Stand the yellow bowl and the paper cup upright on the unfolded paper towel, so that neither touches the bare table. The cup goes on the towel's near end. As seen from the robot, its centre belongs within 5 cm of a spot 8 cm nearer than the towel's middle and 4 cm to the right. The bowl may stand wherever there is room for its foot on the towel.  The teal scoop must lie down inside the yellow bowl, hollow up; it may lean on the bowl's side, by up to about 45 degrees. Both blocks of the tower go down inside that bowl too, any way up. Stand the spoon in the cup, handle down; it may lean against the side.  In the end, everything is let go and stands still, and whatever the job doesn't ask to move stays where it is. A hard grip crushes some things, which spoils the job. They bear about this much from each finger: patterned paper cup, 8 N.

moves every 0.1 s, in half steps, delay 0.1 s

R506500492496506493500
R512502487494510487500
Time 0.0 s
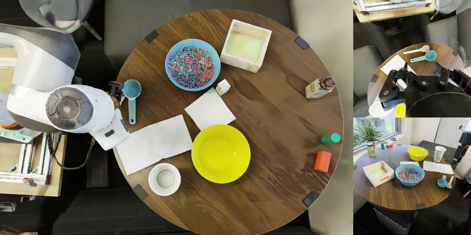C579 R460694297500598521527479594088e344602303

R528504465482526470500
R538504449472540455500
R541504434460552444500
R537502429454556440500
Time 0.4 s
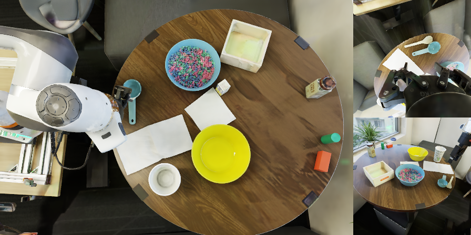C579 R467695292516598513535482592088e342602305

R534500429448560442500
R534502426446562443500
R536502425442562447500
R539504422440562451500
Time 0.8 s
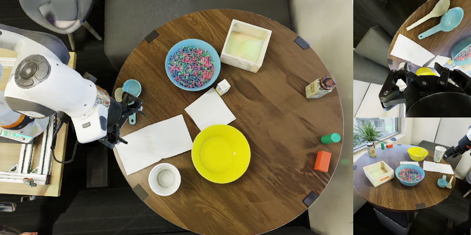C579 R475695282543588480557491581088e338605318

R540502421439562457500
R540500418436562460500e630606744
R537496421439558466500e627630731
R534492423440554470500e620650711
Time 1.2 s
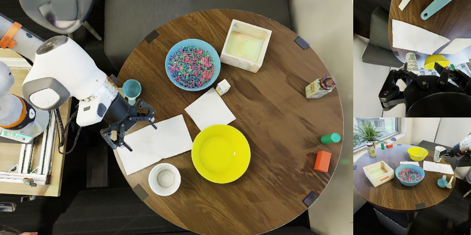C579 R481697275548572451574495567088e348609339

R526488435449542478500e595636663
R518482450460530484500
R512476468472518489500
R508476482484510493500
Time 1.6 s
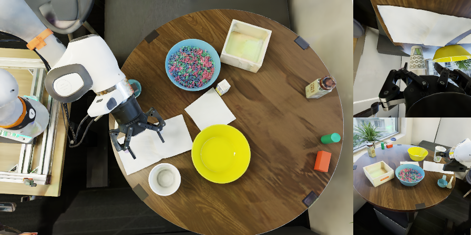C579 R485699267541552426588499548088e364625364

R507480489489506496500
R506486492493506498500
R505490493494504500500
R505492493496504498500
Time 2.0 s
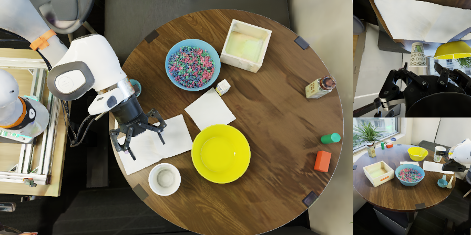C579 R485697266541549423588500547088e365629367

R506494495
R505496496
R503498497
hold
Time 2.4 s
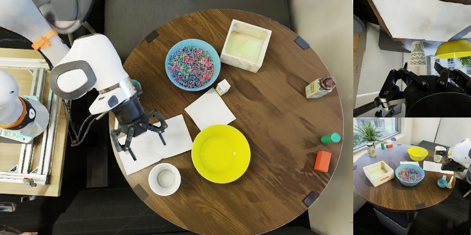C579 R486696265540547422589499545088e365630368

hold
hold
hold
hold
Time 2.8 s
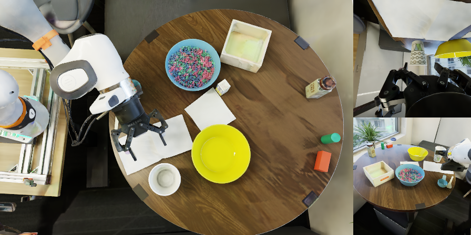C579 R486696265540547421589500545088e367631368

R505510488
R513518475
R529534451
R544546431
R547546428
R543538434
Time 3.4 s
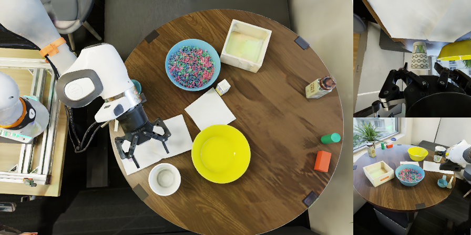C579 R488701258538547420590501544088e375632368

R538526452
R534518469
R530512482
R525510486
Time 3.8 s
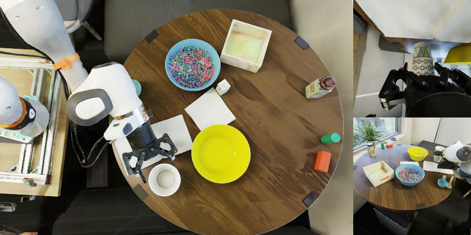C579 R492706249537548420590501543088e388634365

R520504493
R516500497
R513496502
R512496505
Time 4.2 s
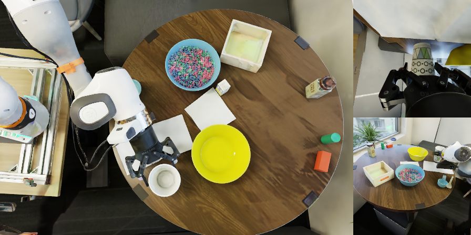C579 R493708247537547420590501543088e392636365

R511496507
R511496507
R507496502
R503498500
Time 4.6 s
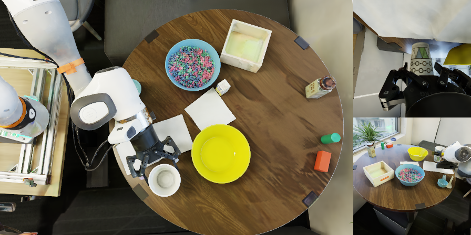C579 R495707248539547421590500545088e392636365

hold
hold
hold
hold
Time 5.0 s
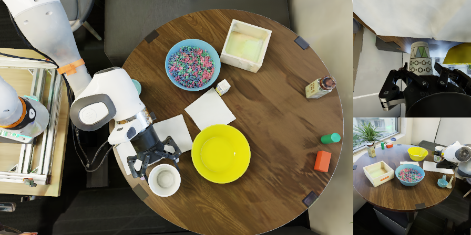C579 R495707247540547421589500545088e393636365

R497502500500500500492
R497502500500500500492
R497502500500500500494
hold
hold
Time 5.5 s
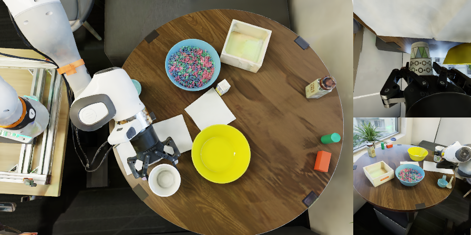C579 R495707247540547421589500545080e392636365

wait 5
R500484500
R500470500
R495450504501502502500
R491436511
R459448532501510504500
R428468554504518507500
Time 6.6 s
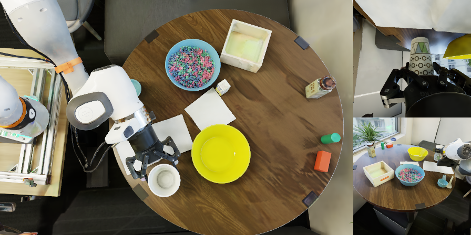C579 R495700247541544420589498545080e389635366

R389490577505528509500
R362500594507534508500
R363506592507534505500
R373506582505530503500
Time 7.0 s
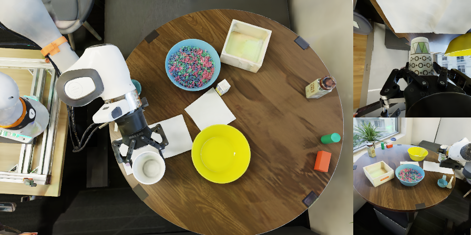C579 R482696257530545416594500533080e371633369

R401502553504524502500
R425500530503520503500
R450502509503514503500
R467504499504510505500
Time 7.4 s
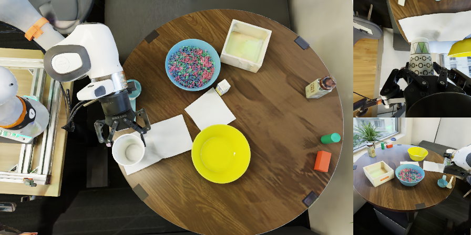C579 R471696267523545414597499525080e354633370

R476506497505508503500
R480506498505508503500
R482506500505506503500
R482508500504506505500
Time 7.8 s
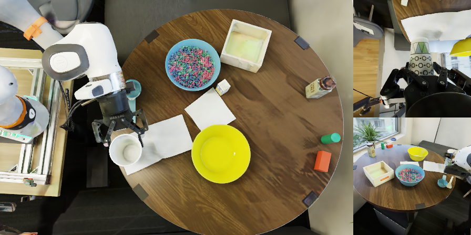C579 R469696267521545413597498523080e352634370

R486506502504504505500
R490506503504502505500
R494504505
R498504504
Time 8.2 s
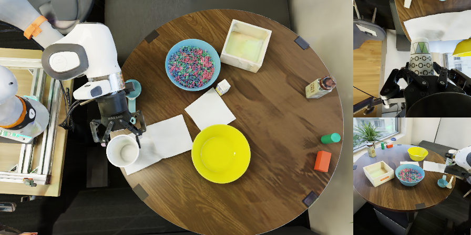C579 R467696266518546413598498520080e352634370

R500504503
R500504500
R502504499
R502504499
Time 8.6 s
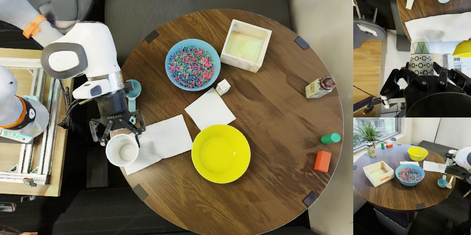C579 R466696267518546413598500520080e351634370

hold
hold
hold
hold
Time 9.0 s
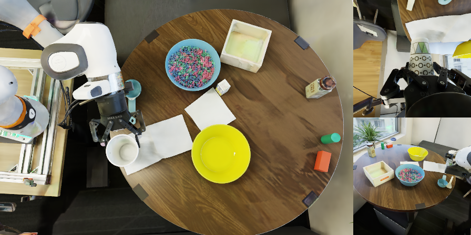C579 R466697267518547414598500520080e351633370

hold
R503508500
R503518500
R503528500
R503536500
R503536497
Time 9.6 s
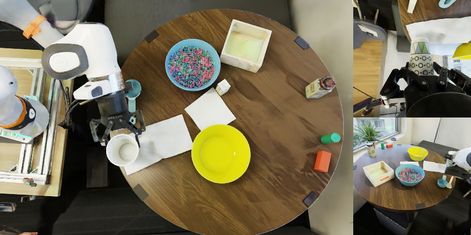C579 R466698267517548414598501521080e352633370

R506534495
R507532496499500493500
R507530496499500493500
R507522496499500493500
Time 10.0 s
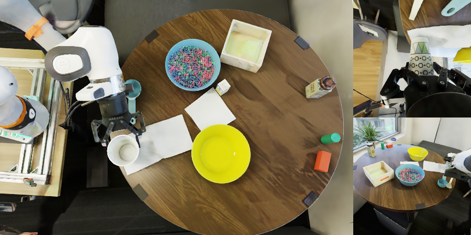C579 R466702267517548414598503521080e353633370

R507516496499500493500
R507512496499500493500
R509510498500500494500
R509510498500500494500
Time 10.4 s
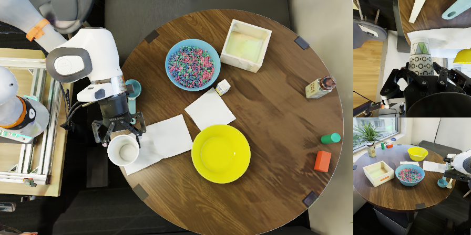C579 R466704267517547414598503521080e354634371

R509508498500500494500
R506508498
R503506497
hold
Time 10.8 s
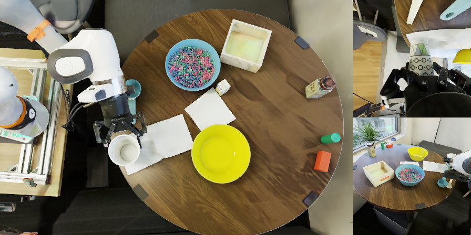C579 R467705267518547414598501521080e355634371

hold
hold
hold
R498498501499500498508
R498498501499500498508
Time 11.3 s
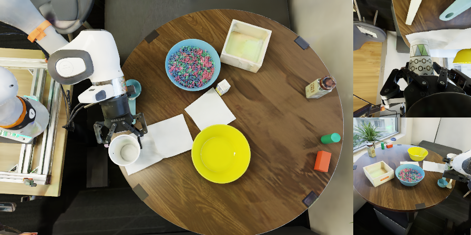C579 R467705267518547414598500520081e356634371

R498496501500500500506
R498496501
R496490514
R494482526
R487464561
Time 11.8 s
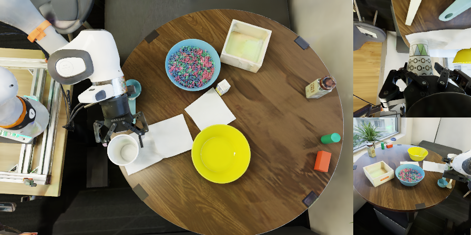C579 R467705267518547414598500521088e354634371

R476446589
R488440597503496503500
R502438591507490505500
R531446563519470516500
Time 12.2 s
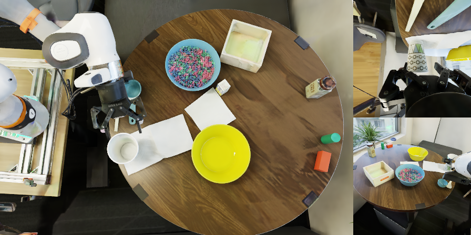C579 R466700279521548415597498523088e345633368

R554456538531452526500
R580468523539438540500
R599486518544426549500
R612502517542420561500
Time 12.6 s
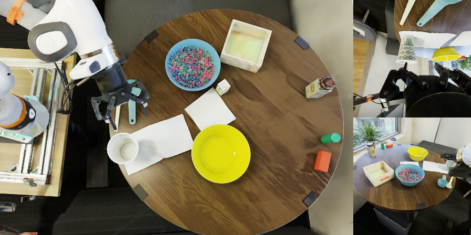C579 R474690285535558426589503545088e340625359

R623510518539414567500
R632518521528410573500
R639520523521404574500
R640528522508402577500
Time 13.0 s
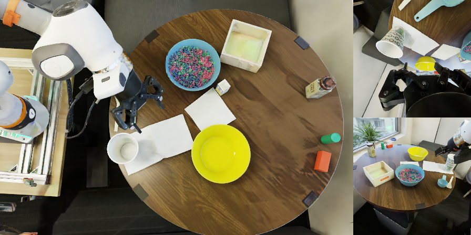C579 R489689287540578452560517578088e351608336

R640528519500400579500
R638528516489402576500
R635528513481402569500
R620524511479414558500
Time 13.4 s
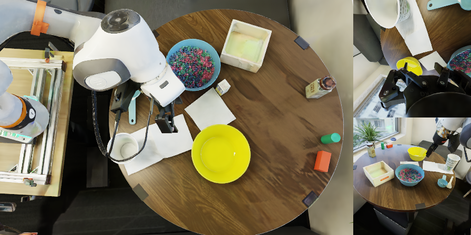C579 R506692290528590466508533594088e372602313

R604522508478426548500
R578514505482446537500
R555506500484460527500
R534498497489476518500
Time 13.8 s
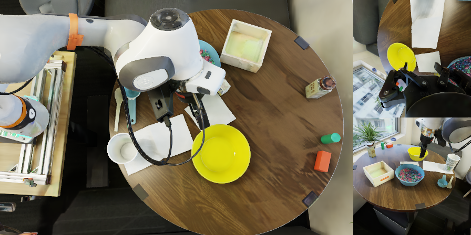C579 R520696292521592466468540586088e390605299

R518492493492486512500
R507488489494492508500
R501488489494496508500
R500490487494496508500
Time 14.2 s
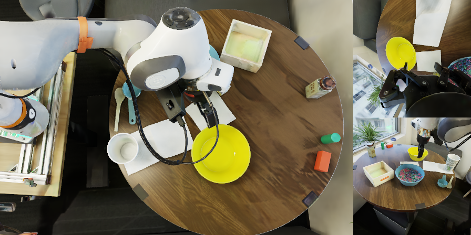C579 R523697293521592466462540583088e395608296

R498490489494496508500
R501492492497496505500
R502496496
hold
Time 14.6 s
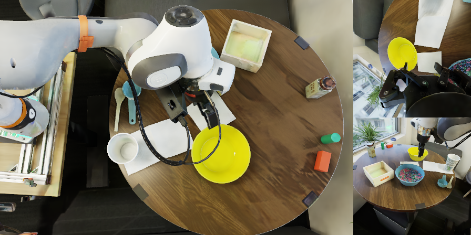C579 R523695292519591464459540582088e395608296

hold
hold
hold
hold
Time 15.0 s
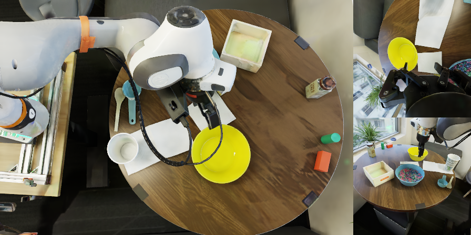C579 R523695292518592464458540582088e396608296

hold
R501512492499502498460
R505524485499502498460
R512550471500502500460
R517574462502502499462
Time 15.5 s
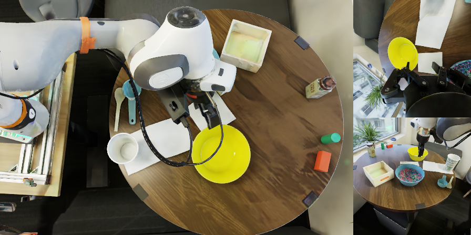C579 R523696291518591463458541581072e397609295

R520580462503504497472
R522580468503504495481
R520562480503504495490
R516546488503504492500
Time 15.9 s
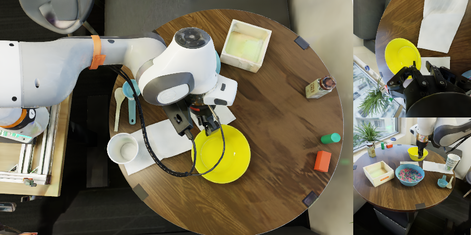C579 R525707285516591463456540580039e401611291

R513524497503504492500
R511510501503504492500
R508502501501504492500
R508500501501504492500
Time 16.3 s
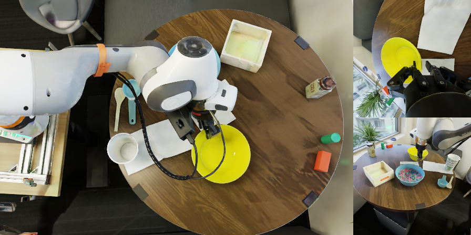C579 R526711284515592463456540581039e403613289

R508500501501504492500
R508502503503504492500
R504502502502502493500
hold
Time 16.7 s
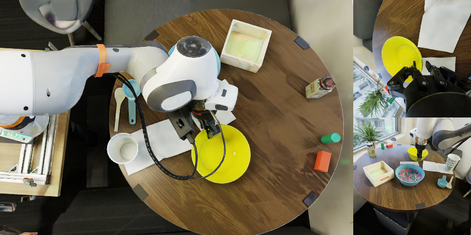C579 R527711284517591463458540581039e403613289

R496504501
R494504500
R494500500
R494498500
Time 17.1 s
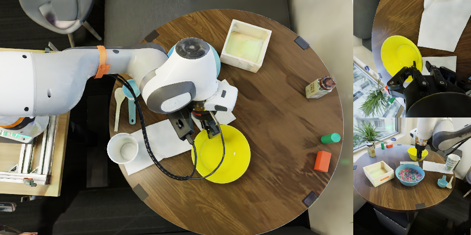C579 R527712284519592464459540582039e403613289

R496496498
R496494498
R496494498
R497496497
R497498497
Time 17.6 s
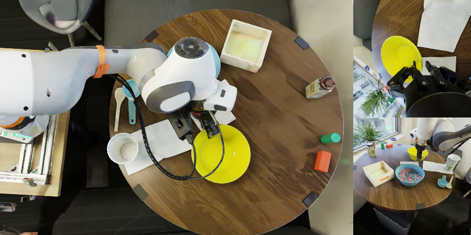C579 R527712284519591464459541582039e403613289

R499500498500500500462
R500500500501500502462
R500500500501500502464
R500500500501500502474
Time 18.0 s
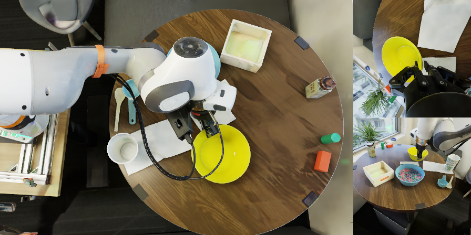C579 R527711284519591463459541581022e403613290

R500500500501500502483
R500500500501500502492
hold
hold
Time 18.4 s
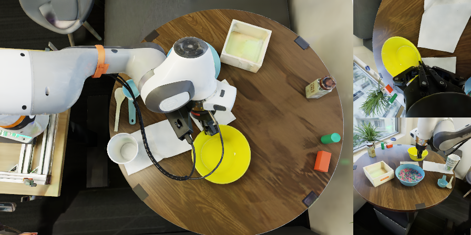C579 R527711284519591463459541581003e402613290

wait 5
R498486501
R497472503
R484460512498514501498
R472450519498530501498
R448456537497560500498
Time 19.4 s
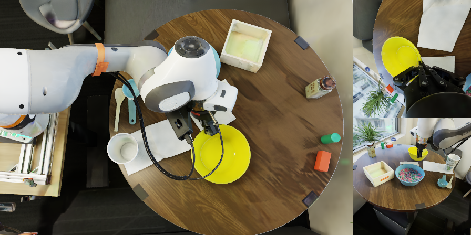C579 R526709284517592464461540583003e402612290

R429466553497584500498
R420478563497596500498
R420486566496600498498
R431490554496590498498
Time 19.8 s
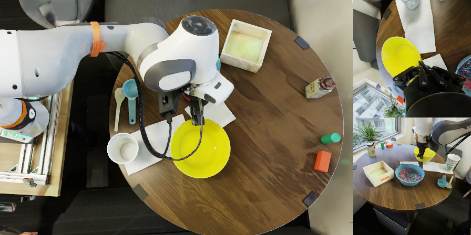C579 R515705291501592461495539592003e401611294

R443492541496578498498
R461494525496558498498
R476496515496542498498
R488498508497526500498
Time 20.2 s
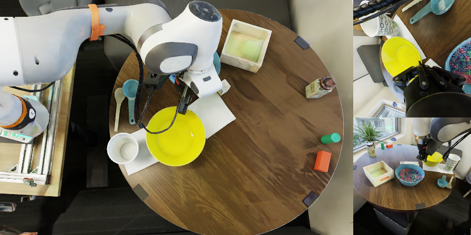C579 R506704298487592463528540588003e402611297

R495500504497516500498
R500500503497510500498
R503500503497508500498
R503500503497508500498
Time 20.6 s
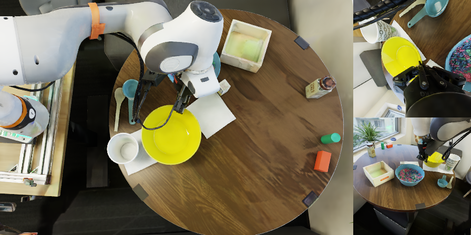C579 R505704298485592463534540585003e402611297

R503500503497506500498
R503500503
R504502502
R504502499
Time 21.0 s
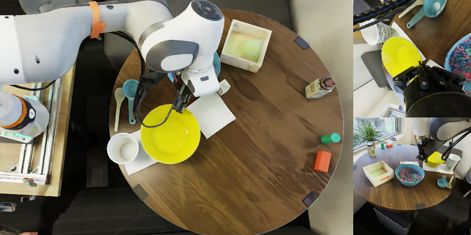C579 R505704299484592463536540584003e402611297

R503502497
R503500497
hold
hold
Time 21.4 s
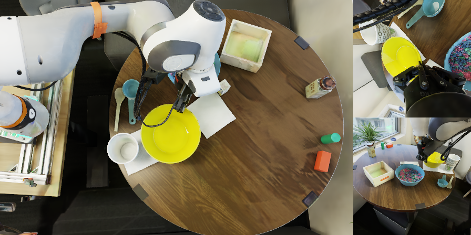C579 R505704299484592463536540584003e403612297

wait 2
R500510500
R500520500
R501528502
R500532500
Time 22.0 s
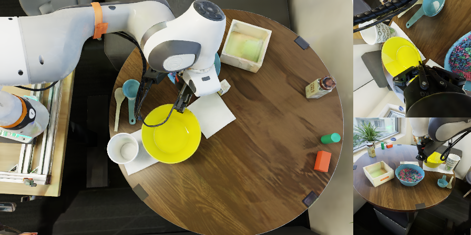C579 R506704299484591463536541584003e403612297

R500532500
R500528500
R500522500
R501516502
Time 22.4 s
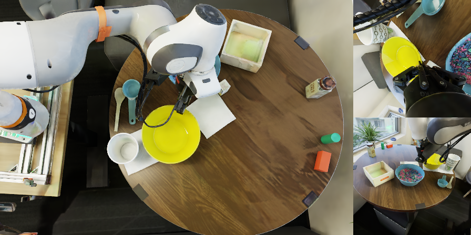C579 R505708299482591463536541584003e405613296

R501510502
R501508502
R501508502
R503508500
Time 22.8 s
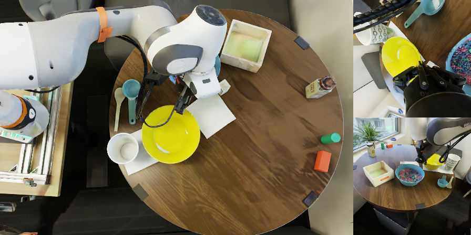C579 R505709299482591463536541584003e405614296

R500508500
R499504498
R497500497
R496498495
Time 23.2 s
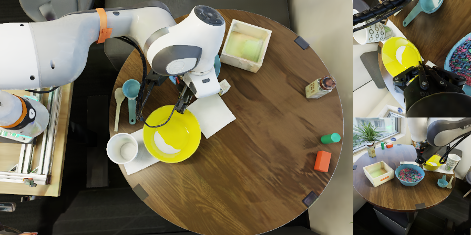C579 R506710300484591463536541584003e405613296

R496498495
R496498495
R497498497
hold
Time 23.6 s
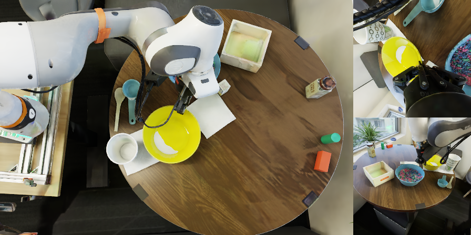C579 R506710299484591462536541584003e405613296

hold
hold
hold
hold
R500498503501500502524
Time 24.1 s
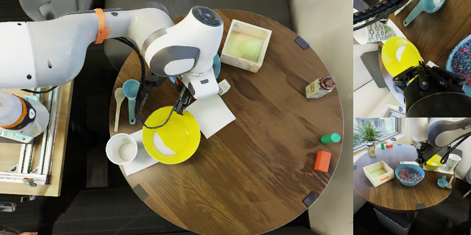C579 R506710299484591462536541584003e405613296

R500498503501500502524
R500496503501500502522
R501496504501500502513
R502484509
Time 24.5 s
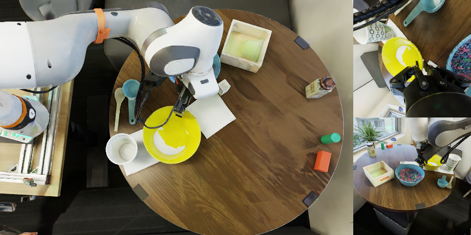C579 R506710299485591462536541584025e404613296

R505472515
R522446531506506500500
R536424545510512499500
R573424564523530493500
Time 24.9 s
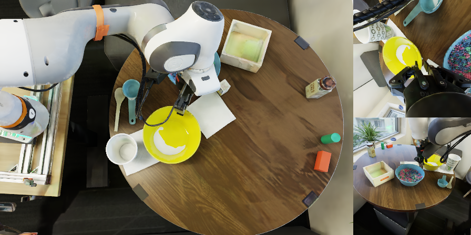C579 R507706301486592463537540584027e405613297

R605438579535548486500
R630462584544558481500
R641482582547562481500
R631498570541556483500
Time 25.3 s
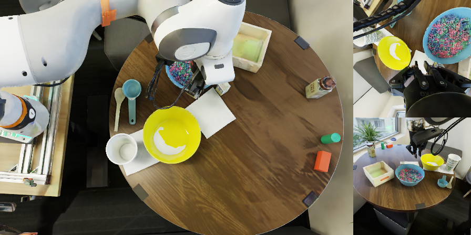C579 R520693311492597479557522579027e409616296

R618504564537550484500
R590510552526538488500
R569510544519528492500e547544515
R544510530513518497500e533532517
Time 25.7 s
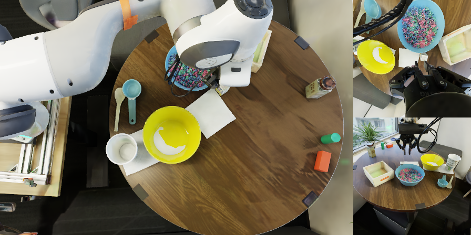C579 R535691318499600495575504566027e418623295

R528510521507512499500
R520512514506506500500
R515514511504504502500
R513516510
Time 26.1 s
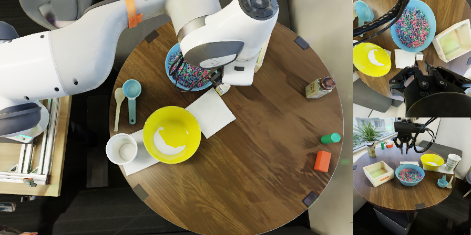C579 R538690320501600498578500563027e420625296

R513516510
R511516509
R508512506
R503506503
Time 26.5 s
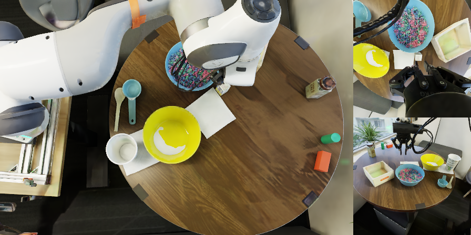C579 R539692321500600500579500562027e421626297

hold
R496494498
R493494498
R493496498
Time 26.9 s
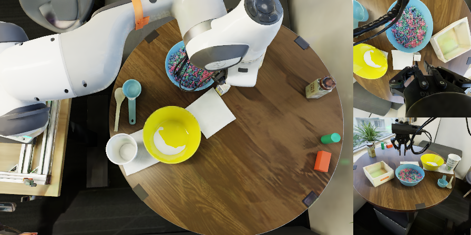C579 R540693321500600501579499561027e422628297

R490498498
R493500498
R494498500
R496498498
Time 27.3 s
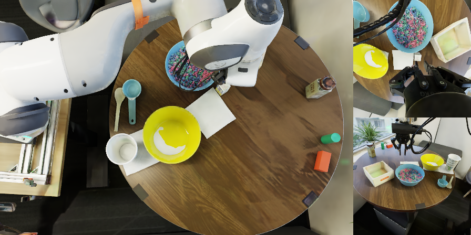C579 R540692321500600500579500561027e422628297

R496498498
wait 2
R499514498500500500530
R499532498500500500530
R500564497500500500528
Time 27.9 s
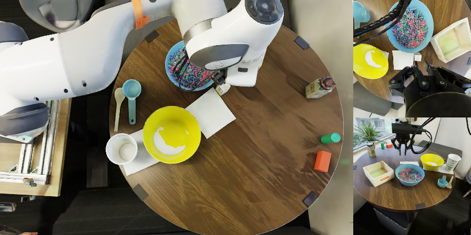C579 R540693321499600500579500562033e422628297

R503594497499500498519
R509602498500500497510
R510598497
R512578495
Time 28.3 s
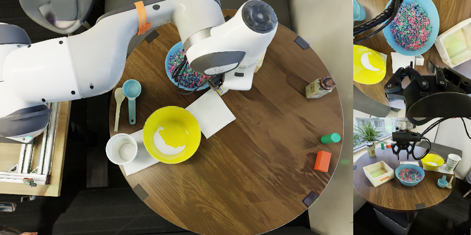C579 R539703322497600500579502562057e423628296

R512558495500500494500
R512536495499500493500
R512522495499500493500
R512514495499500493500
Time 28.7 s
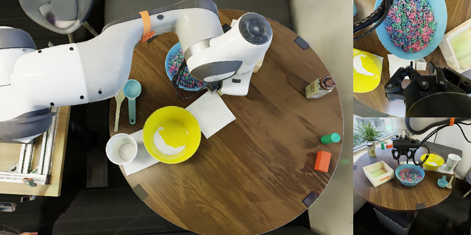C579 R538710322497600501579502562056e424630295

R512512495498500494500
R510512494498500494500
R510512494498500494500
R509510495498500494500
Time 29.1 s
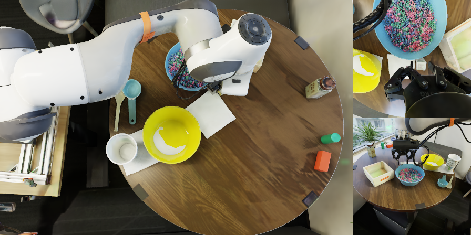C579 R539711321498600501579501562056e424630295

R505508496
hold
hold
R498496501
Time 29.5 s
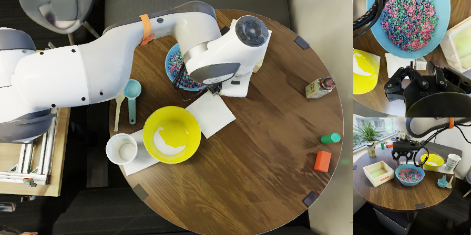C579 R540712321500600500579500562056e423630295

R498494501
R500496500
hold
hold
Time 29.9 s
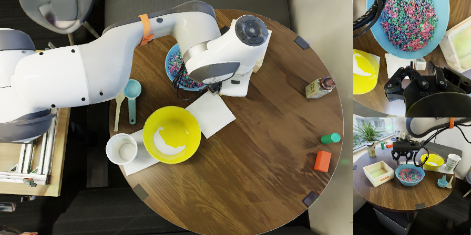C579 R540712321500600500579500562056e423630294

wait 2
R499498498500500500460
R499498498500500500460
R499500498500500500460
R497500500500500500460
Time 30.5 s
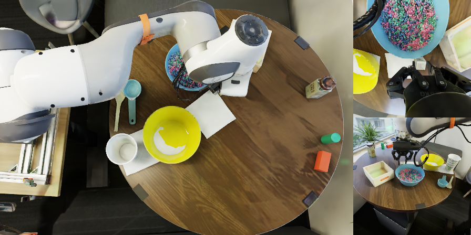C579 R540712321500600500579500562040e423630294

R498502501500500500466
R498502501500500500470
R498502501500500500470
R498502501500500500470
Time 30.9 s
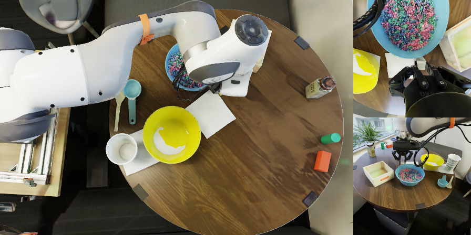C579 R540712321500600500579500562030e423629294

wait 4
R499484498
R499468498
R486442478501506502490
R472418458501510502490
R445412421503518503490
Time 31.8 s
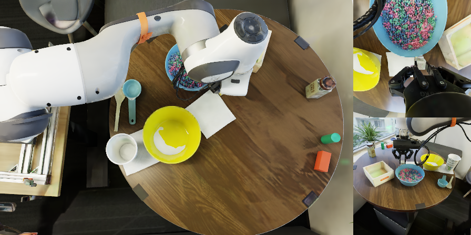C579 R540708319502600499579499561030e421627294

R420414392501524504490
R393426376502530506490
R376438374502532506490
R359460394501534504490
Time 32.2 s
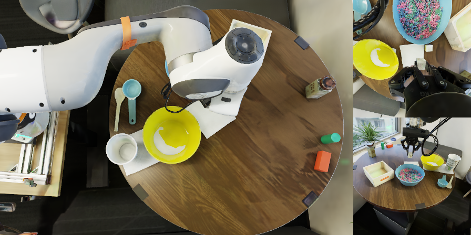C579 R532697303502600500587499550030e411619291

R349478416500532503490
R358498448500528500490
R369510470499522498490
R400510488499516498490
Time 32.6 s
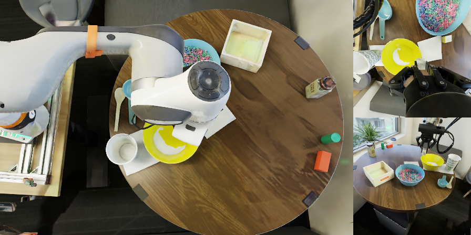C579 R513694289499600501594501534030e395608293

R429506497499510498490
R463496506
R488490508
R502488509503500495490
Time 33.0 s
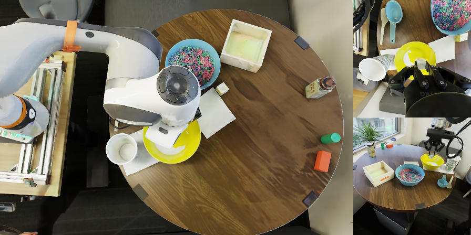C579 R501697287497600499596503528030e386604299

R511486509503498495490
R512486508505498496490
R513486510505498496490
R512486508505498496490
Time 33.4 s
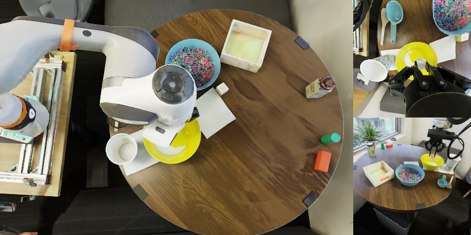C579 R500697287498600498596502528030e384603300

R511488507
R508490503
R507494502
R504498499
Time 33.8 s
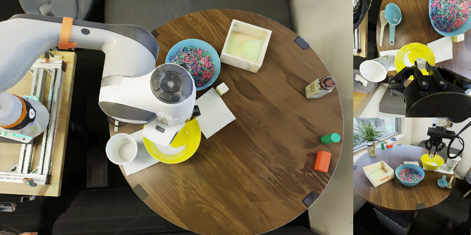C579 R501696288500600500596500527030e384603300

R503500500
hold
hold
hold
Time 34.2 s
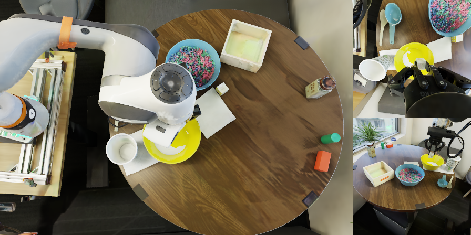C579 R502695288501600500596500529030e384603300

R500520500
R500536500
R500572500
R500602500
R499610498
R497606497
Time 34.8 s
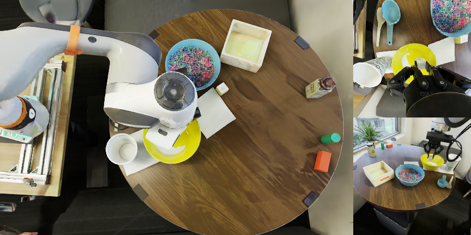C579 R502703288500600502596500529030e387604298

R497582497494500500490
R499560496493502498490
R500534497493504498490
R499518498492504497490
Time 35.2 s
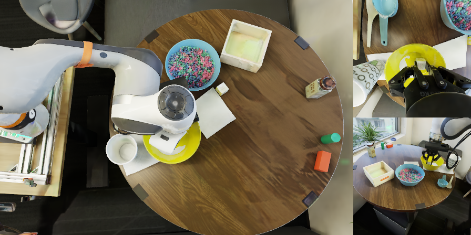C579 R502715288499600504595500531030e390606295

R499510498492504497490
R499508498492504497490
R496508498492504499490
R496508498492504499490
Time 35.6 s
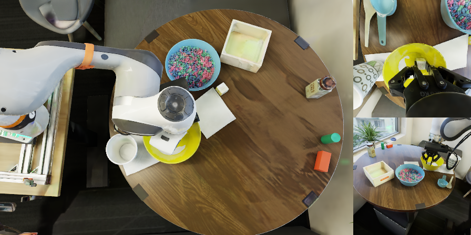C579 R502716288499600503595500530030e391606294

R496506501493504498490
R496504501
R496500498
R495496497
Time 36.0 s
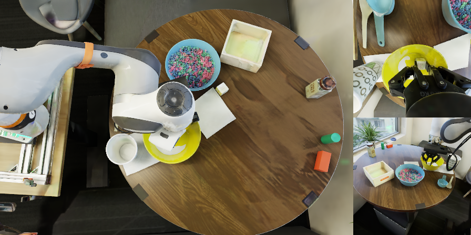C579 R502717288500600501596500529030e391606295

R495496497
R497496497
hold
hold
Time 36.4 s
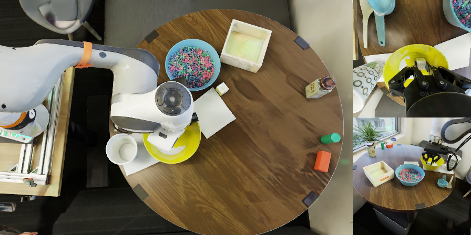C579 R502717288500600500596500528030e390606295

hold
hold
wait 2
R501500502501500502514
R501500502501500502508
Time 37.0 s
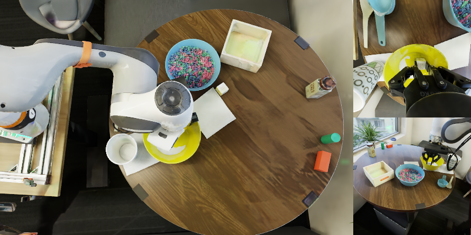C579 R502717288500600500596500528030e390606295

R501500502501500502508
R501498502501500502508
R501482502
R501466502
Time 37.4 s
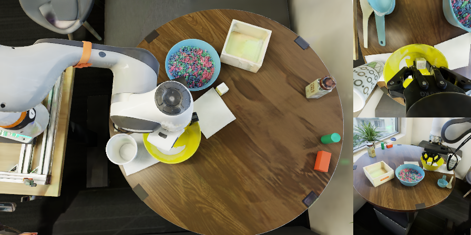C579 R502717288500600500596500528039e390606296

R508430509501498502500
R513398518
R543394547503486503500
R572402575503478503500
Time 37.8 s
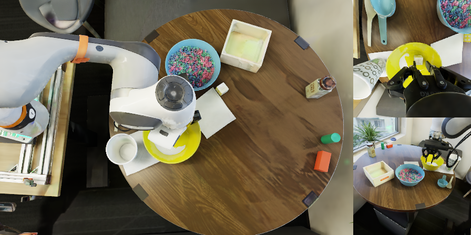C579 R504709288501600498596499529039e389605297

R603430604505468503500
R626456613504464505500
R642488613505464506500
R649512609507466508500
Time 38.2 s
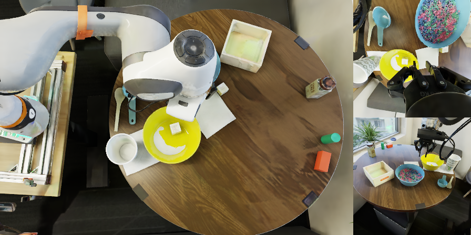C579 R513696301503600497591499541039e393607298

R639528594509472508500
R626534579509478508500
R597530554509484508500
R571520534507490508500
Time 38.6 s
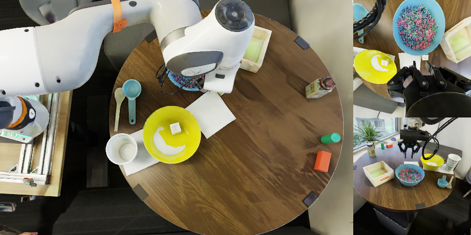C579 R532697318503600497583499556039e412619295

R546512513505494506500
R527504501504496505500
R516500494
R509500492
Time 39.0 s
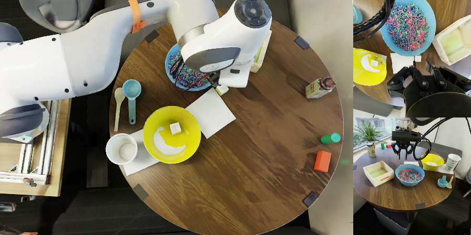C579 R539699322502600499581499558039e420626296

R506500492
R505504493501496504500
R505504496
R504506499
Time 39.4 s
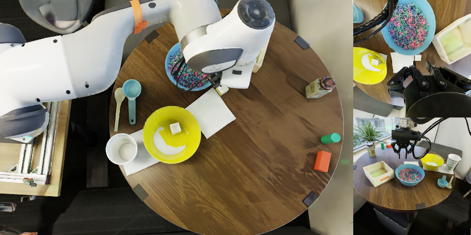C579 R539699321501600500581500558039e421627296

R503504500
hold
hold
R498496501
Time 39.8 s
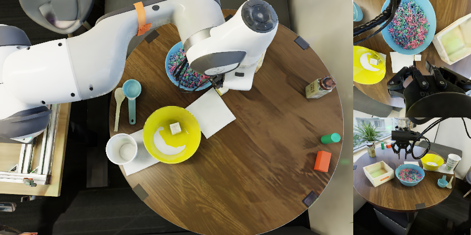C579 R540700321500600500581500559039e423628296

R497496500
hold
hold
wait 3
R496514498500500500518
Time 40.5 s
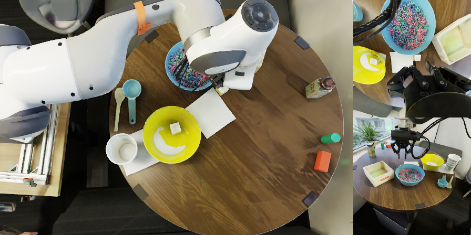C579 R540699322500600500580500559039e423628296

R497530497500498500518
R497566497500498500516
R500596497500496500507
R506606498
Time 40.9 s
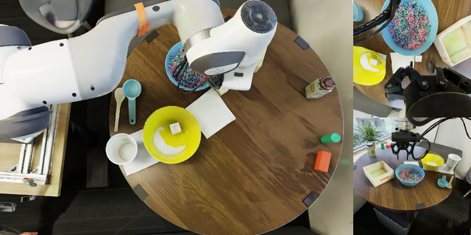C579 R539701321499600500580501560057e423629296

R507602496
R507580496
R507558496500500494500
R506534498502502493500
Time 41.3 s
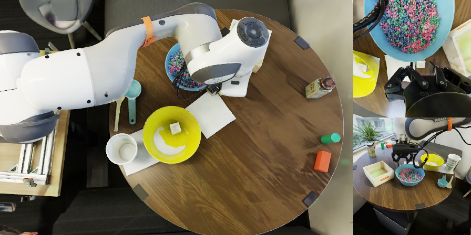C579 R539716321497600499579503561057e425632294

R507518499502502493500
R506510498500502494500
R506508498
R506506498
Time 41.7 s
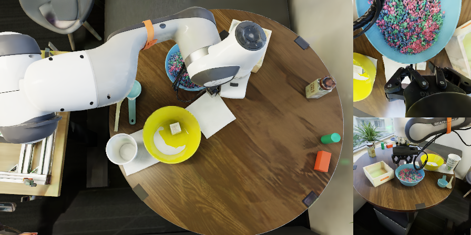C579 R539719321498600500579502562057e425632294

R504506499
R503506497
R500506497
R497502497
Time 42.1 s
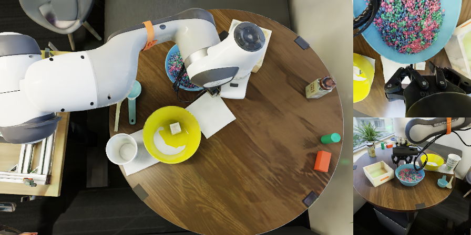C579 R540720321499600500579501562057e425632294

R496498498
R496494498
R497494500
R497496500
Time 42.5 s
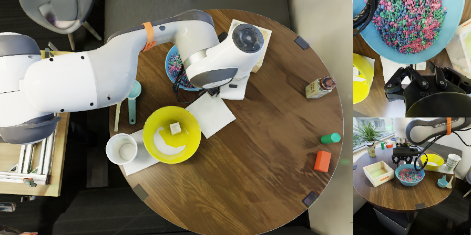C579 R540720321500600500579500562057e425632293

hold
hold
hold
hold
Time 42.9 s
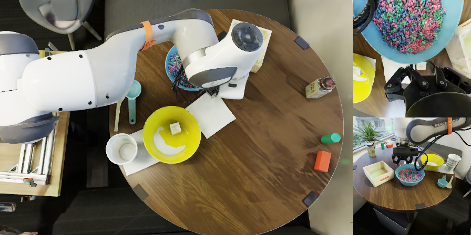C579 R540719321500600499579500561057e424631293

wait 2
R501500502502500499460
R501500502502500499460
R501500502501500502460
R500500503501500502460
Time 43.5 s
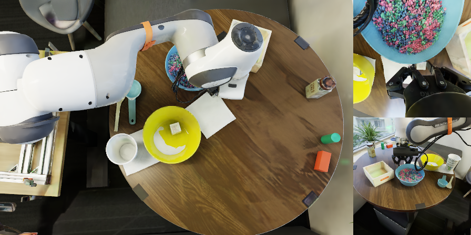C579 R540720321500600499579500561040e424631293

R500500503501500502465
R500500503501500502471
R500500503501500502471
R500500503501500502471
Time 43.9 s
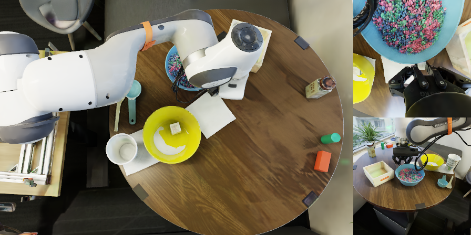C579 R540720321500600500579500561030e424631293

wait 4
R500482500
R499464498
R483426477500506500490
R465394459500510500490
R435376424498518501490
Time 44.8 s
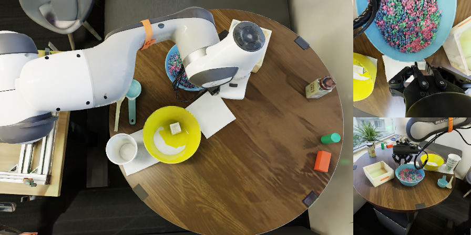C579 R540715320500600501580500559030e423629293

R411370400497524500490
R386392379496528501490
R368416368496532501490
R357458364494532502490
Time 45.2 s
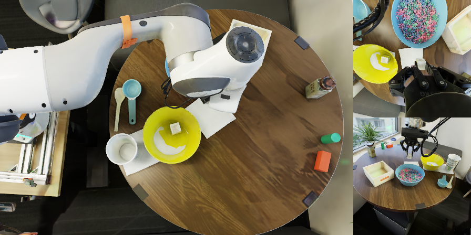C579 R532697307501600503587498549030e412619291

R354488364494530502490
R370514379493524501490
R390526394493518498490
R419526424493512495490
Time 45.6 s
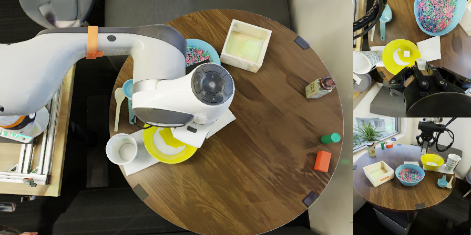C579 R514693287498600503594501533030e396609292

R442520447493508495490
R464512470493502495490
R480504486495498494490
R491500492496496495490
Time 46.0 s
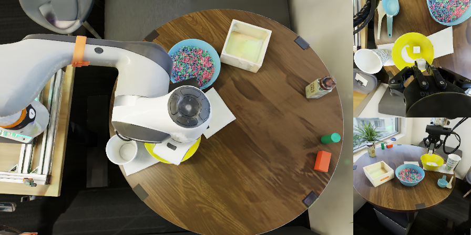C579 R506696280498600502596502527030e390606294

R495500494498496494490
R496500493498496494490
R498500491498496494490
R495500491497496497490
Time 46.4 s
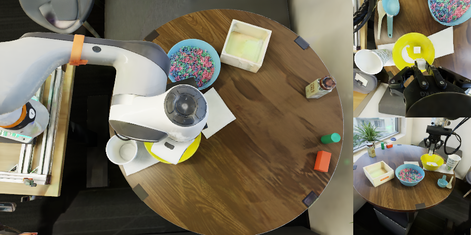C579 R505696280499600501596501527030e389605295

R495498494
hold
hold
hold
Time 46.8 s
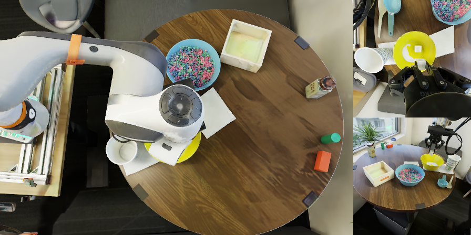C579 R504696279500600500596500529030e388605296

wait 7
R503518500
R503534500
R503570500
R502602499
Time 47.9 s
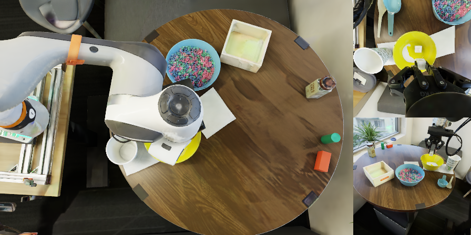C579 R504697279500600500596500529030e388605296

R502608499
R502602496
R505576496
R505554496
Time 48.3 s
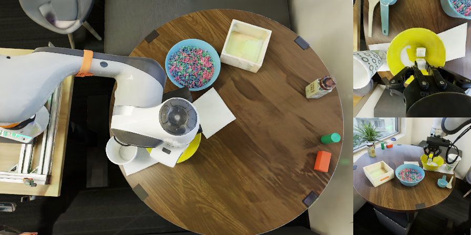C579 R504712279500600502596500530030e391606293

R506530498
R506514498494504500490
R507506499494504500490
R506504498494504500490
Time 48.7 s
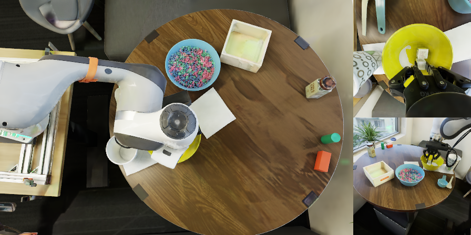C579 R504717279500600503595499530030e392607291

R504504499494504500490
R504504499494504500490
R503504500
R504504502
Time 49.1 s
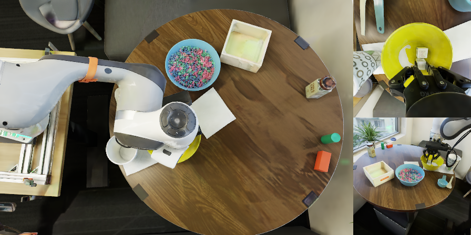C579 R504717279500600501596499529030e392607291

R503504500
hold
hold
hold
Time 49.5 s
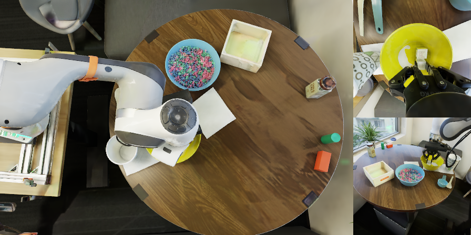C579 R504717279500600500596500528030e393607291

hold
hold
hold
R501498502500498500514
R501498502500498500509
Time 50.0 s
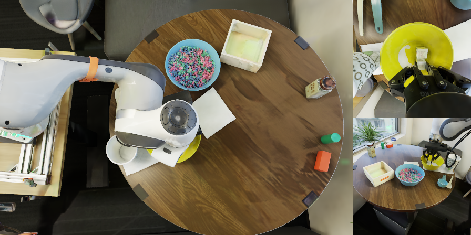C579 R504717279500600500596500528030e393607291

R501496502500498500509
R500496500
R500482500
R500466500
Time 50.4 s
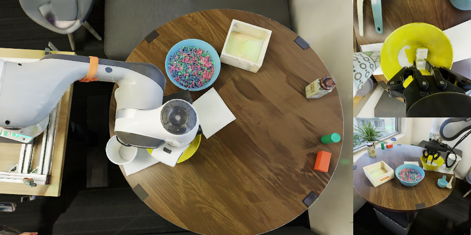C579 R504717279500600500596500528038e393607291

R493432504
R481402511
R443392535507508505500
R410394558512514508500
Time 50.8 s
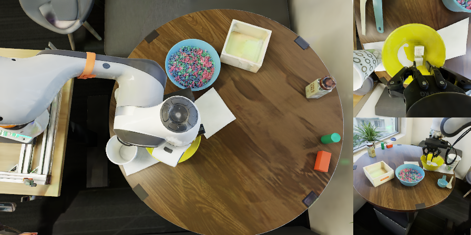C579 R505710279502600499596498527038e390606294

R373414580516520507500
R347436592516524507500
R333468594516526507500
R326490592515526505500
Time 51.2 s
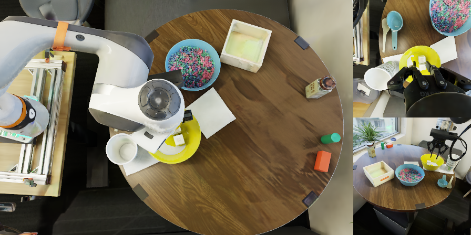C579 R494698290500600508599499517038e378602304

R342506577514524504500
R360514564511522501500
R393512547508516501500
R419510535506512500500
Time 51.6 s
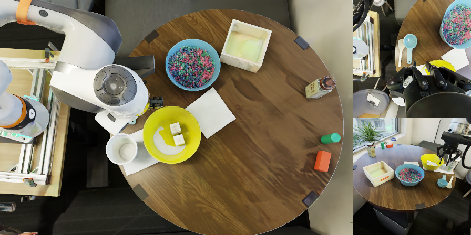C579 R475698302499599515600500506038e362601318

R447504521506508500500
R465502514506506500500
R478500511506504500500
R482500510506504500500
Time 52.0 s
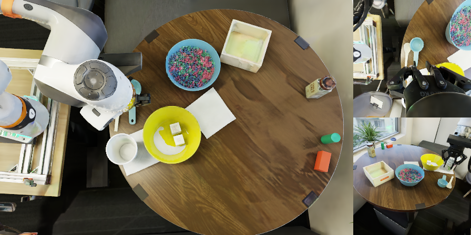C579 R468699304500599515600500503038e355602323

R485500510506502500500
R486500512506502500500
R487498509
R488498508
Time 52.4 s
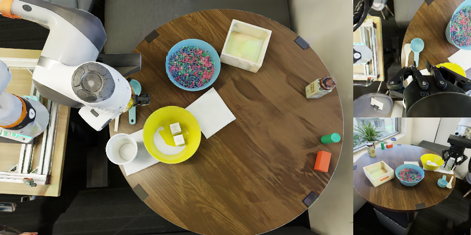C579 R468699304500599516600499501038e355602324

R491498505
R496498501
hold
hold
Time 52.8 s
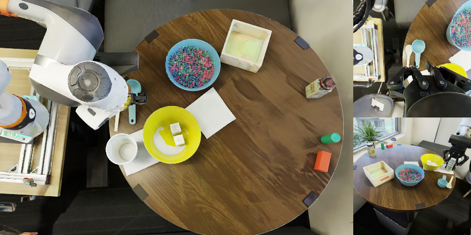C579 R466699305500599517600500501038e353603324

hold
hold
hold
hold
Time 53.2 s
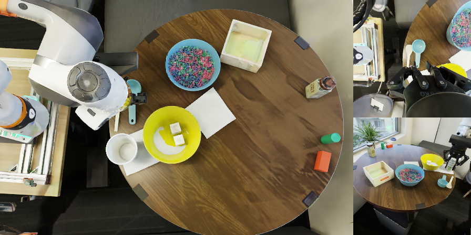C579 R466698305500599517600500501038e353603324

R503516503501500502508
R502532506501500502508
R502564511501502502507
R506592516
R512600516
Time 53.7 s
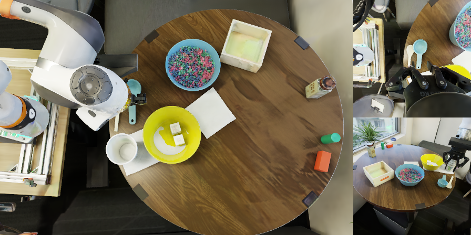C579 R465701306499598518600501501046e354603324

R512596516
R515572514
R516554510
R516532507
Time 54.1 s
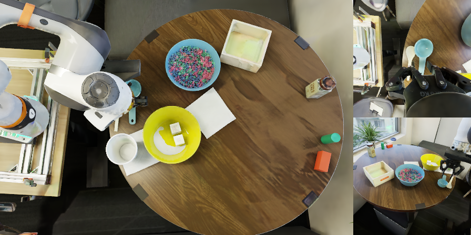C579 R464715308498598519600502501046e359602321

R517518504498502494500
R517510504496502495500
R514506504496502495500
R514506504
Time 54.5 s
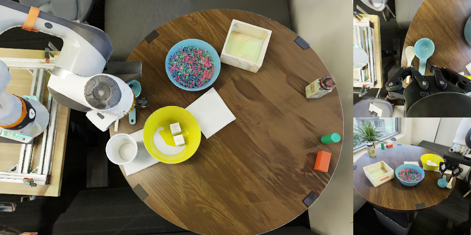C579 R465718308498598519600502501046e360601320

R514506504
R511506504
R507504502
R504504502
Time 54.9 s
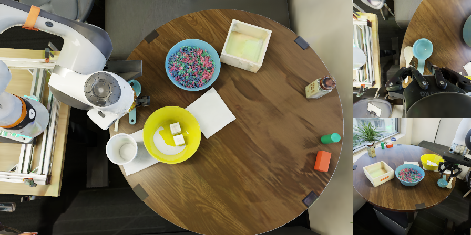C579 R466718309500598518600500502046e360601320

hold
hold
hold
hold
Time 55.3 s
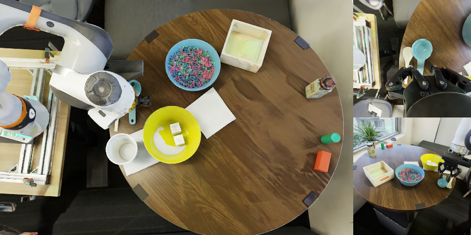C579 R466718309500598517600500501046e361601320

hold
R499498498500500500460
R499498498500500500460
R500498497500500500460
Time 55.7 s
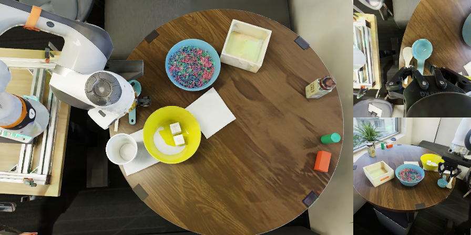C579 R466719309500598518600500500039e361601320

R500498497500500500466
R499498498500500500475
R499498498500500500477
R499498498500500500477
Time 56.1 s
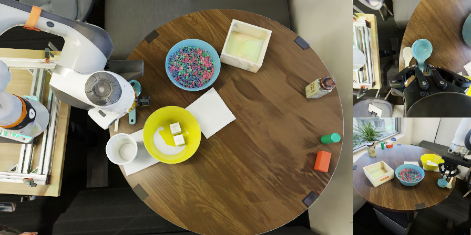C579 R466719309500598517600500500024e361601320

R499498498500500500477
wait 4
R499480498497494500490
R499462498497488500490
R499412498494474500490
R496368501492460499490
R506350492489448499490
R514348485486442499490
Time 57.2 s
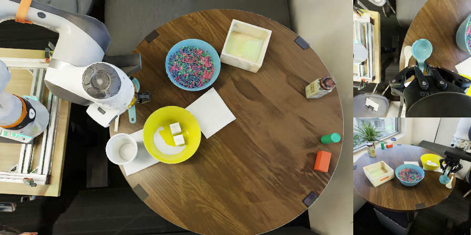C579 R467708308499599514599499511024e357602321

R532388473483422496490
R547426462480402496490
R568464447478384493490
R584490438479374491490
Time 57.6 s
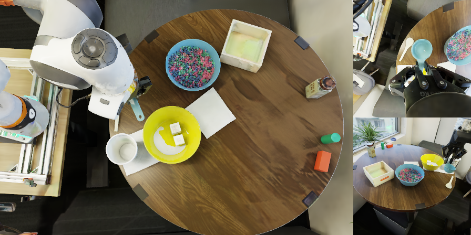C579 R472690304501600502588498547024e354602322

R603502433483370486490
R613508429486368480490
R615510431489370478490
R611508433492372475490
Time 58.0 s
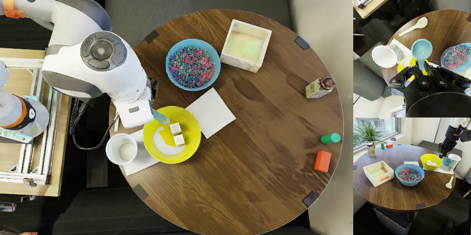C579 R485689294512599495543499590024e360601316

R598506442495386478490
R589504453499400480490
R570502471503426485490
R557500483504444489490
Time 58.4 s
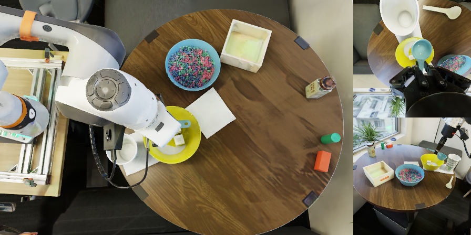C579 R497690285523597502491501600024e367600309

R541500496503464492490
R530498504503478495490
R524498506502486496490
R518498506502490496490
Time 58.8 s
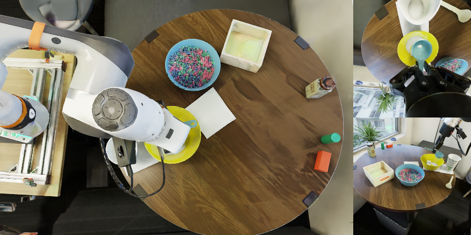C579 R501690283525597506475500597024e371600306

R517498504502492496490
R515498503502494496490
R513500500
R510500499
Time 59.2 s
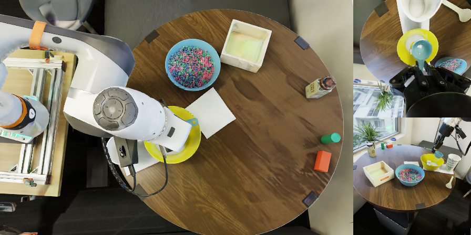C579 R502690283526596507472501596024e371600306

R507502499
hold
hold
hold
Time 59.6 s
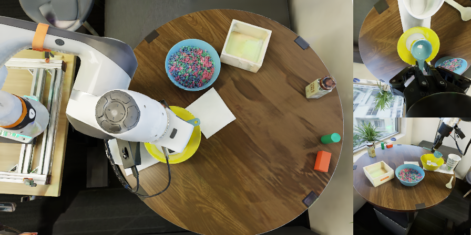C579 R503690283527596508471500596024e372601305

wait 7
R497516500
R497532500
R497566497
R496596495
R495602497
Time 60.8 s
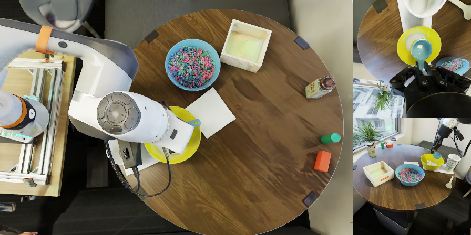C579 R503694283527596508472500596024e373601305

R496594498
R496572501
R497554503
R497532503
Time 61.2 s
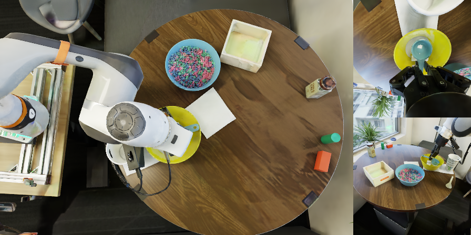C579 R503707282526596508472500596024e378602302

R495518504
R494508502
R494506502
R493506504
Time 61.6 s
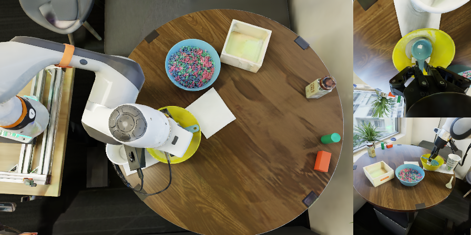C579 R504709282526596508472500596024e379602302

R493506504
R494506502
R494504502
R496500501
hold
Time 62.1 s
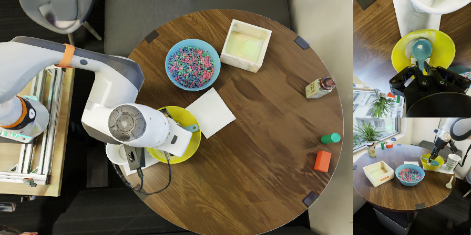C579 R503710283526596508471500596024e379602302

R497496500
R499496498
R499496498
R499498498
R499498498
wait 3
R497500500501500502514
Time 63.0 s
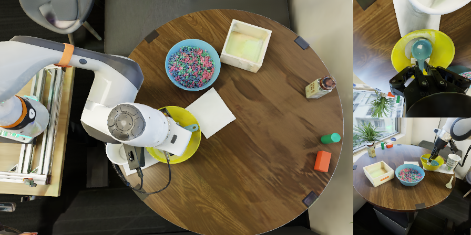C579 R503710283527596508471500596024e379602302

R497500500501500502510
R497498500501500502510
hold
R493482501
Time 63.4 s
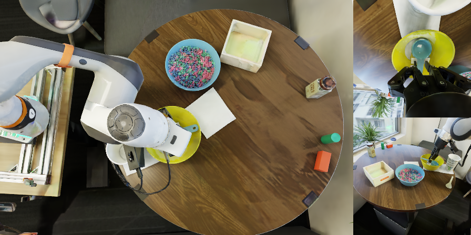C579 R503710282527596508472500596034e379602302

R487468500
R463450516496484511500
R443436528493470522500
R417440553483448538500
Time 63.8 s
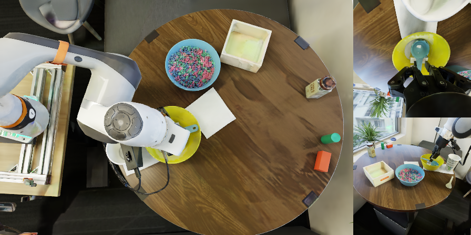C579 R500706284524597508468500595034e376601303

R401448569472430548500
R393464581461420552500
R393478584455414552500
R394494583448414547500
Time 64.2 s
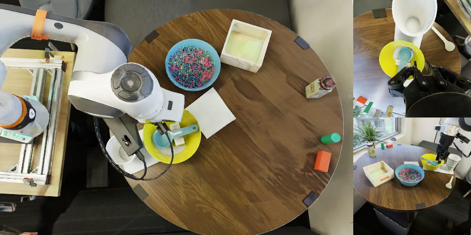C579 R484700295500600500438500578034e370600308

R396502576444414543500
R400512570441416535500
R400520565438418526500
R412520551443428517500
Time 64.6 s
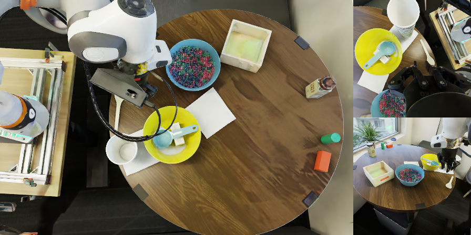C579 R468702310485594470410499543034e366600313

R426514540449438512500
R449504520461456504500
R470496508472468501500
R489488496483482499500
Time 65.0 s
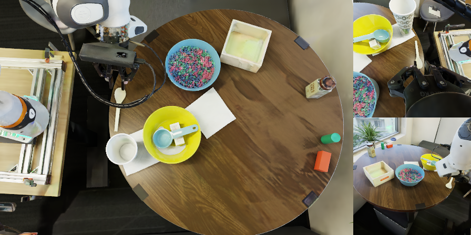C579 R456706318491583445401498514034e360601317

R503486492490490498500
R511484491493494498500
R512486492495496497500
R512486495495498497500
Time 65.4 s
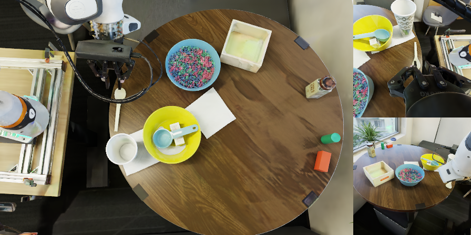C579 R454706318493581442400498509034e357601318

R512486495
R510488497
R507490499
R505492503
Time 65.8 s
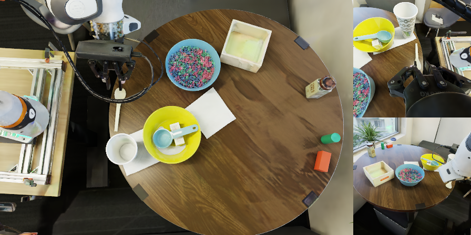C579 R455705317495580440400499508034e357601318

R504496505
R503498503
hold
hold
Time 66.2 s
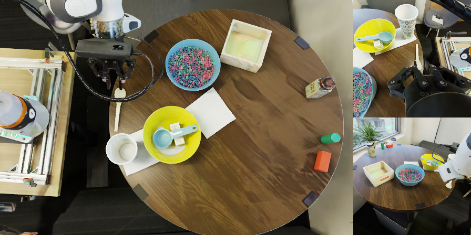C579 R456704317495580440400500507034e357601318

R500504503
R500504503
R500504503
R501504502
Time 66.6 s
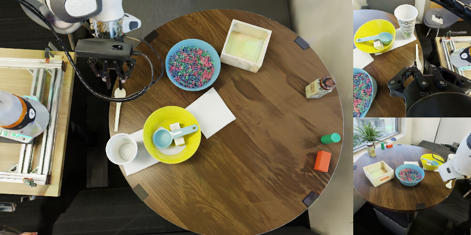C579 R456704317495580440400500508034e357601318

R501504502
hold
hold
hold
hold
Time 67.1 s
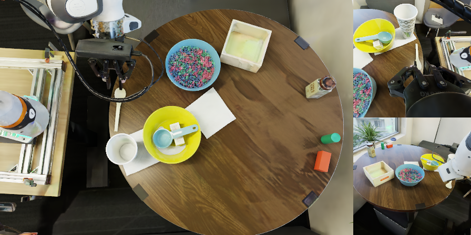C579 R455705317495580440400500508034e357601318

hold
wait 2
R498512489500500500505
R499524477500500500505
R496552456
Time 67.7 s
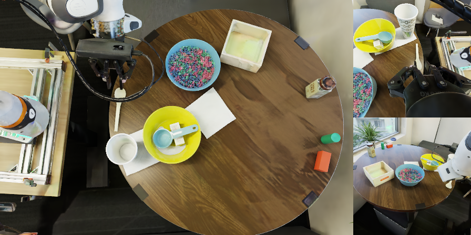C579 R456705317495580440400500508037e358601317

R496578437
R497588434
R496586440
R496568456
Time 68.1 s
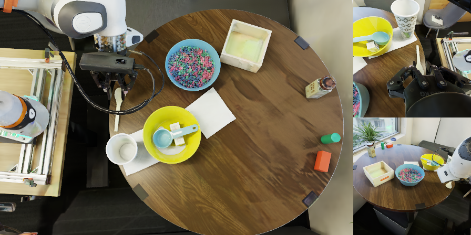C579 R455713310494579439400499509039e361601316

R497550469
R500532482505498496500
R501520489505498496500
R502512493503498495500
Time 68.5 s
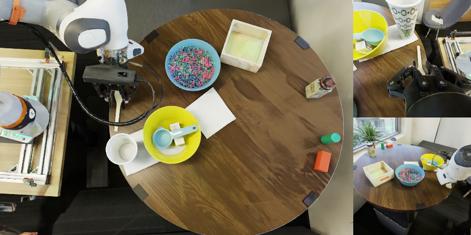C579 R455719305493579439400498509039e364601315

R500510494503498495500
R500510494503498495500
R500510494503498495500
R499508493
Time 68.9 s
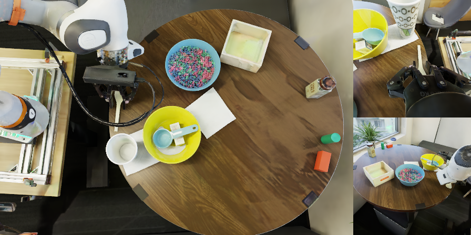C579 R455720306494579439400499509039e364601315

R496502493
R498498494
R497494497
R500494500
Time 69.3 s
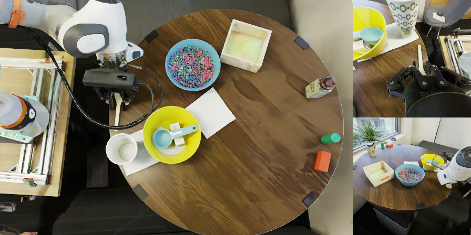C579 R455721305495580440400500509039e363601316

R498496501
hold
hold
R500502503
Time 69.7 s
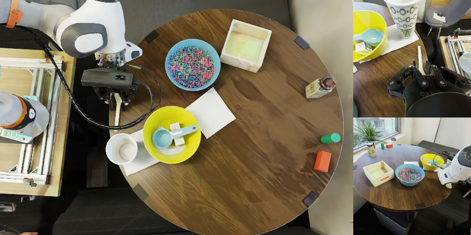C579 R455721304496580440400501509039e362601316

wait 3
R500502503501500502462
R500502503501500502462
R500502503501500502464
R500502503501500502474
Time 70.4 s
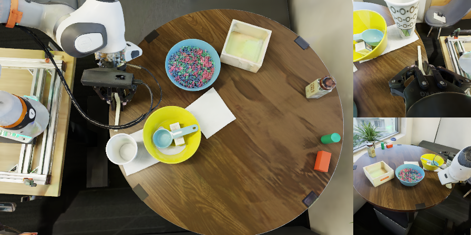C579 R455721304496580440400501508022e362601316

R500502503501500502483
R500502503501500502488
R500502503501500502488
R500502503501500502488
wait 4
R501484502
R501468502
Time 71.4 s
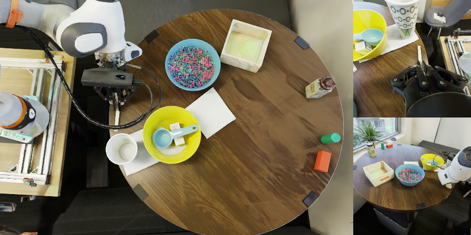C579 R455721304496580440400501508012e362601316

R502432490503518500490
R503398476504538499490
R507374459509566498490
R511366448512586495490
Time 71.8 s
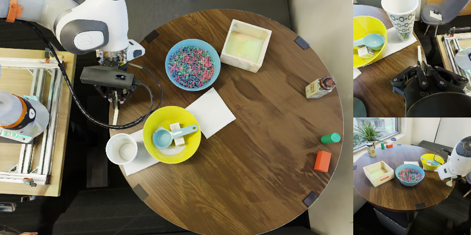C579 R455714304489582443402500519012e361601316

R513368441515602493490
R515376440515612490490
R517386440514618488490
R520394441511620488490
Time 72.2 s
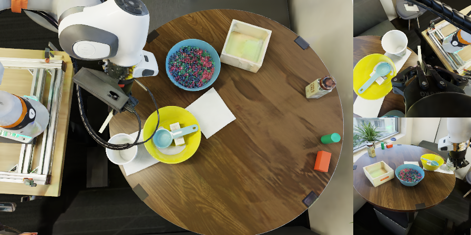C579 R457695296470588462421500562012e362600314

R522406439511612482490
R523414438512604477490
R521430445516582457490
R515440450516562442490
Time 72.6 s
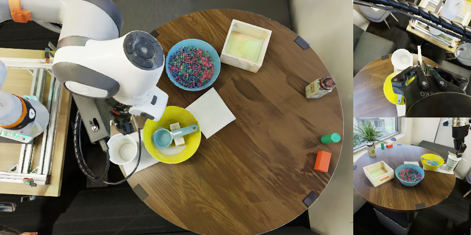C579 R461682286468594489464499593012e365600311

R511446454511548424490
R499452453508542417490
R488460455502538416490
R481468453499534416490
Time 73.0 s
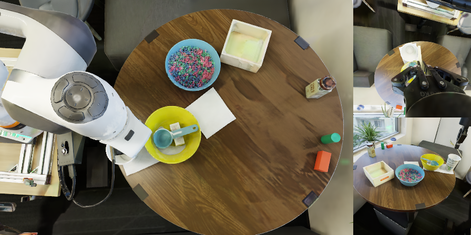C579 R469674278502600503488497599012e354601314

R478480459497528426490
R479490466496524437490
R479498479495516454490
R482502489497510469490
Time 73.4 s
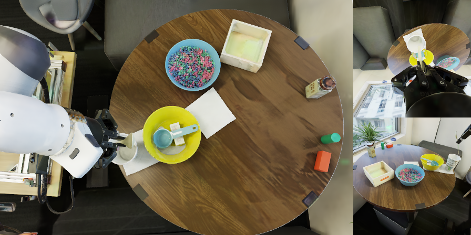C579 R469669271538592500502499600012e336606322

R486504499497504481490
R487504503499502490490
R491504505500500494490
R491504505
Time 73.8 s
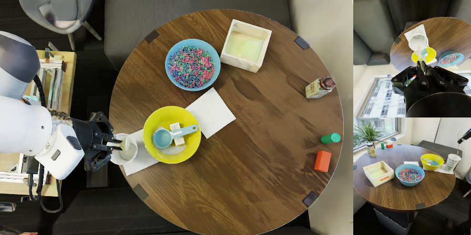C579 R468669269547588497506500600012e330609324

R494502505
R494502505
R494502505
R493502504
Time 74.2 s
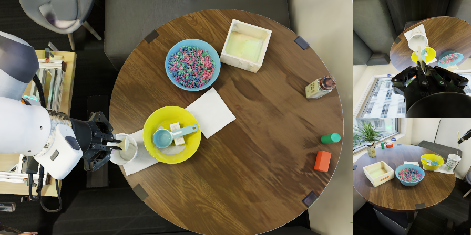C579 R468669270548588497506500600012e329609324

R494502502
hold
hold
hold
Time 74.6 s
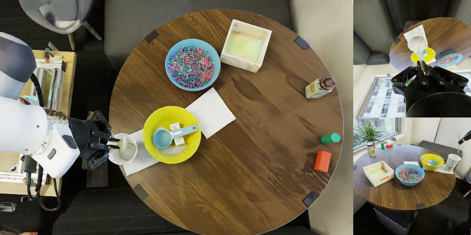C579 R467670270548587498506500600012e328610324

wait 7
R503514497
R503528497
R502564499
R503596500
R503612503
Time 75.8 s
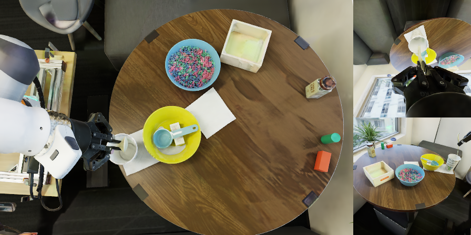C579 R467674270548587497506500600012e329609324

R501616504
R501596504
R501576504
R503558503
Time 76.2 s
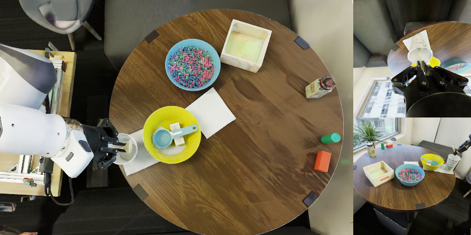C579 R467690270548588496506501600012e332607321

R503548503
R503540503
R503536503
R503524503
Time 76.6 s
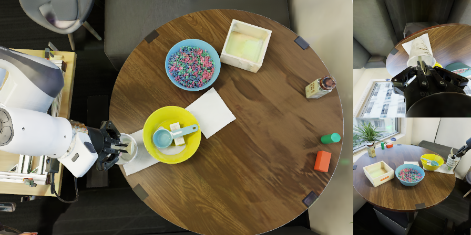C579 R467698270548588497506501600012e334606318

R503514503
R504506502
R504502502
hold
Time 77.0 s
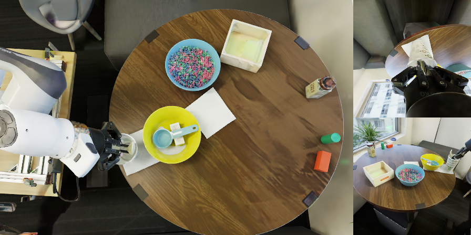C579 R467700270548588497506500600012e335605317

hold
hold
hold
R500498500500500500514
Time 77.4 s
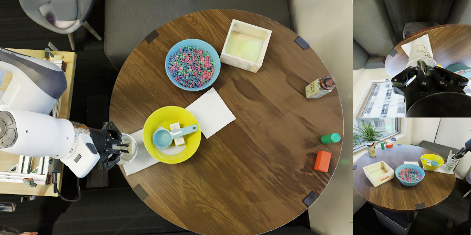C579 R467700270548588497506500600012e336605317

R500498500500500500510
R500498500500500500510
hold
hold
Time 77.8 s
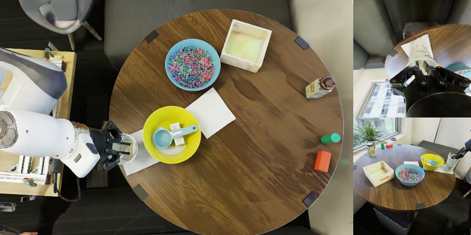C579 R467700270548588497506500600022e335605317

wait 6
R490482501
R482464500
R464436502
R446412504
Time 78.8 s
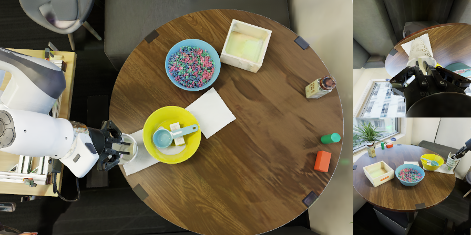C579 R467698270549587498506500600022e334606318

R443418501
R446430499
R459460498498504504500
R469486498498504507500
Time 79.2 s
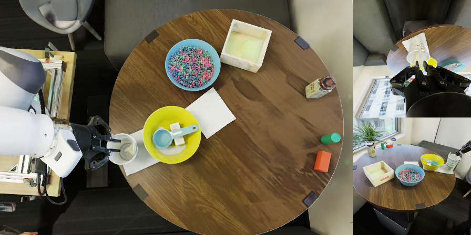C579 R463686271551586499503499600022e325610322

R478500495498506507500
R481508493499506508500
R481510493499506508500
R481510493499506508500
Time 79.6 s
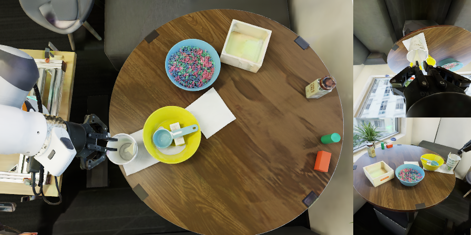C579 R461684271551586498503500600022e323612324

R485506495500506506500
R490502498
R494500500
R497500503
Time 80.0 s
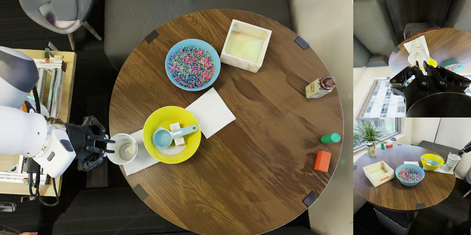C579 R459685270549587497506500600022e323612324

hold
hold
hold
R498488504500500503540
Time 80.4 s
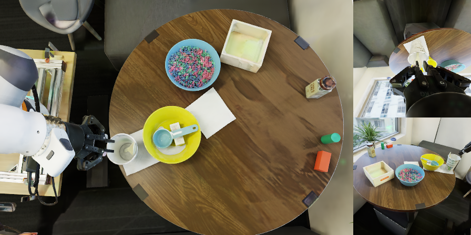C579 R459685270548587497506500600022e322613325

R497472508500500506540
R492436518500500513540
R491402526502500517540
R492388528503500519540
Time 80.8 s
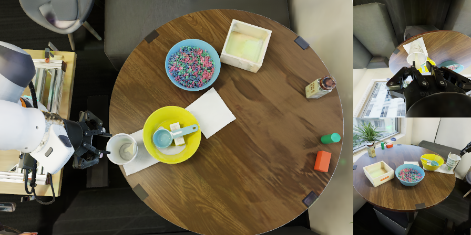C579 R457682272544590497506500600046e321614326

R495388525503500519537
R500416518502500514529
R506440510502498511520
R511468504501498507511
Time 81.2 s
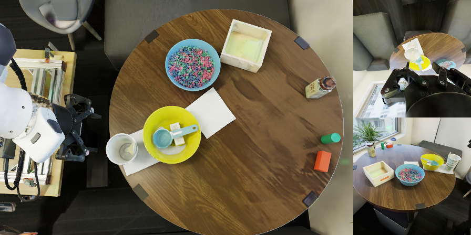C579 R454668277537593497506501600081e321615329

R513484500
R515494495
R515496495
R515496495
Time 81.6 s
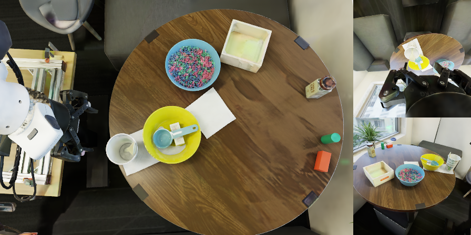C579 R454665277536593497506501600088e321614329

R516494497
R514494498
R511496498
R507498499
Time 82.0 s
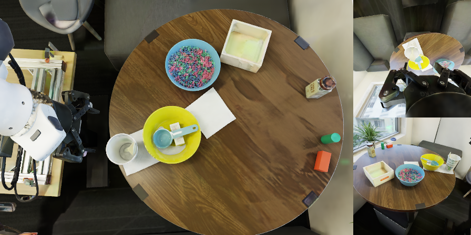C579 R455665277535594497506501600088e323613328

hold
hold
R497498503
R496498501
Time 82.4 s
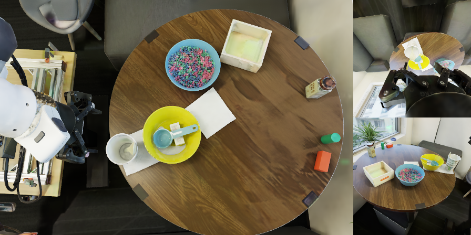C579 R456665277534594498506500600088e324612327

R496498501
R496500501
R496500501
R496500501
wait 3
R498504501
R498504501
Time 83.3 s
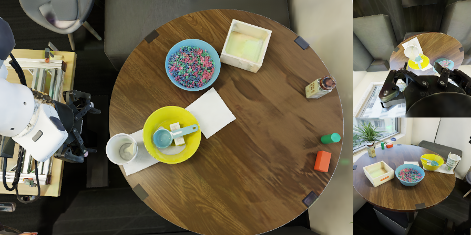C579 R456664277535594497506501600088e324613327

R500504500
hold
hold
hold
hold
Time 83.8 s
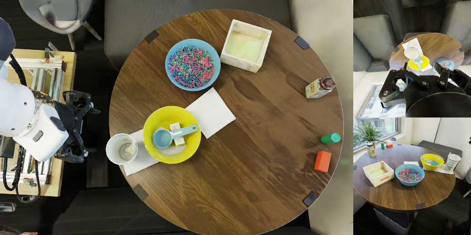C579 R456665277534594498506501600088e323613327

hold
hold
hold
hold
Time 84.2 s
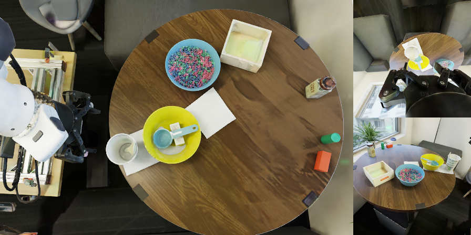C579 R456665277534594498505501600088e323613327

hold
hold
hold
hold
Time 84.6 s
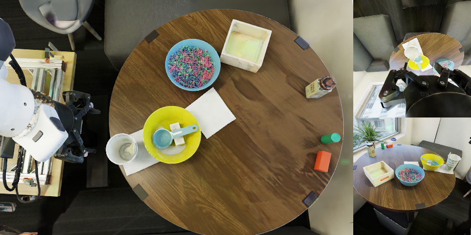C579 R456665277534594498505501600088e323613327

hold
hold
hold
hold
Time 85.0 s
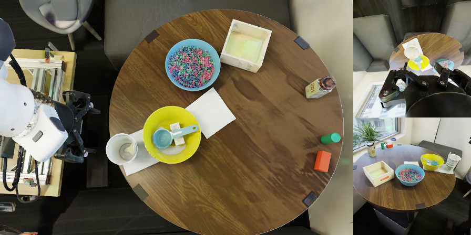C579 R456665277534594498505501600088e323613327

done
